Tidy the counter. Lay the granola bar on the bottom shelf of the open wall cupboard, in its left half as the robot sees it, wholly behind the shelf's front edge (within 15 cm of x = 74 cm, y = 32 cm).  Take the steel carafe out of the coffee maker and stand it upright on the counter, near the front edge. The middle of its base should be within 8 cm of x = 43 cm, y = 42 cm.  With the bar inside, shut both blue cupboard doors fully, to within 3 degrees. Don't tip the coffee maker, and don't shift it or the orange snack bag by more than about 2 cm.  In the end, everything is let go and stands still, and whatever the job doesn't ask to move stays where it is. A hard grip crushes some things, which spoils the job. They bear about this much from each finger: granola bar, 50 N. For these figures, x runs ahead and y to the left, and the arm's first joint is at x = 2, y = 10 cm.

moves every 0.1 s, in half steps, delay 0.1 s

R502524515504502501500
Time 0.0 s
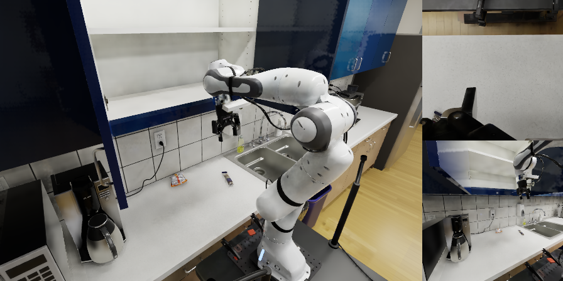C527 R521616480517597485423504437088e580557395

R504548530507506504500
R506568545511508505500
R512578553513510506500
R516580556515512506500
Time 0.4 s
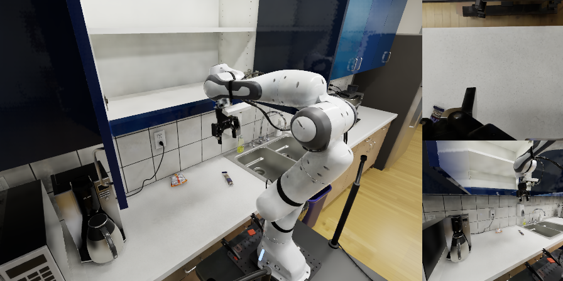C527 R520623484514598487422503438088e580557396

R518578555515512506500
R518576555515512504500
R518576555515512504500
R518576555517512505500
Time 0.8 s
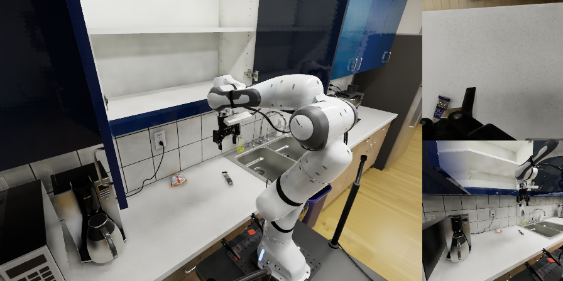C527 R521635491510599493419504442088e580556396

R518578555517512505500
R518578555515512504500
R518576555515512504500
R518576557515512504500
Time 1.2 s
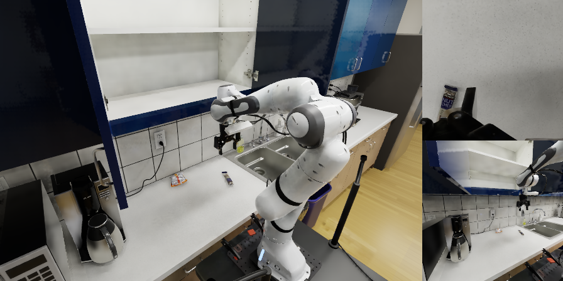C527 R522646499506600499416504446088e579556398

R518576557515512504500
R518576557515512504500
R518576557515512504500
R518576557515512504500
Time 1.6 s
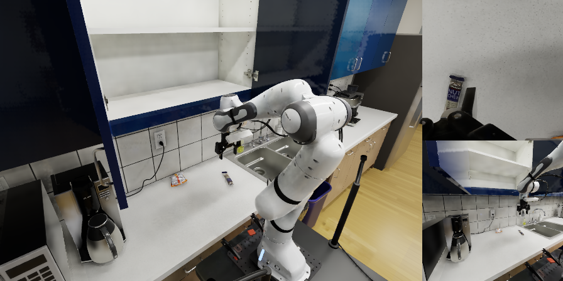C527 R523658507502600506413504450088e576555402

R518578557515512504500
R518578557515512504500
R518578557513512504500
R518578557513512504500
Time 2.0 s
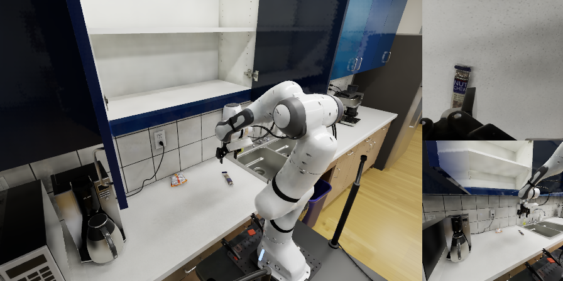C527 R524671515498599513411504455088e572555410

R517578559513512504500
R517578559515512504500
R515578558515512504500
R515578558513512504500
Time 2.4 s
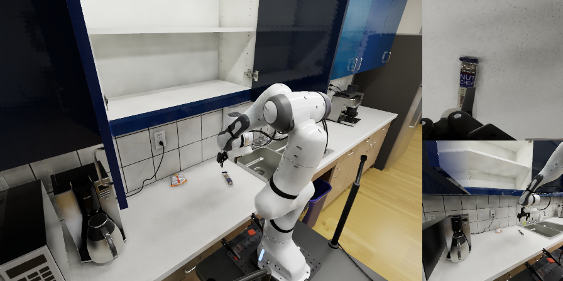C527 R525681522496598519409504460088e567555418

R515578558513512504500
R515580560513512504500
R515580560513512506500
R512580561513512506500
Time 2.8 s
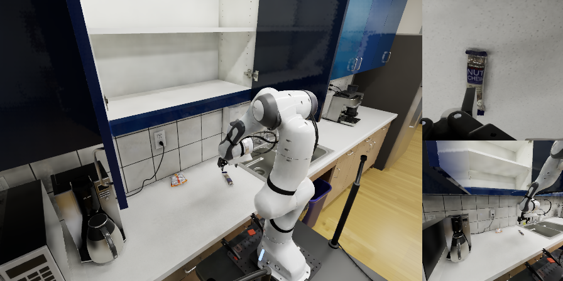C527 R527693529494596526407504464088e561558429

R511580565513512506500
R508578569515510506500
R507580571515510506500
R506582570512510508500
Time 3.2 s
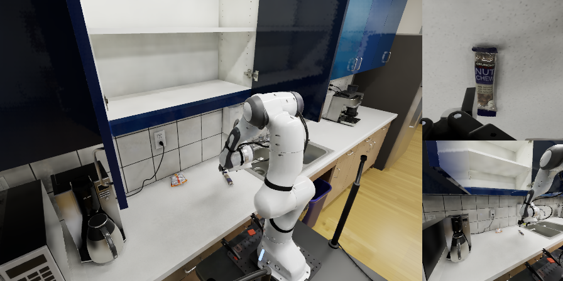C527 R529704536493594533405503470088e555563442

R506582570512508508500
R505558557509506505500
R504554553509506505500
R501546550509506505500
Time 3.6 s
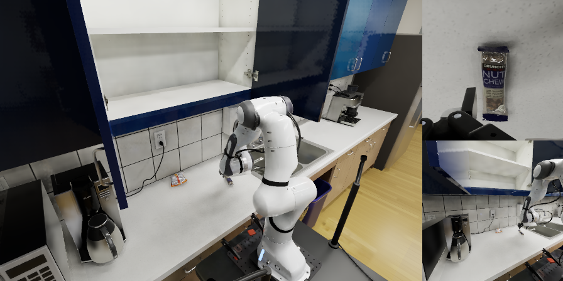C527 R530715543492592538403502474088e552571454

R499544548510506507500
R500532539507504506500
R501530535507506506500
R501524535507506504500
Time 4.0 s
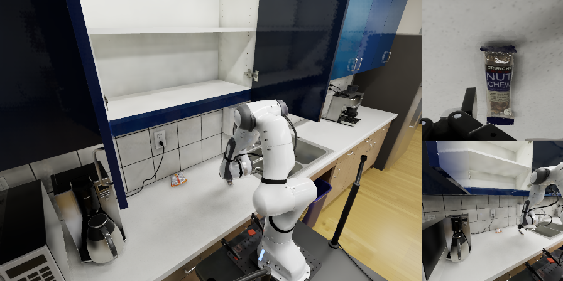C527 R530721547491591541403502476088e550577461

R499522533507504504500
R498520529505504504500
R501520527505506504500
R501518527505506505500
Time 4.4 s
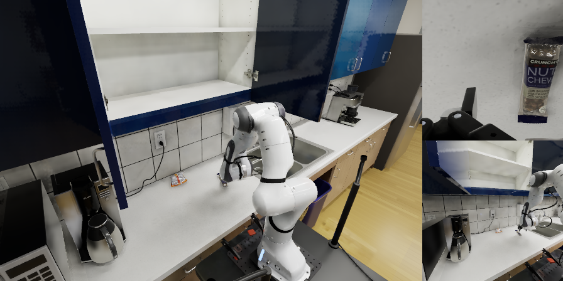C527 R530724549491590543403502476088e549580464

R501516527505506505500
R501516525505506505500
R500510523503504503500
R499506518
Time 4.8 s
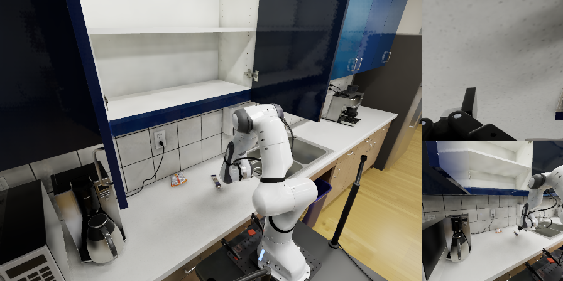C527 R531727551491589545403501478088e549583467

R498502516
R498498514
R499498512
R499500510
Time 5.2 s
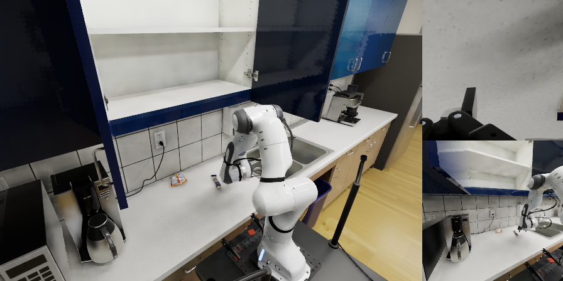C527 R531727552491589545402501478088e549584468

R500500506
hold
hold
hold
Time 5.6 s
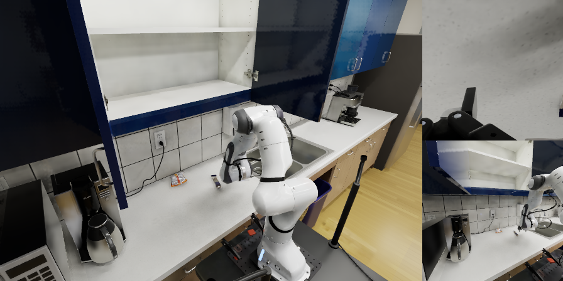C527 R531727553490588546402500479088e549584468

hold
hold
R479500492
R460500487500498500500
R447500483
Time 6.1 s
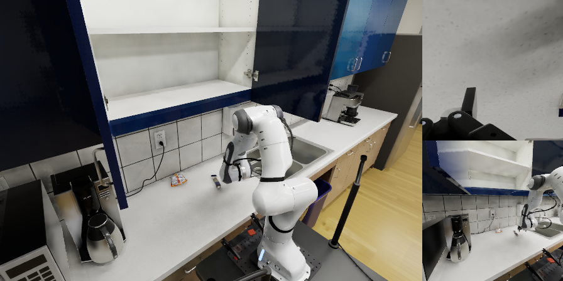C527 R530727553490588546402500479088e549584468

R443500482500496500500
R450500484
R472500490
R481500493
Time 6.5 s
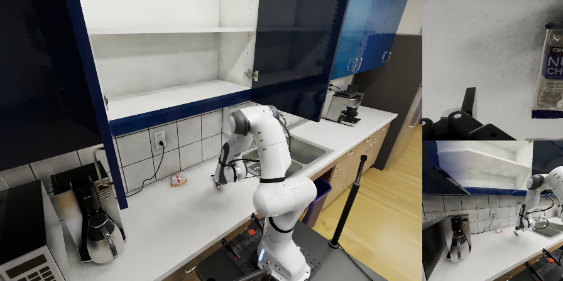C527 R521727551488588545403499478088e545584467

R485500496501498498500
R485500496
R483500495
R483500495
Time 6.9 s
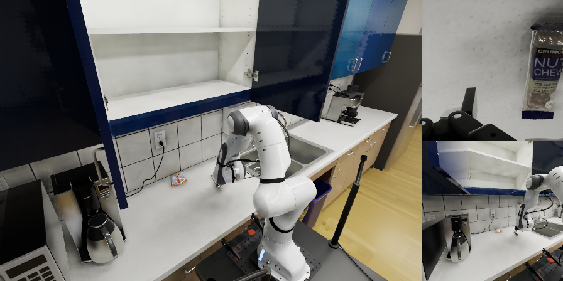C527 R518727550488588545403498477088e543584466

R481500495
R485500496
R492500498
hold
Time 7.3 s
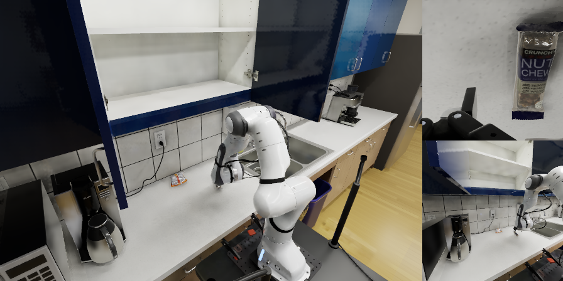C527 R516727549487588545403498477088e542584465

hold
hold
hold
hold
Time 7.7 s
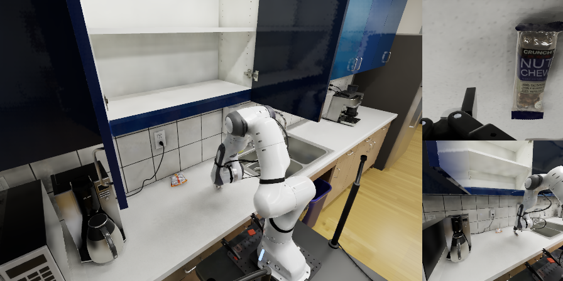C527 R516727549488588546403499477088e541584465

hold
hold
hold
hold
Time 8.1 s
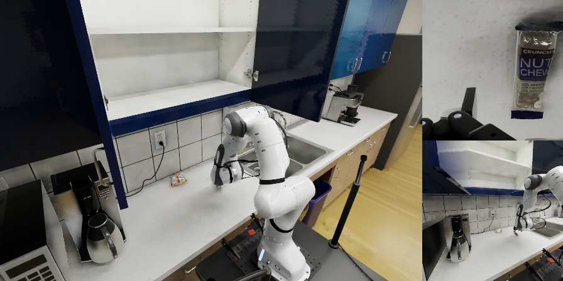C527 R516727549488588546403499476088e540584464

hold
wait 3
R490522508498496499500
R477542514501494498500
R471558521501492498491
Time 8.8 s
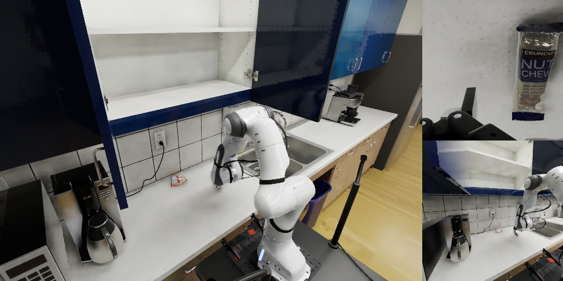C527 R516728549489588545403500477088e539585465

R468570526501492498491
R474560526500492500491
R481548524502494501500
R486532521
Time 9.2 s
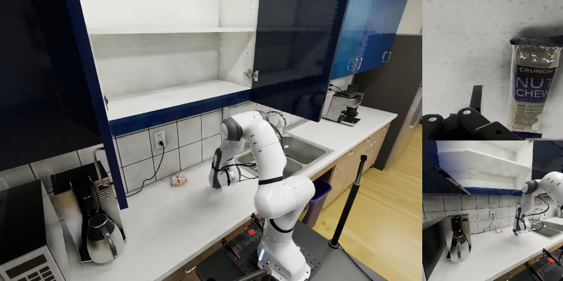C527 R513737552489589544403501475077e536592469

R489522518
R490512512504496501460
R493504509503496503460
R495500505503496503460
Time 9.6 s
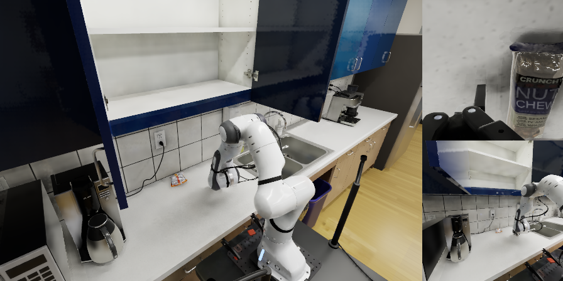C527 R512740554489589544403501474068e535596471

R495498503503496503460
R495498503501496502460
R498500501502496501460
R501502498502496501465
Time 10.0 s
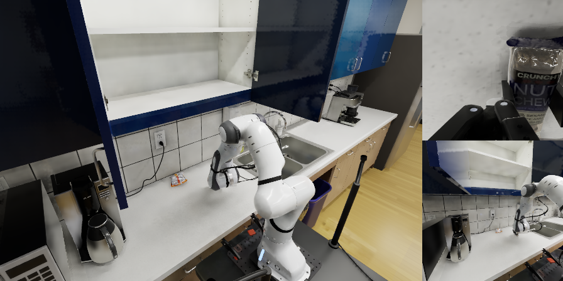C527 R511740554488589545403501474028e535596471

R502504499500498500472
R502502499500498500472
R503504497500498500472
R503504497
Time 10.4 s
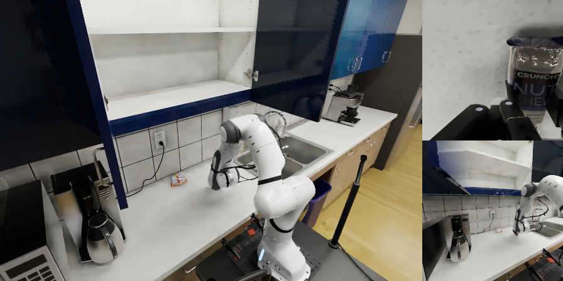C527 R511740555488588545404500473028e536596472

R503504497
R503504497
R501504496
R502490494
R502474494
R499440487
R497404482
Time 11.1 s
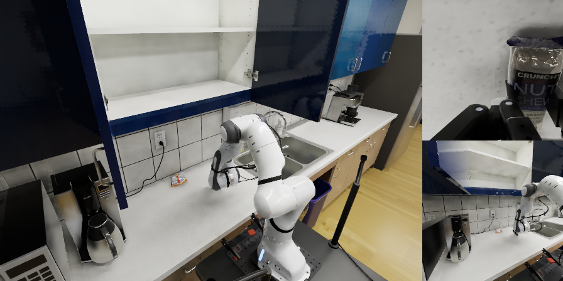C527 R511740555487588545404500473028e536596472

R497406482
R497418482
R501442482
R502462484
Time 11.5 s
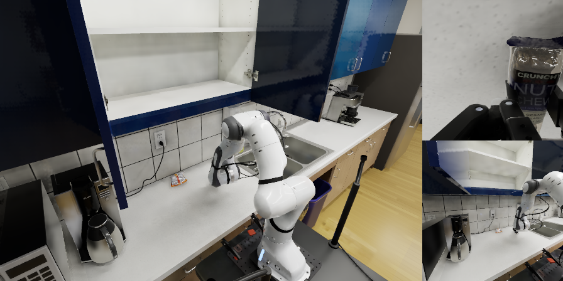C527 R510732554486588546404500472028e538591469

R501472488
R501474490
R498474493
R499478496
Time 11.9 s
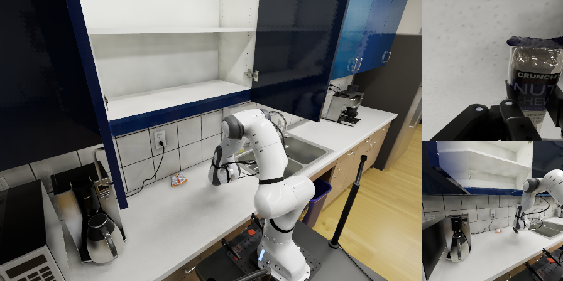C527 R510730553487588545404501472028e538588467

R499486496
R501496498
hold
R501506502
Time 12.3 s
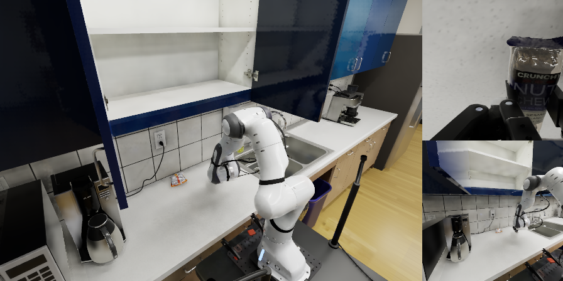C527 R510727552488588545404501472028e538585464

R501506504
R499504504
R499504504
R499504504
R499504504
R499504504
R499504504
R488464484498494499490
R475422462494486498490
R467384441492480498490
R461352423491474495490
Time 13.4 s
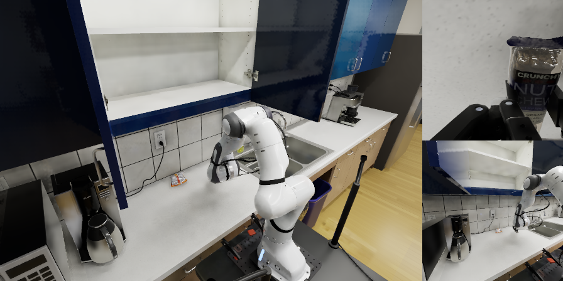C527 R509724551487589544404501471028e538583462

R476380429493480496490
R482378422491478495490
R486378417491476495490
R485368411491474493490
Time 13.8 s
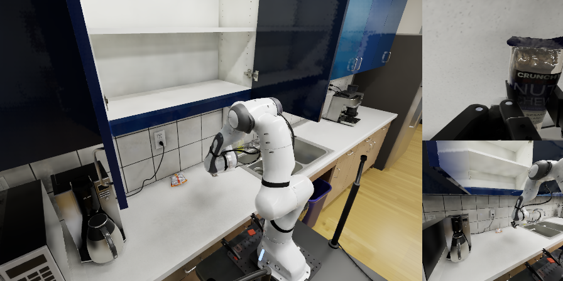C527 R502705543484591538408500461028e545569447

R481356405493474496490
R480352399497474497490
R482352393499474498490
R485358390501476498490
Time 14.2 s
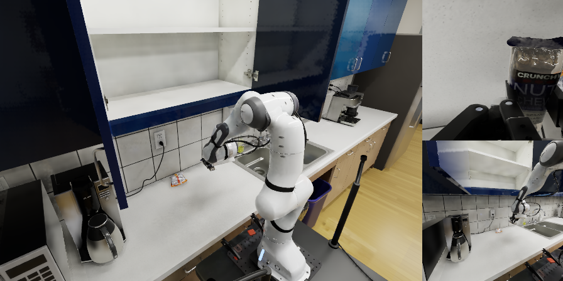C527 R497688534481592534412499453028e553561434

R487360389502476499490
R489364391504476499490
R489364391504476499490
R490366393507478498490
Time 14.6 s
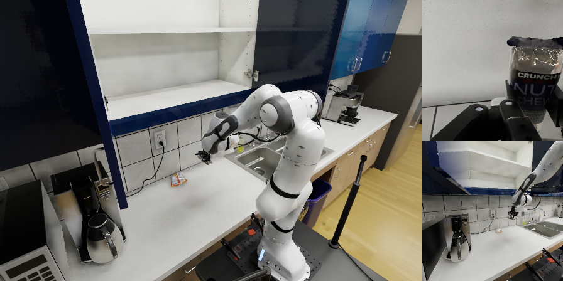C527 R492668520476592531417498444028e565555415

R490366395507478498490
R491368398506478500490
R492370400508480500490
R492370402508480500490
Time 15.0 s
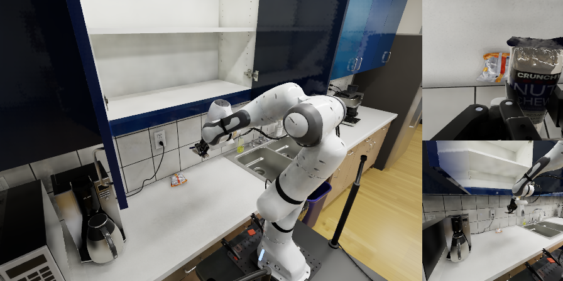C527 R487649505472591530423498436028e577556399

R489370404508480500490
R485370405506480500490
R482368408506480502490
R478364413506482502490
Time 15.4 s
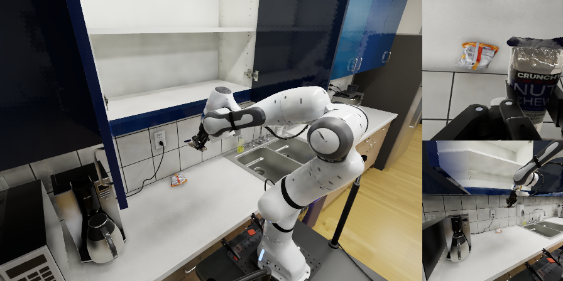C527 R484630491469590530430499429028e588560388

R477362419506484502490
R478358430506486502490
R478354438503488503490
R478350452503490503490
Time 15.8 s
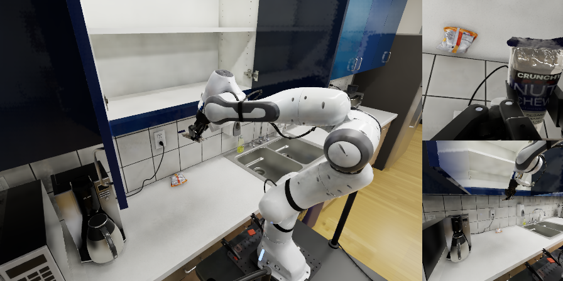C527 R481610478465589529436500423028e595564383

R479346465505492504490
R477344479505496504490
R474342489505498505490
R456360509
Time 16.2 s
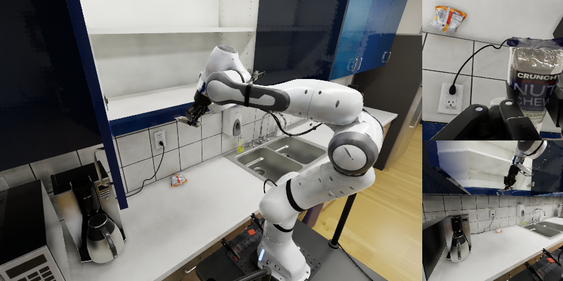C527 R478588472460587530440500420028e596564382

R437378526501500502490
R419422546
R408458562
R406486571
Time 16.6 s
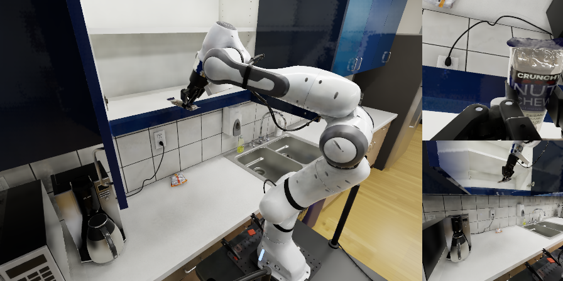C527 R472571473457585531441500419028e591561387

R407494574
R408494576
R408490576
R410488579504506501490
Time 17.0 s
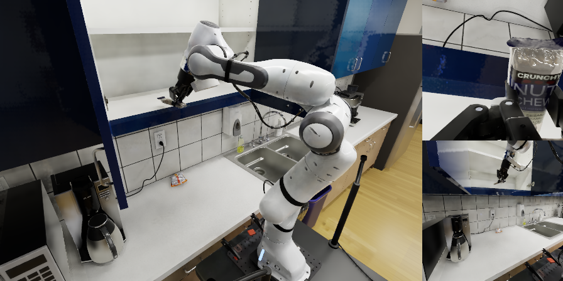C527 R460572481458586528442499419028e580557396

R411488581504506499490
R413488584506506500490
R414490586506506500490
R414490586506506500490
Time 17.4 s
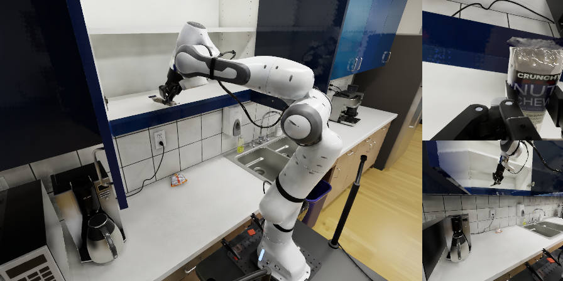C527 R449573489458586528442498419028e570555405

R414492584506506500490
R435488569506506500490
R441492563506506500490
R449496558506506502490
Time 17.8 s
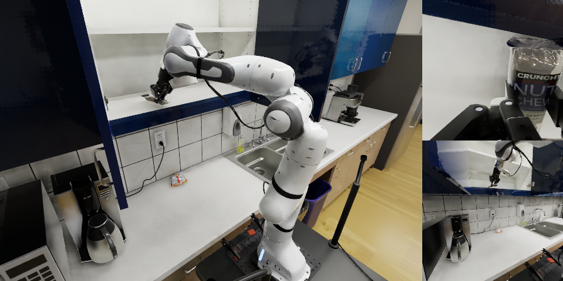C527 R438574497458587528442498418028e560555413

R452496553506506502490
R457500550506506502490
R462502546506506500490
R469502543506506500490
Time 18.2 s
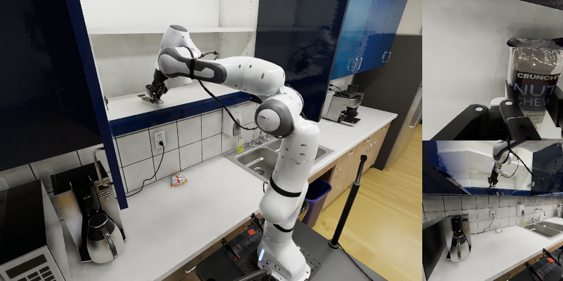C527 R433576501458587528442498419028e555556418

R473500538506506502490
R475498537506506502490
R481494532506506502490
R486498529506506502490
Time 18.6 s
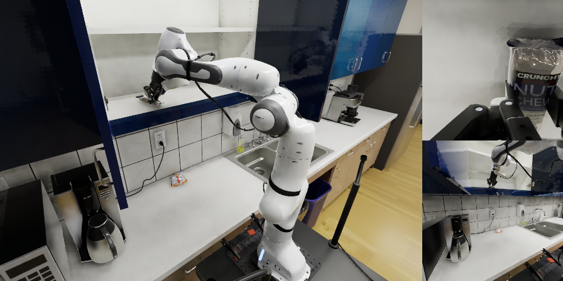C527 R430577503459587528442498419028e552557420

R486502527506506502490
R488504528506506502490
R491502526506506502490
R493498525506504500490
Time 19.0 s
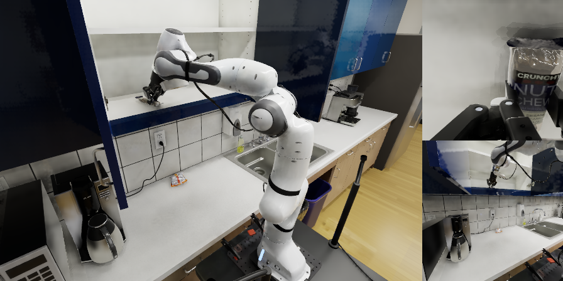C527 R429578504459587528442498419028e551558421

R494496521506504500490
R496496522506504500490
R496496522506504500490
R496496522506504500490
R495496519504504501490
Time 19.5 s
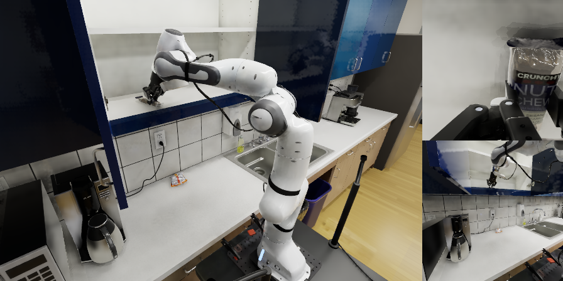C527 R429578505459586529441499419028e551558421

R494496513
R495496509
R497498503
hold
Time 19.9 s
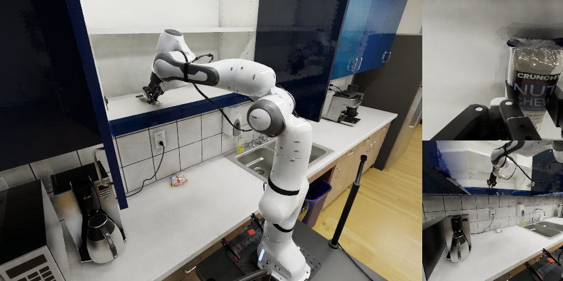C527 R428578507459586530440500420028e550558422

hold
hold
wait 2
R502500499500500500540
R502500499500500500540
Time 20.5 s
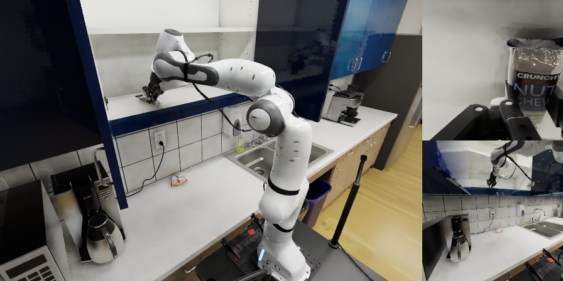C527 R428578507459586531440500420028e550558422

R502500499500500500540
R502500499500500500534
R502500499500500500525
R502500499500500500516
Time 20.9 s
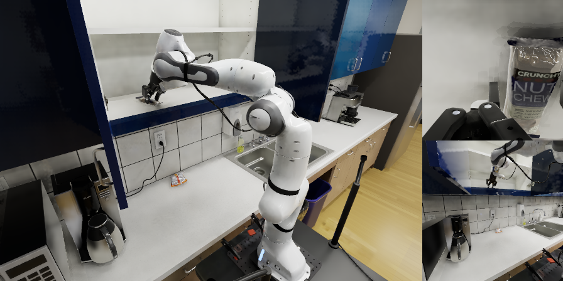C527 R428578507459586531440500420058e550558422

R502500499500500500506
hold
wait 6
R519482484
R535464470
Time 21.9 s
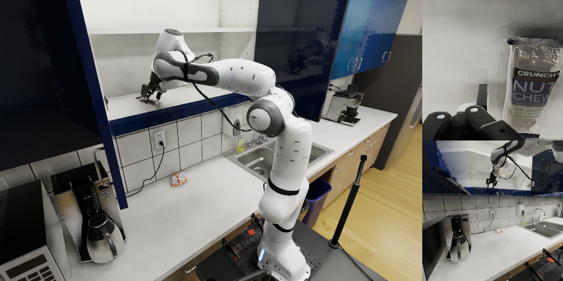C527 R428578507459586531440500420070e550558422

R555458453
R571462439
R579480426497500497506
R581498419497500497506
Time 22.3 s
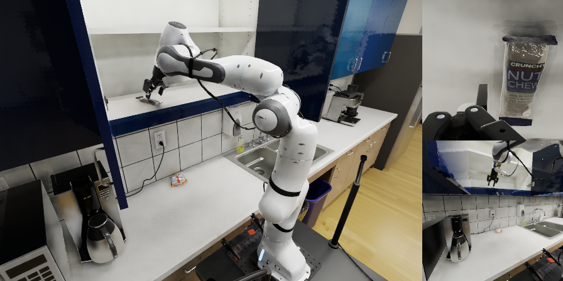C527 R433570502458585533440501420070e555557417

R582514415495500496508
R580522412494500498500
R579526410492500498507
R577528409494500498500
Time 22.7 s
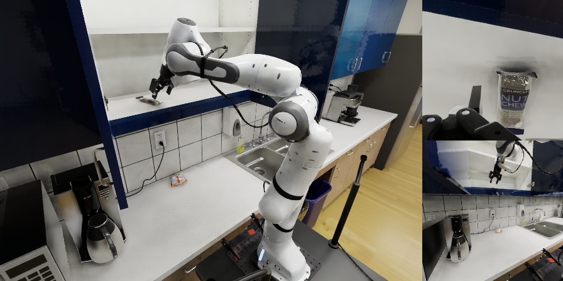C527 R445569492459585533440502420080e566555407

R571540410492498498507
R566552412492498498500
R553570421492498498500
R542582431492500498500
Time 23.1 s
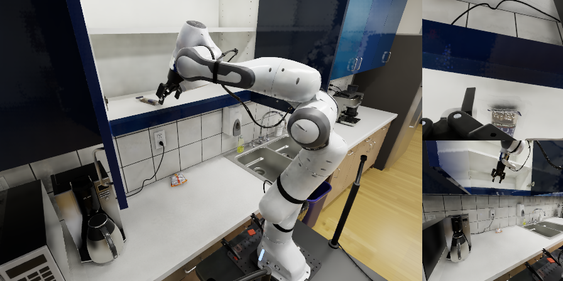C527 R455574481461586532440503420087e576556398

R524594444492500498500
R511600453492498498500
R502602461490498497500
R497602466490498497500
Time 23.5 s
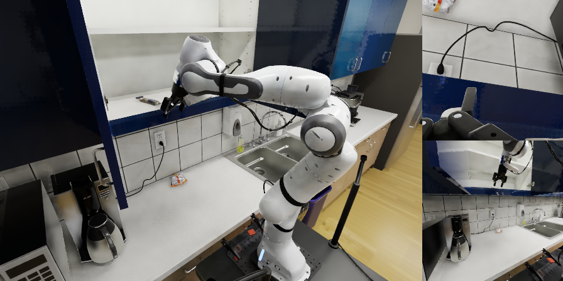C527 R458585475464588531440503420087e581557393

R496598468492500500500
R494596469492500500500
R496594468492500500500
R497594466492498498500
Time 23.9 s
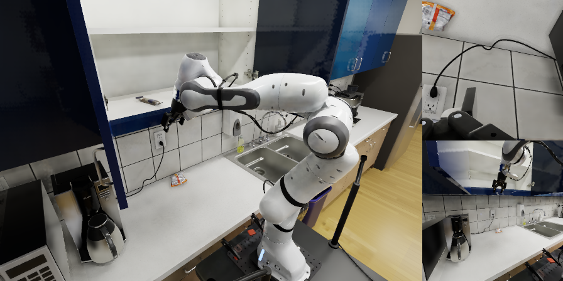C527 R457601472466590528440503420087e582558392

R497592466492498498500
R495592465492500498500
R493592467492500500500
R491592466492500500500
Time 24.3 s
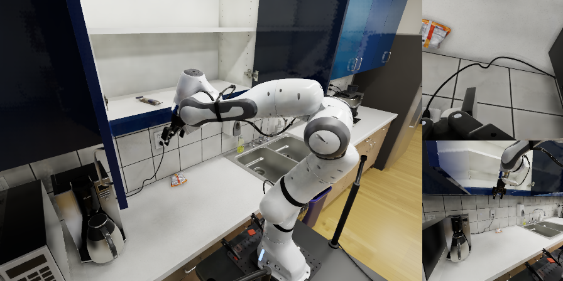C527 R457616469470592526440503420087e581558392

R486594467492500500500
R484594467492500500500
R478594467492500500500
R476594466492500500500
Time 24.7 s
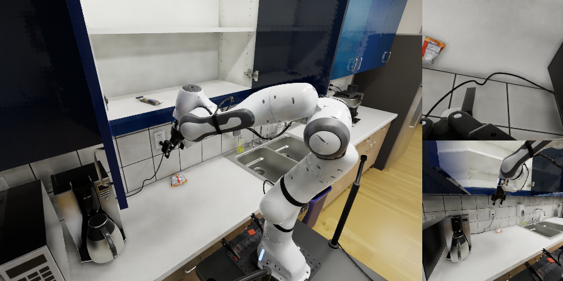C527 R457629466471592525440503420087e580557392

R472594465492500500500
R470594465492500500500
R470594465492500500500
R470594467494500498500
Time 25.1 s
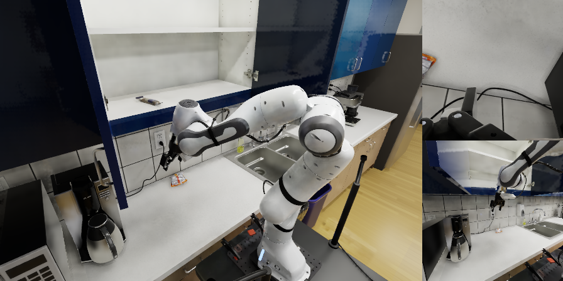C527 R455643462472593523440502420087e577556394

R470594467494500498500
R471594469
R473594472496500499500
R473594476497500497500
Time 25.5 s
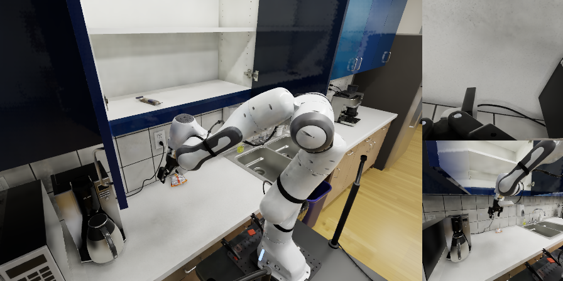C527 R451658456473594521440500420087e570555398

R473594478
R472592480497502497500
R471592477
R468592474
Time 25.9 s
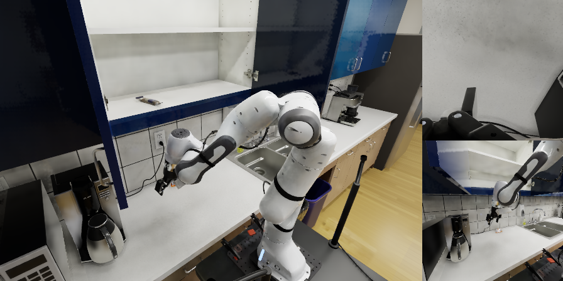C527 R449670452474595520440501420087e563555403

R461588468
R456586463
R450578457498504499500
R441570452498506501500
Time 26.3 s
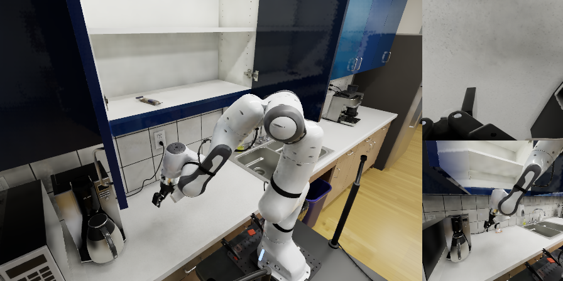C527 R445683447475595521440502420087e554556410

R430558447497506503500
R424552446496506505500
R419544440498508506500
R417538433499508504500
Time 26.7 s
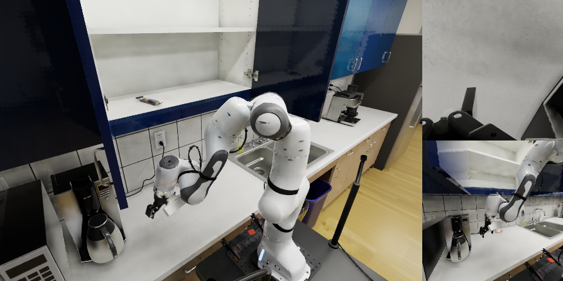C527 R439691438474594522439502421087e545559417

R417528433501508504500
R418522438503510503500
R417516440505510504500
R418514442507510504500
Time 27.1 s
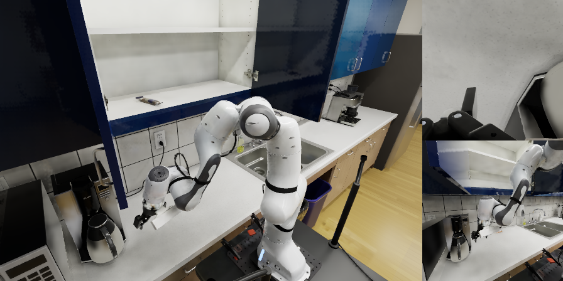C527 R429694427471593523436499423087e536562420

R418514442507510504500
R418514442507510504500
R417516442507510504500
R417516440507510504500
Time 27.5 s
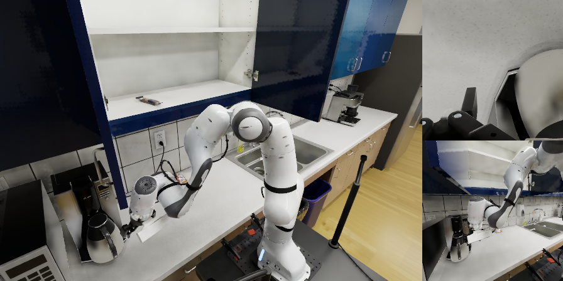C527 R419695416469592526434499425087e529566420

R422518445507510504500
R428518451508508502500
R438516462508508502500
R452514478506506502500
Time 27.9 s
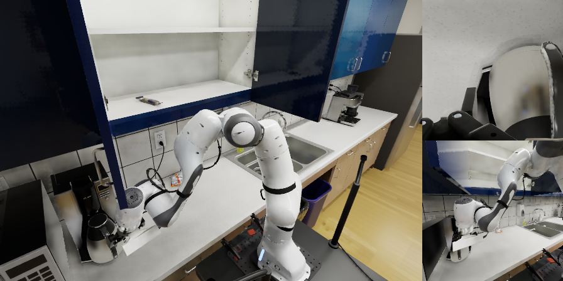C527 R410695407468590529431499427087e522570418

R459514484506506502500
R463512490506506502500
R466512488506506500500
R470510488506504500500
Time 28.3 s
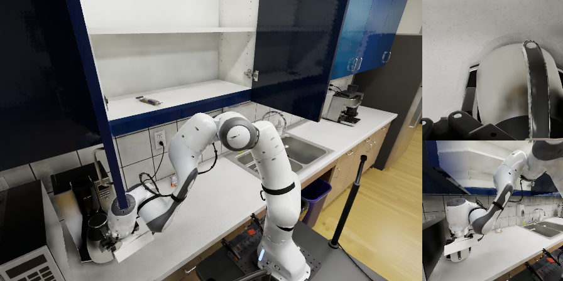C527 R405696403467590530430499429087e518573417

R472510488506504500500
R474510491506504502500
R474510491506504502500
R475512491506504500500
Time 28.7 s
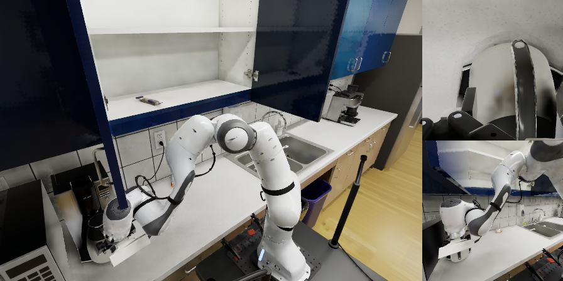C527 R403696400467589531429499429087e516575416

R479510494504504499500
R482510499
R487510503
R490510506
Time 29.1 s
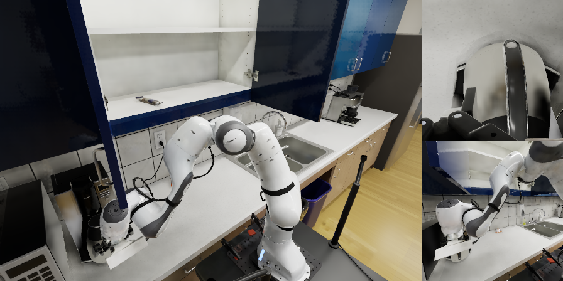C527 R401696399467589532429498430087e514576416

R491510504
R491508504
R491508502
R494506500
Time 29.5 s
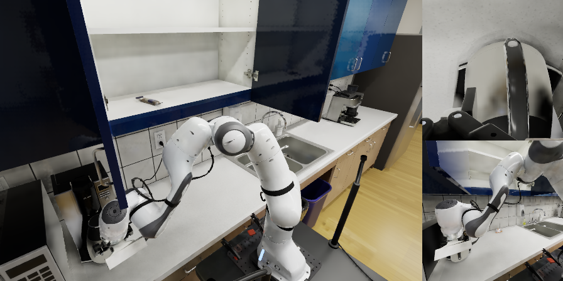C527 R401697400467589533428499430087e514576416

R496504501
hold
hold
hold
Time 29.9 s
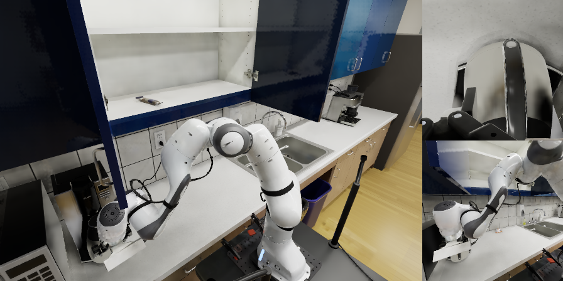C527 R400698400468588534428500431087e513577415

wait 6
R486500519497498497500
R471504538494498492500
R456508552491498489500
R450514559487496486500
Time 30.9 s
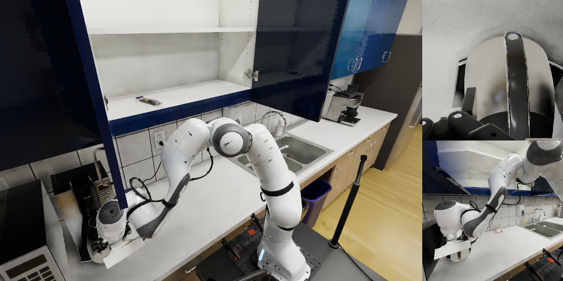C527 R398697402468589534428500431087e512578416

R460518541487496488500
R462524531488496490493
R467526520490496491493
R469524514490496491495
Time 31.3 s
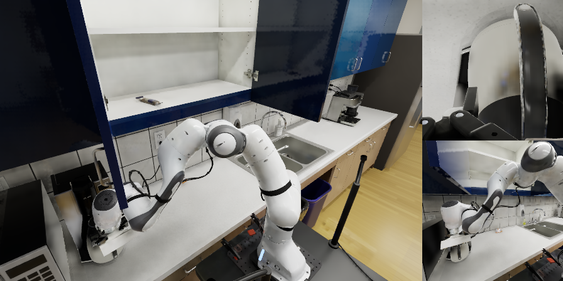C527 R392699411471591531428501431083e509581420

R476518510491496493500
R479518509491496493500
R483518508493496494500
R483516508493496494500
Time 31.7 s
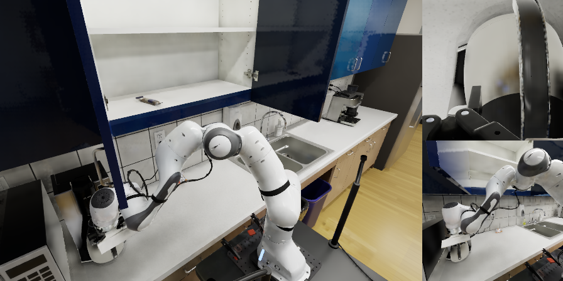C527 R389701413472591530428501431080e507585422

R485516508493498496500
R487516509495498496500
R488516507495498496500
R488514507495496496494
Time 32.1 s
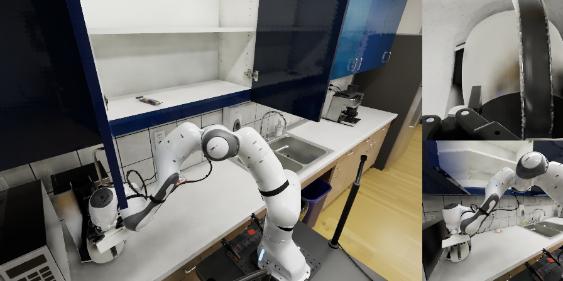C527 R387703415473592529428501431080e505587423

R488514505495496496494
R491512504495496496460
R491508502495496496460
R494506500495496496460
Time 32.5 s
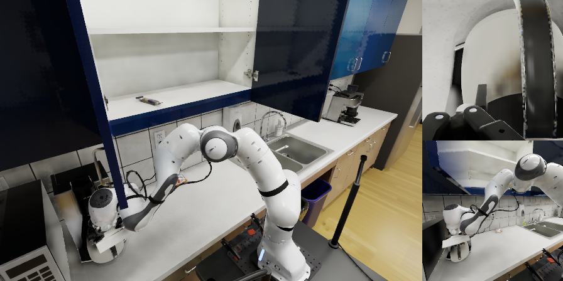C527 R386704416473592529428501431066e504588423

R494506500495496496460
R496504499495496496460
R496506499495496496460
R498504499497498497467
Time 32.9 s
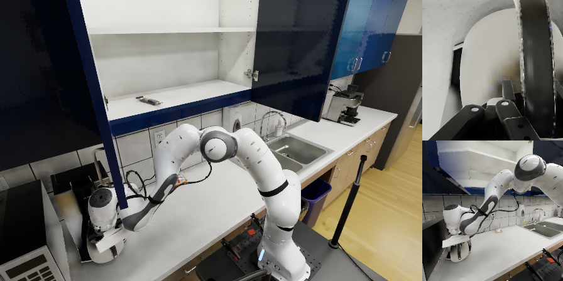C527 R386704416473592529428501430028e504588423

R498504499496498499476
R498504499498498499479
R498504499498498499479
R498504499498500499479
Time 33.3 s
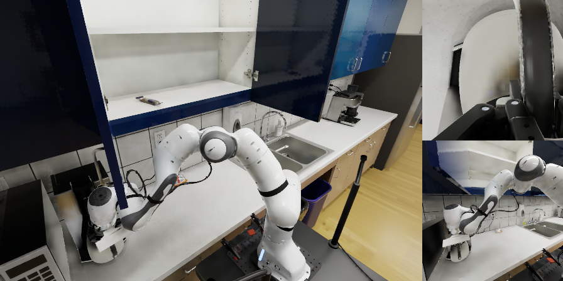C527 R386704416474593528429501430020e504589423

hold
hold
hold
hold
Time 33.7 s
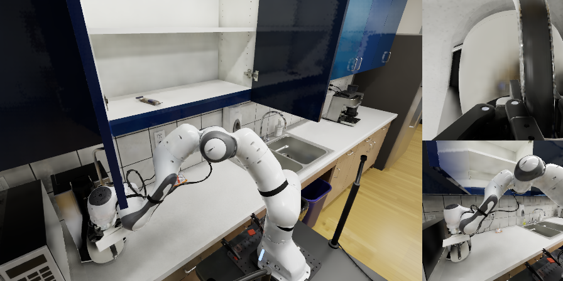C527 R386704416474593527429501430020e504589424

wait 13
R505502491
R511500484
R529498464
R546496446
R569492432
R588486423
R607476430
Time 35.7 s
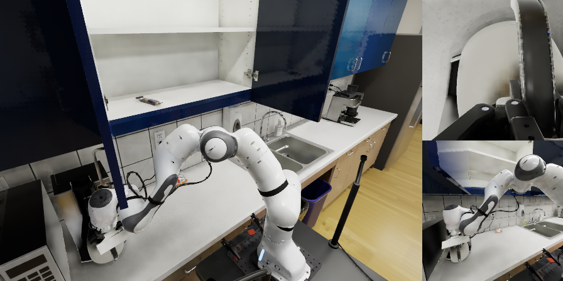C527 R389706412475593525429500429021e505588423

R619464444
R626456471507502504490
R630448495509504507490
R628446523509504507490
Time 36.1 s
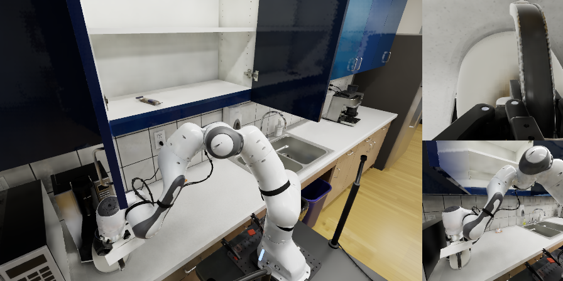C527 R401708402476595523430500428021e509582421

R628448546510504507490
R626450564510506507490
R623452573510506509490
R622454577510508509490
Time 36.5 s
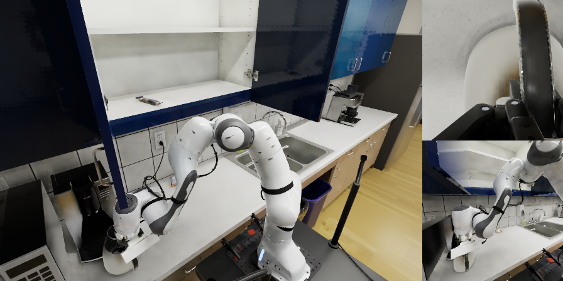C527 R414707404476595522431500427021e517574420

R622454577510508507490
R622458575510506507490
R618458570510506509490
R616458567508506508490
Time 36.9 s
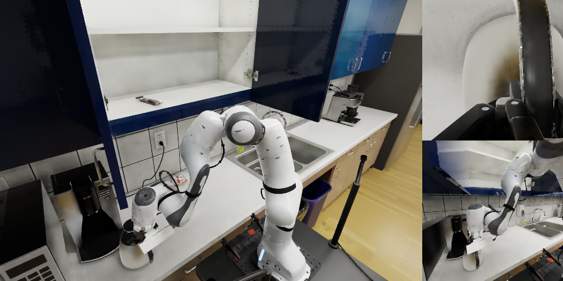C527 R427706413477595523431500428021e525568420

R611458564508506508490
R589458552508506508490
R580460547508504508490
R572464541508504508490
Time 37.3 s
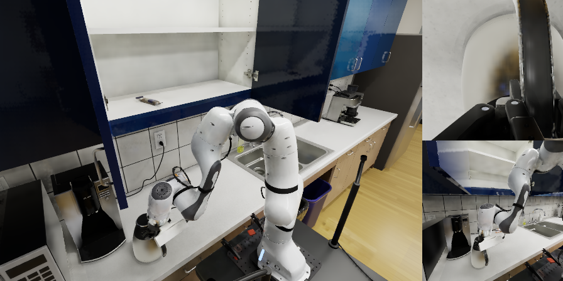C527 R439706420477595523430500429021e533564419

R566466539508504508490
R561472535508504508490
R554478531508506508490
R546482527506506508490
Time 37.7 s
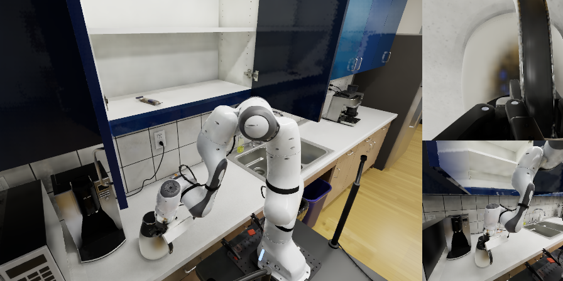C527 R445706423476594524431501428021e536562419

R539482523504506507490
R536486520504508507490
R534490520504508507490
R534496518505508505490
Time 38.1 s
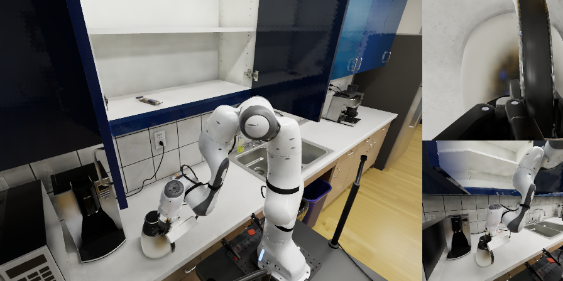C527 R446706425475594524431501427021e537562419

R534502518503508505490
R534504518503508503490
R535504516501508502490
R535504516502508501490
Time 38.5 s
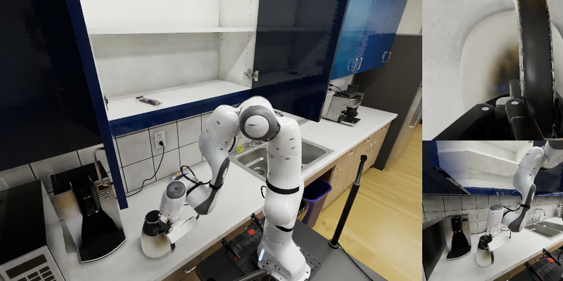C527 R446706425473593525431500427021e537562419

R535504516502508501490
R535504516502508501490
R535504516502508501490
R535504516502508501490
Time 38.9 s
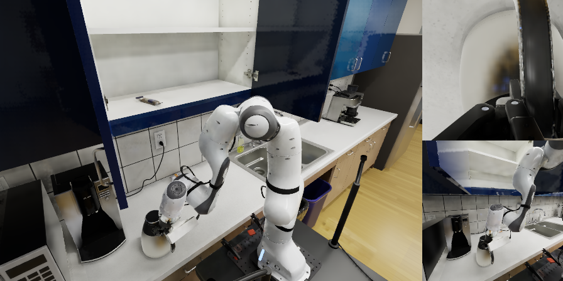C527 R446706425473593525431500427021e537562419

R534504513502506501490
R534504512502506501490
R535504510501506498490
R535504510501506498490
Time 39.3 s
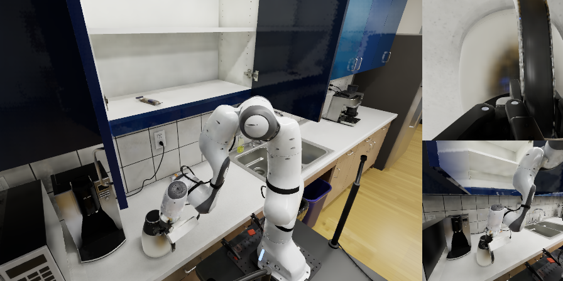C527 R446706426472593526431499428021e537562419

R535504510501506498490
R535504510501506498490
R533504509501506498490
R526504503
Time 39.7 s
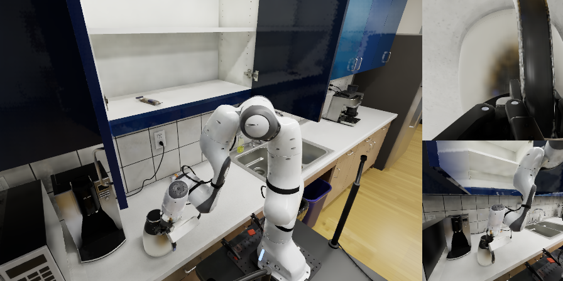C527 R448706427473593526430499428021e538561419

R521502500
R517502498
R513502497
R511502497
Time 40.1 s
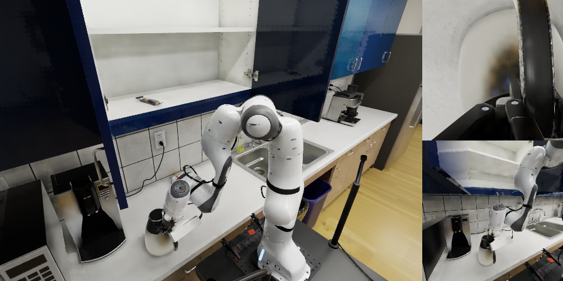C527 R450706427473593526429499429021e539561419

R507502498
R503502497
R501502496
R501502496
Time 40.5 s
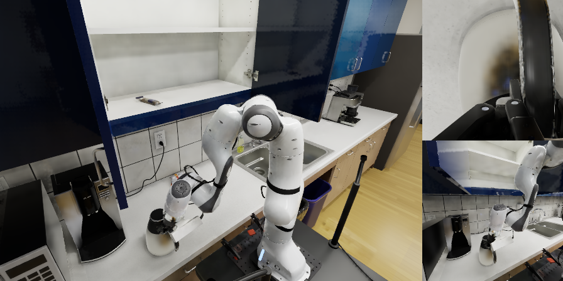C527 R451706427473593526429500430021e539561418

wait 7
R501502498502500501538
R501502498502500501538
R501502498502500499537
R487494496502498501529
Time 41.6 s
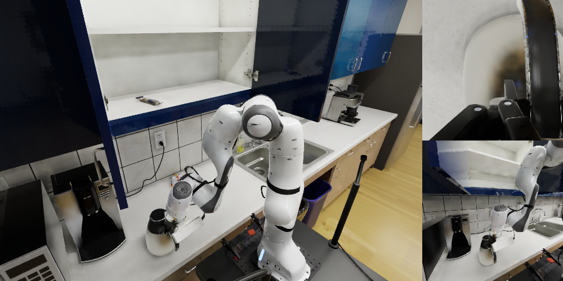C527 R453708427475593526428501430034e539561418

R475488499501498502520
R473488499501498504510
R478488498
R484492498
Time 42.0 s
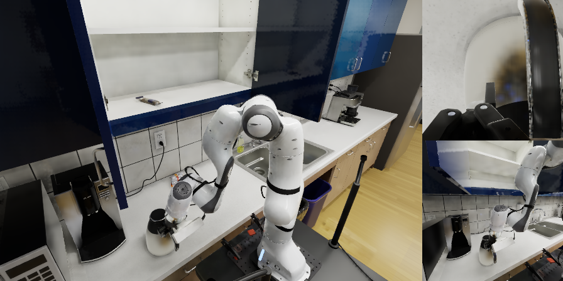C527 R452707427474593527429500430058e539561418

R492496500
hold
hold
hold
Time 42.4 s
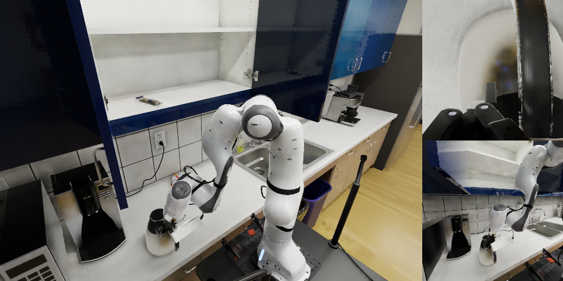C527 R451707427473593527429500430058e540560418

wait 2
R514458485
R528414473
R542374460502496501500
R562344457507494504500
R563376474511494505485
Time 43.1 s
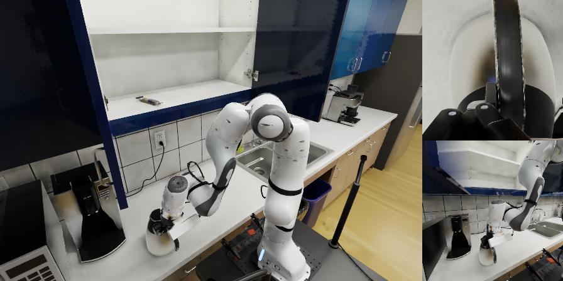C527 R451695421475594523429498429058e550558411

R571376470512490508485
R576378467512488510489
R576368457509484511488
R576356450509482513490
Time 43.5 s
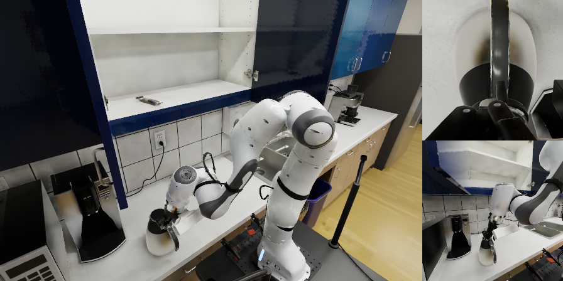C527 R456680414471592526433500426042e571556401

R578352449509482513480
R578352449509480513489
R578356449509480513479
R575360448506480514488
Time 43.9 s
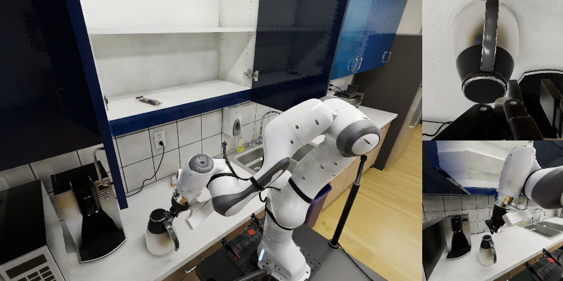C527 R464659405464589528440501420022e597561400

R568364442505484514478
R561366438505488512487
R541368426507496512489
R525372416508502510500
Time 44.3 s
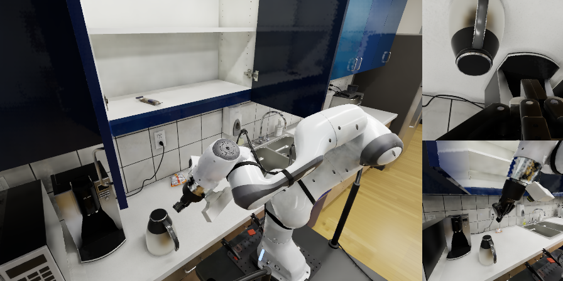C527 R473638395456585529446501416001e617571404

R505384406508512510500
R490394400506520510500
R481402397506524508500
R470406398504526507500
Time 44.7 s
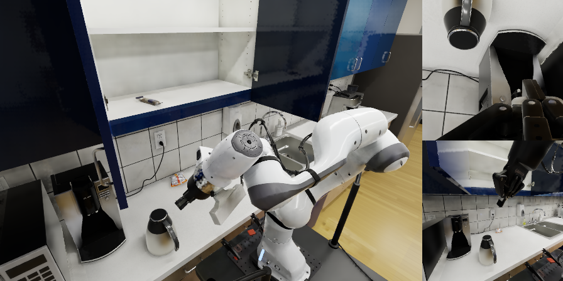C527 R476620381451580535443501418000e620574401

R464408397505528505500
R460406398505530505500
R448408396505528505500
R437410398504528507500
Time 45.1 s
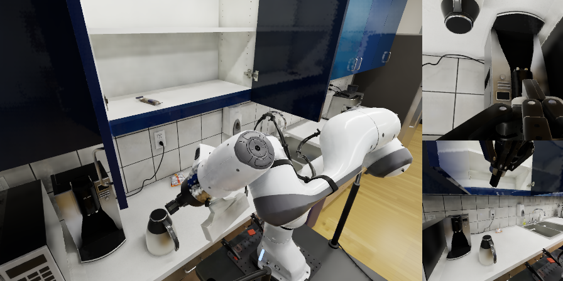C527 R475606365451575544434501425000e612570391

R418432413505522505500
R405454430503518505500
R399470445501516502500
R397482453499514502500e353462482
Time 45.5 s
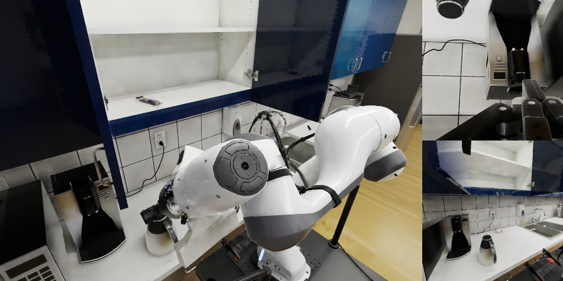C527 R466597352452570552427501432000e598565382

R396486455499510502500
R398488455498508501500
R396490463496508501500
R393488473496510501500
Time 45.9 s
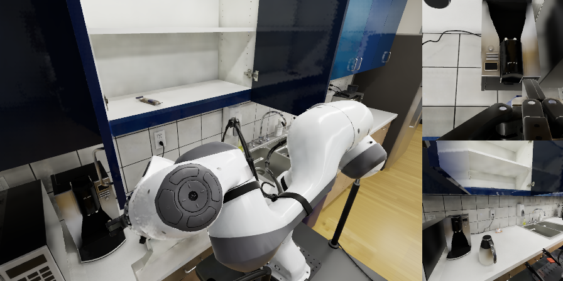C527 R452597345453568557424502435000e580562378

R396486479495510503500
R407484514497512503500
R420482542501512504500
R433486556505512504500
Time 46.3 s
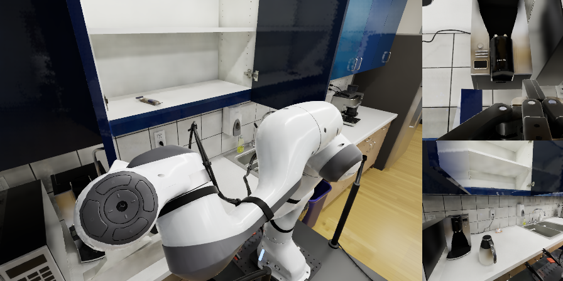C527 R437596345456568558420500440000e565562375

R459488567505508504500
R481490578507506504500
R494492575507504504500e523488523
R523502568e545482539
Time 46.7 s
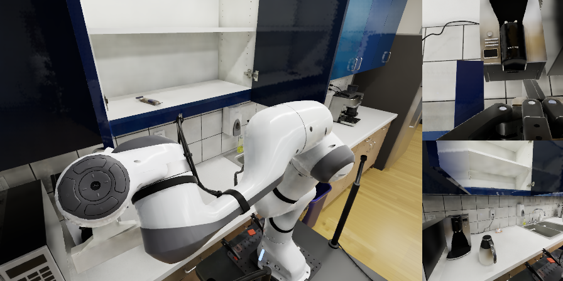C527 R433594355458567562417500444000e564562376

R543506576
R555510578
R563512571
R569508567
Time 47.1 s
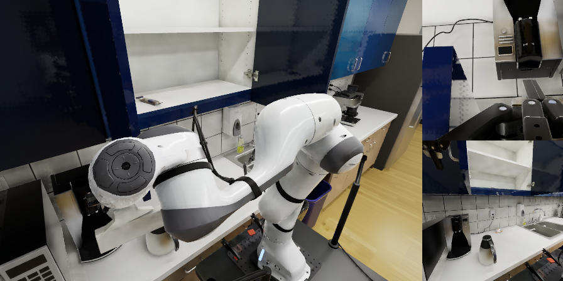C527 R441595364459567562416500445000e573560381

R578502563
R584498565503496503500
R587496570
R586498572
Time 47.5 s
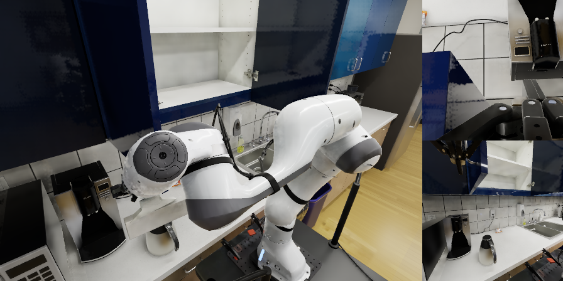C527 R450595371460567562416501445000e584561382

R583500577499496502500
R580504580
R575504581
R571506582498496501500
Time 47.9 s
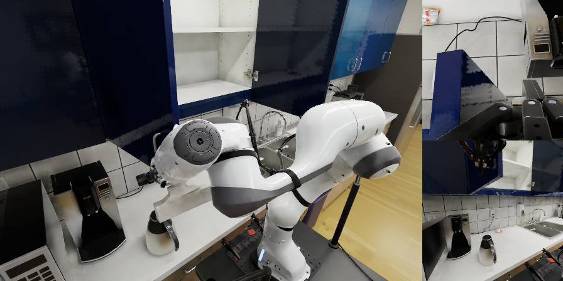C527 R462594381460567563416501445000e599565384

R568508583496496501500
R564508582496496499500
R560508585496494499500
R555508588496494501500
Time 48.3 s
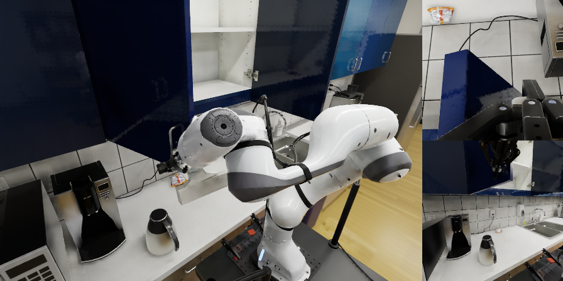C527 R473594394461567563416502446000e611571387

R551510587494494500500e575556506
R548510590496494501500e569554507
R543510591496492501500
R541510590496492501500
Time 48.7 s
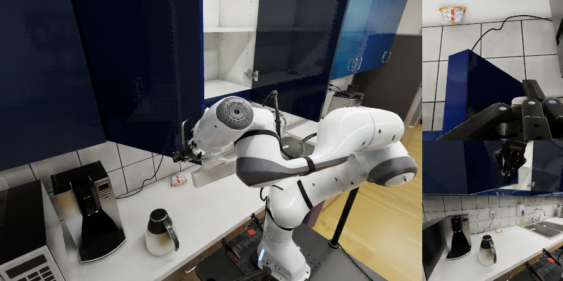C527 R479594405462569562416501446000e619575389

R535508593496492501500
R532508596498492501500
R525506596499492502500
R520506599501492502500
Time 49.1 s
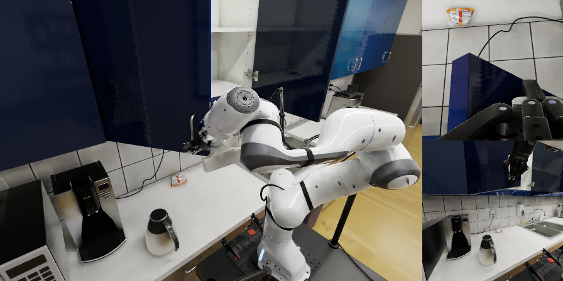C527 R485594419462571559416500446000e625580391

R516504600503492503500
R512504601503492503500
R505502601503492503500
R502502604503492503500e509514490
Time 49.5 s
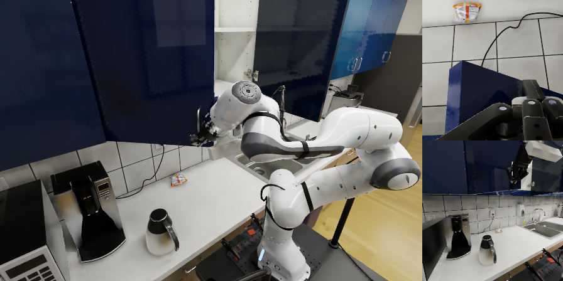C527 R488595432462572558417500445000e628583393

R500500604503492503500e504508487
R497500607506494502500
R493498608506494502500
R487498606506494502500
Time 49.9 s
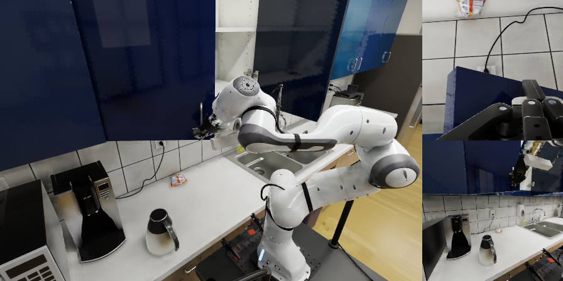C527 R489595447460572557418500443000e629583394

R479498606506494502500
R473498607506494502500
R469498605506494502500
R461498603504494501500
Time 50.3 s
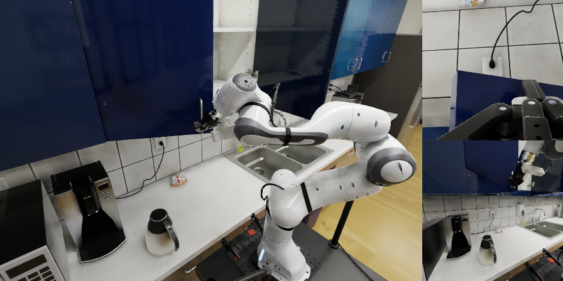C527 R488595461459571557418499442000e627581394

R457496604504494499500
R455494604504494499500
R450490606504496499500
R445488607504496499500
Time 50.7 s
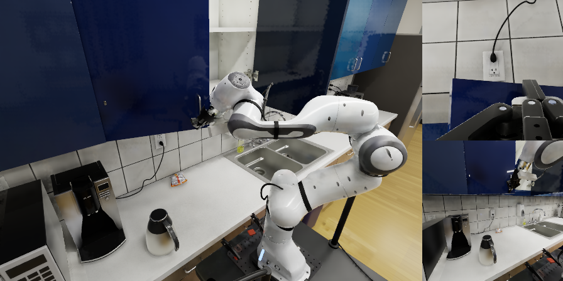C527 R483596474457571556420498441000e621575397

R446488603504496499500
R457488581506496500500
R461490572506498500500e439458510
R466490561506498500500e444466507
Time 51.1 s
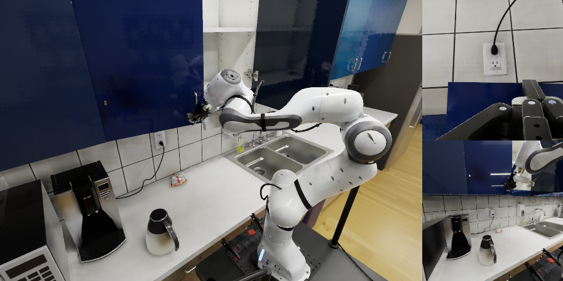C527 R477596485456571556420498440000e613569401

R469490558506498500500
R473492553
R480492542
R482492536
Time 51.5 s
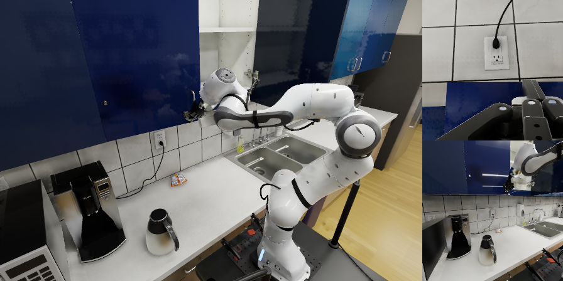C527 R474596491457570557420499440000e608565402

R485492533
R485492533
R483492533
R482492534
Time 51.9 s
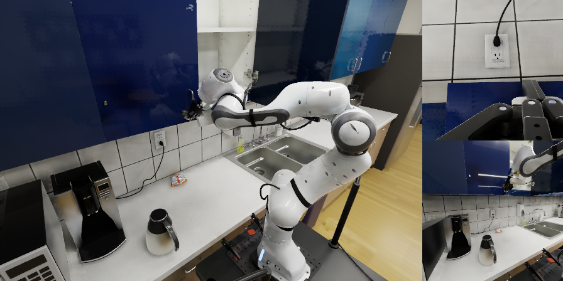C527 R472596494457570557420499440000e605564403

R483492533
R486492527
R488492522
R491492518
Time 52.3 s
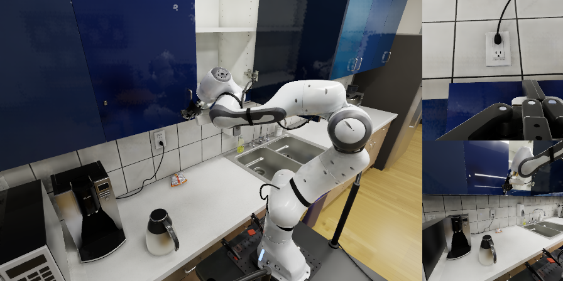C527 R471596496457570557420500440000e603563404

R493494517
R494494515
R494494515
R494494513
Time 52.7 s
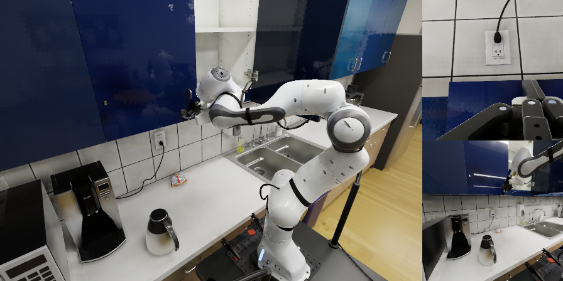C527 R470595497457570557420500440000e603562404

R497496510
R498498506
hold
hold
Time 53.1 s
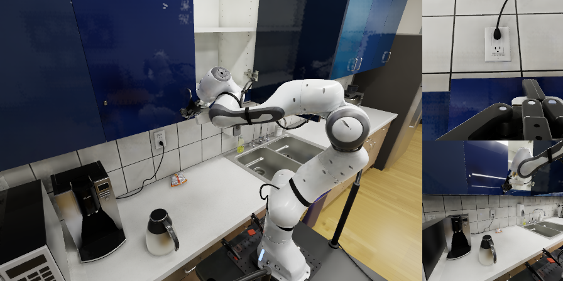C527 R470595498456569557421500439000e602562404

R531500502496506499500
R560500502493510496500
R586500503489514495500
R606498498489518495500
R615498488487518494500
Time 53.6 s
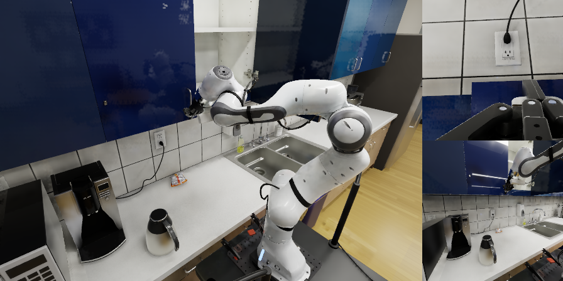C527 R476595500460571558418500443000e604563403

R614502480487516494500
R613508473485516494500
R614514471485516494500
R609516472487516494500
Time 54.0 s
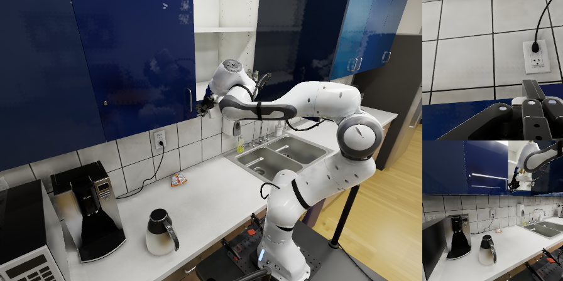C527 R491593502467575558413500451000e610567399

R609518472487514494500
R610518470487514494500
R608518470487514496500
R608518470487512496500
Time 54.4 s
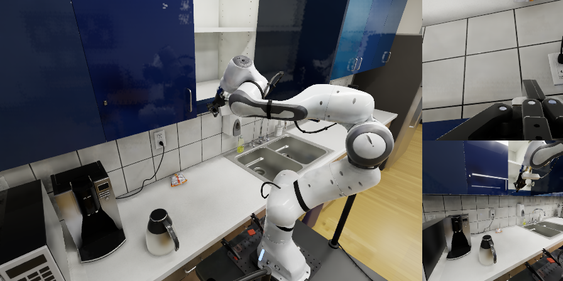C527 R506593501475579556409500458000e615571394

R610518470488512497500e542550447
R608520470488510497500e537550448
R609520468488510497500
R607520465490508497500
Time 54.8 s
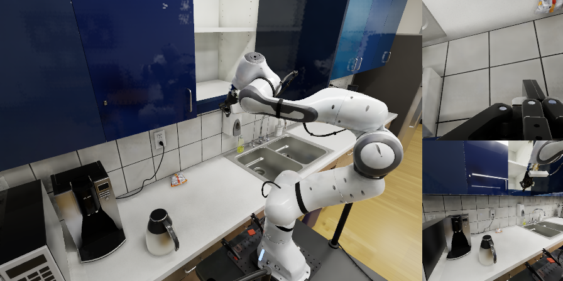C527 R521593501480581555406501465000e619576388

R603520466490506499500
R603520464490506499500
R603522464490504499500
R601522464492504500500
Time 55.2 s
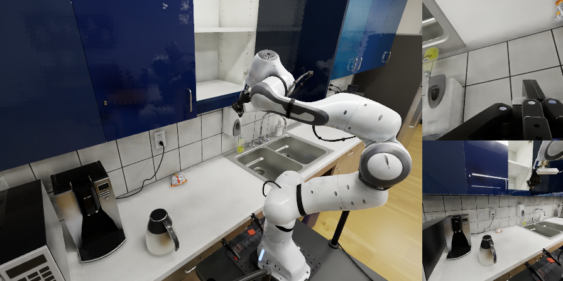C527 R536592499484583553405501469000e623582382

R601522464492504500500
R601522464492504500500
R601522466494504500500
R600522468494504498500
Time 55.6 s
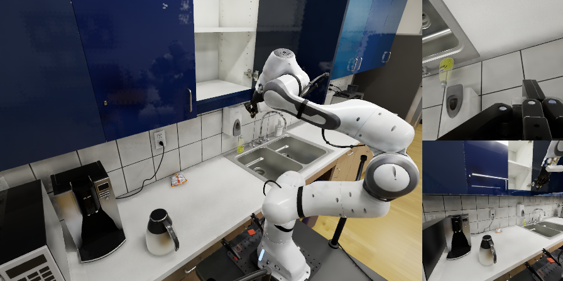C527 R550592497485585550404500472000e626588377

R602520468494504498500
R602520470495504496500
R606518471495504496500
R606514471
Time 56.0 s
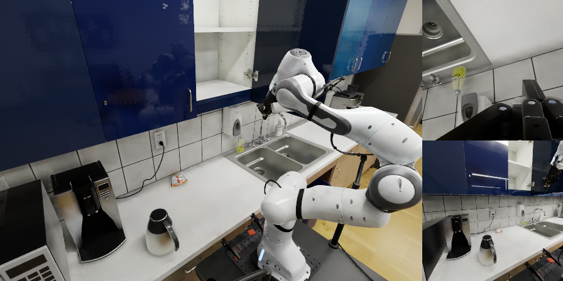C527 R564593494486586549404499473000e628594372

R603512472
R604512469498498499500e510558463
R603514466500496500500e509562461
R601514464502496501500
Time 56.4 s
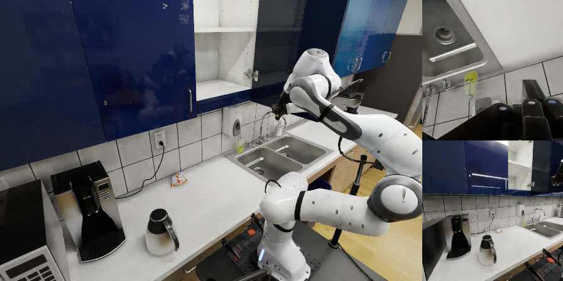C527 R578593491486587548404499474000e629601367

R600514461504492499500
R599516459506490500500
R595516458506488502500e502570461
R593518457507484504500e495568459
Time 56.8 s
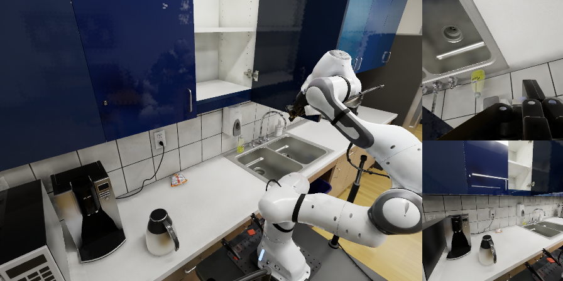C527 R593593487484585550405500470000e629608362

R594518453508482502500
R588518452508482502500
R585516455507480504500e485550465
R585516461509480507500e484540469
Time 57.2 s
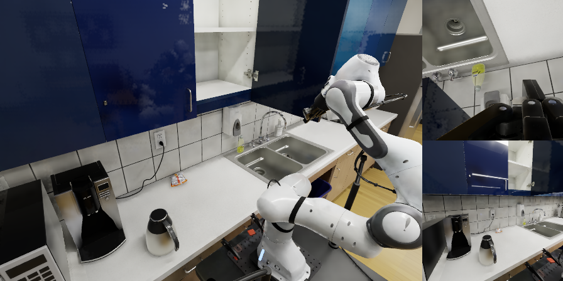C527 R608593482479582554407501463000e628616356

R582518467507480506500
R579516485506478508500
R574514504508476508500e500500500
R569514521508476510500e506488510
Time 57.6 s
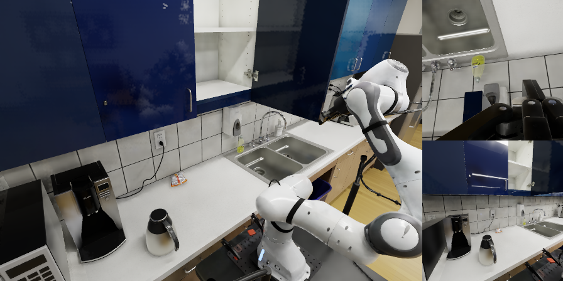C527 R623593479474578557410502456000e626620353

R566514539508476510500
R565510551508480510500
R558504562506480508500e520456539
R540502580506478510500e527448553
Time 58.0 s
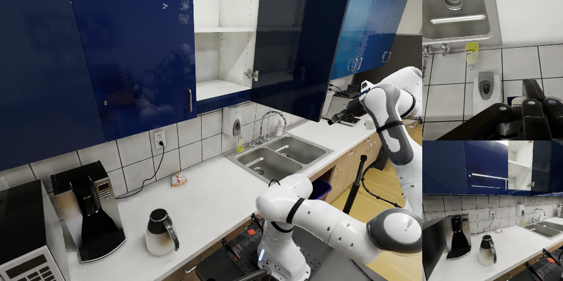C527 R635594483464572559415501447000e628620355

R530502593506478508500
R519502595504480507500
R488502594502480507500
R460502593500482506500e527456561
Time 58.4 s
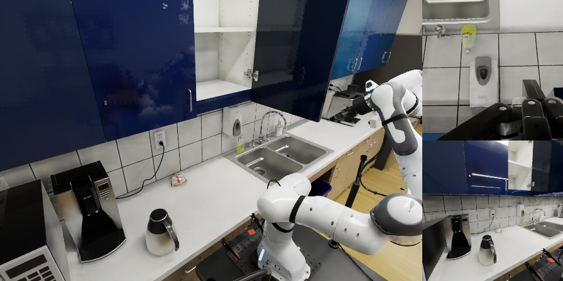C527 R641594495457567560420502440000e632616362

R443502586500482506500e518458555
R424506556497486503500
R411508527496490501500
R405510507496494501500
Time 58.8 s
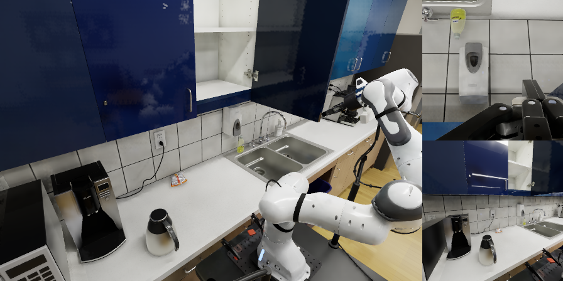C527 R634593507451565558425502434000e635612368

R397514482496496501500
R392516464493498502500
R384518453493498502500e458498441
R381518449493500504500e454500435
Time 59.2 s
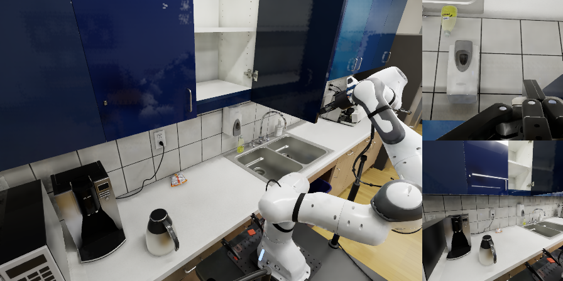C527 R623592504451566557426503433000e632610365

R383520445493500504500
R388522446491502502500
R387520450493502502500
R385518452493502502500e456510448
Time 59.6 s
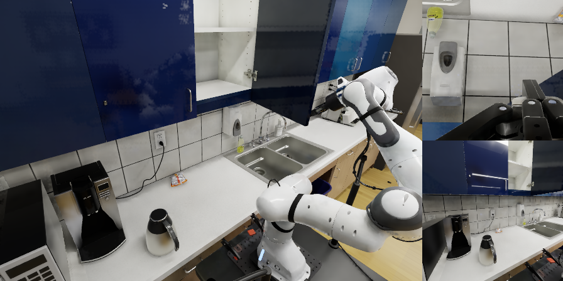C527 R612592498452567556426503433000e627609358

R382518453495500505500e458512451
R382518455495500505500
R383520459495502505500
R384520462495502505500
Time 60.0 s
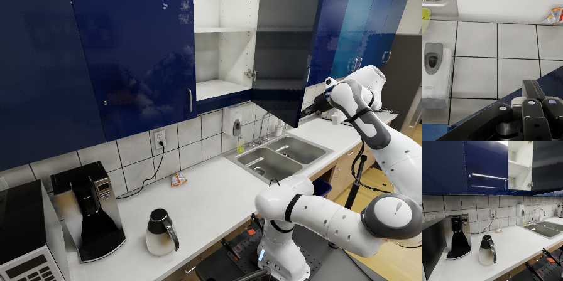C527 R598592492452569555426503432000e621608353

R382518467495502505500e467512468
R382518469495500505500e469508471
R385520472495502505500
R387520479495504503500
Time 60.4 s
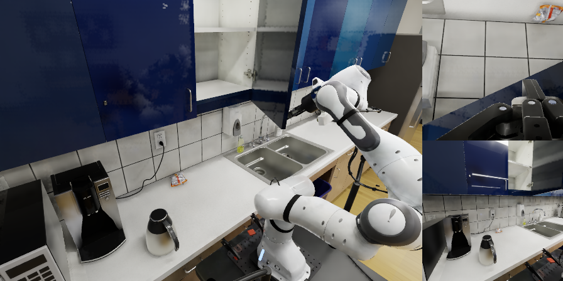C527 R583592489452569554427503432000e617607349

R386520483495504503500
R387518487495504503500
R388516494496504505500e483486493
R388514500496504505500e484478500
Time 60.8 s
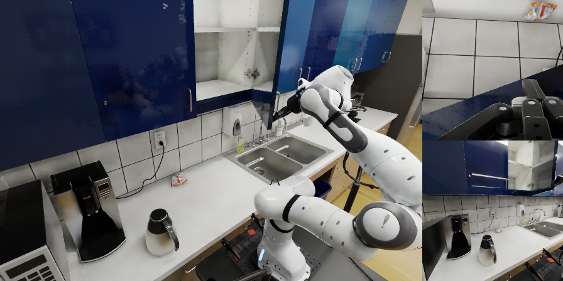C527 R568593487453570554426503432000e614606348

R391514503495504505500
R393514512495506503500
R392514516495506503500
R391514518495506505500
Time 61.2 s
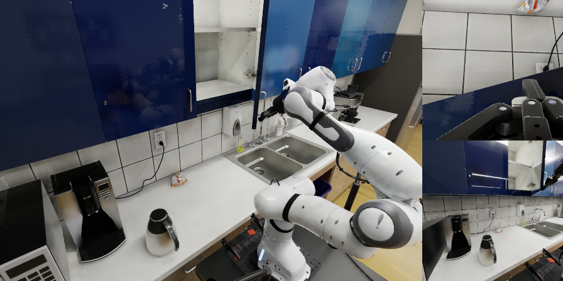C527 R554593488454570555426503433000e611602348

R390512523495504505500
R393512528495504505500
R397512534495504505500
R398512540495506505500
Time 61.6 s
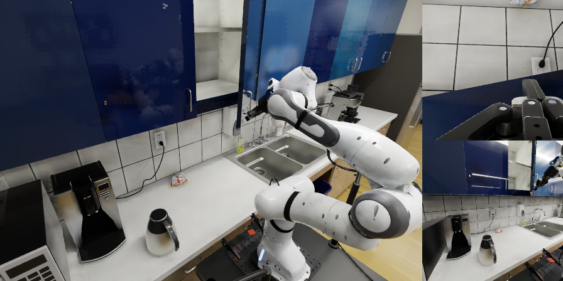C527 R540593492454569556425503434000e610595352

R398512540493506504500
R400512539493504504500
R401508541493504502500
R403504544493504502500
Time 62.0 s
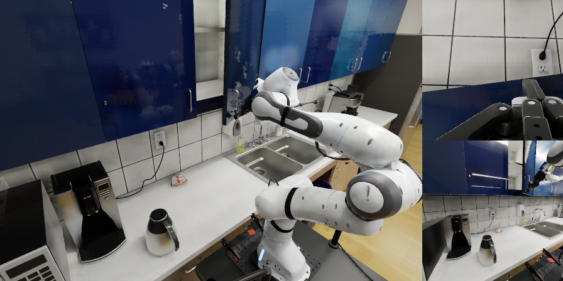C527 R527594498455568557424503435000e607585359

R402502546493504504500
R403502550493504504500
R406504553493504504500
R415504553493504504500
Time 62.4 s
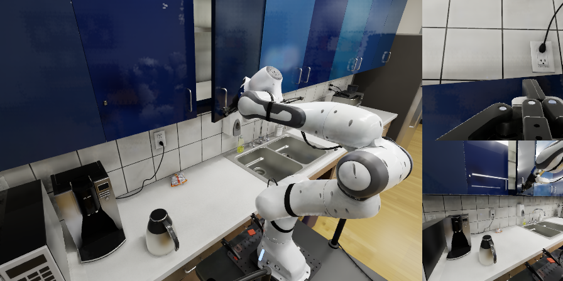C527 R515594506455568558423503436000e602574367

R432502542493504502500
R440500535493504502500
R447498527493504504500
R451498520495502505500
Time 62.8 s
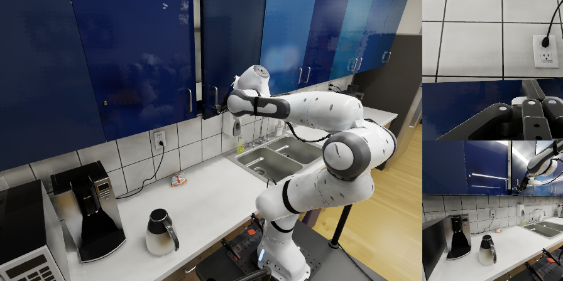C527 R507595514456569558422503437000e596567376

R457498513495502505500
R461500508495502505500
R465500505495502505500
R466500501495502505500
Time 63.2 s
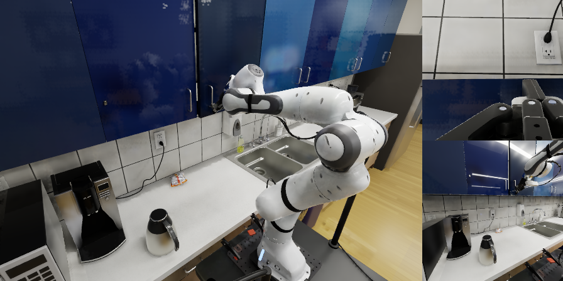C527 R503595519456569558422503437000e592563381

R468500502495502505500
R469500500495502505500
R469500500495502505500
R472500494495502505500
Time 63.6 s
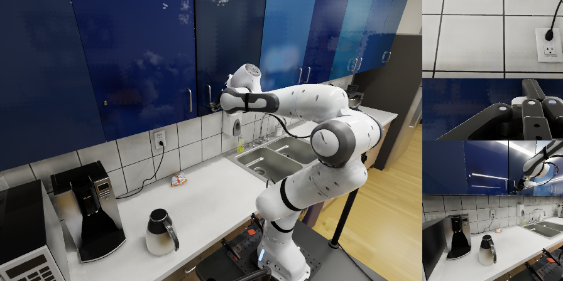C527 R501595521456569558422504437000e591562383

R476500489495502505500
R479500486495502505500
R480498484495502505500
R480498484495502505500
R480498484495500505500
R480498484495500505500
R480498484495500505500
R480500484495500505500
R480500484495500505500
R480498484495500505500
R480498484495500505500
R480498484495500505500
R498496462495500505519
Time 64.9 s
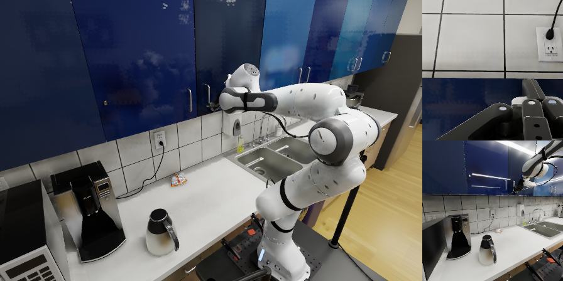C527 R500595522457569558422503438000e590562384

R515494440495500505519
R531478419495500505540
R544468402493500504533
R558440389493502504540
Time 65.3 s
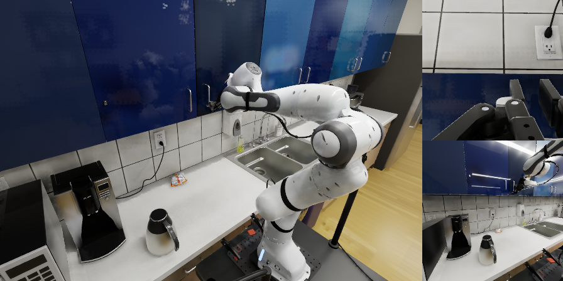C527 R503591518456569558422503437029e593564380

R566420383493502502540
R553440407495502503540
R535466433495504503540
R518498459494504500531
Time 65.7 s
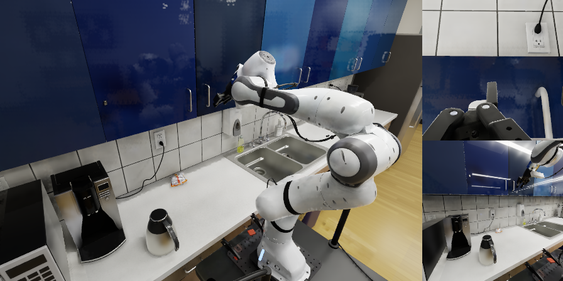C527 R509580507454567558423502436061e598570372

R507516475492504498522
R503520482492504498512
R503520482492504498500
R502516484494504498500
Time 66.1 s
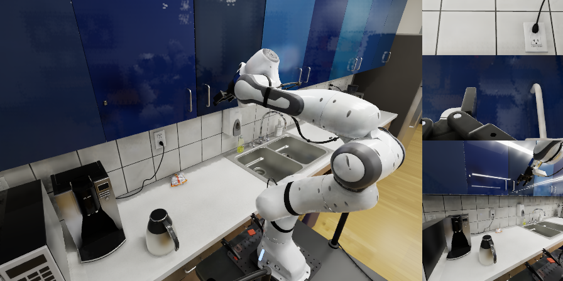C527 R510580505454568557423501436087e600571370

R503510488
R505504491
R506500493
R505498495
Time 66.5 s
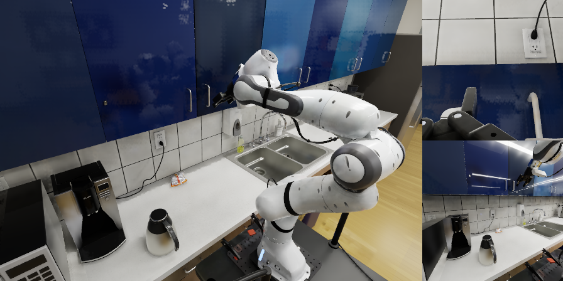C527 R510581504455570556422500437087e600572370

R505498497
hold
hold
hold
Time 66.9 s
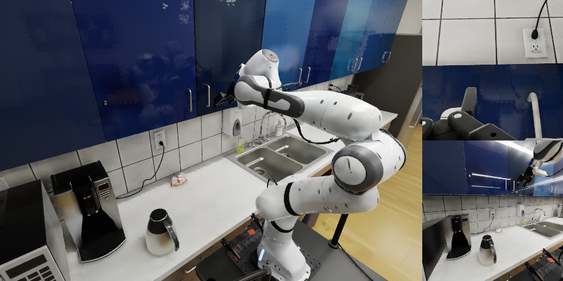C527 R511581503455569556422500438087e600572369

hold
hold
hold
hold
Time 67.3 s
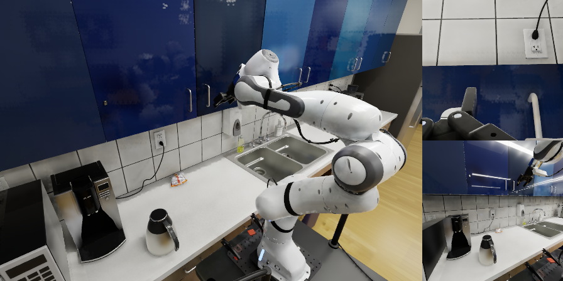C527 R511581503455569556422500438087e600572369

hold
hold
hold
hold
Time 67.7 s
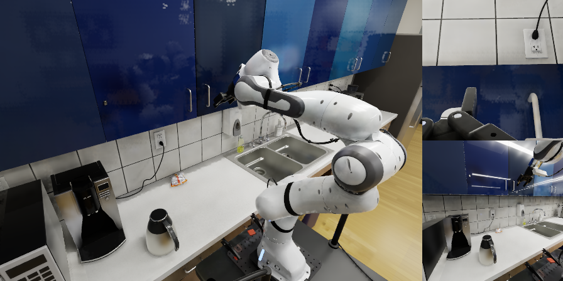C527 R511581503455569556422500438087e600572369

hold
hold
hold
hold
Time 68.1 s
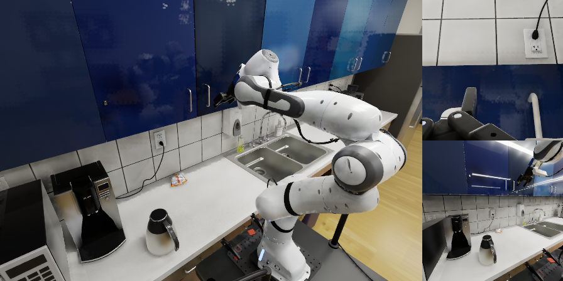C527 R511581503455569556422500438087e600572369

done
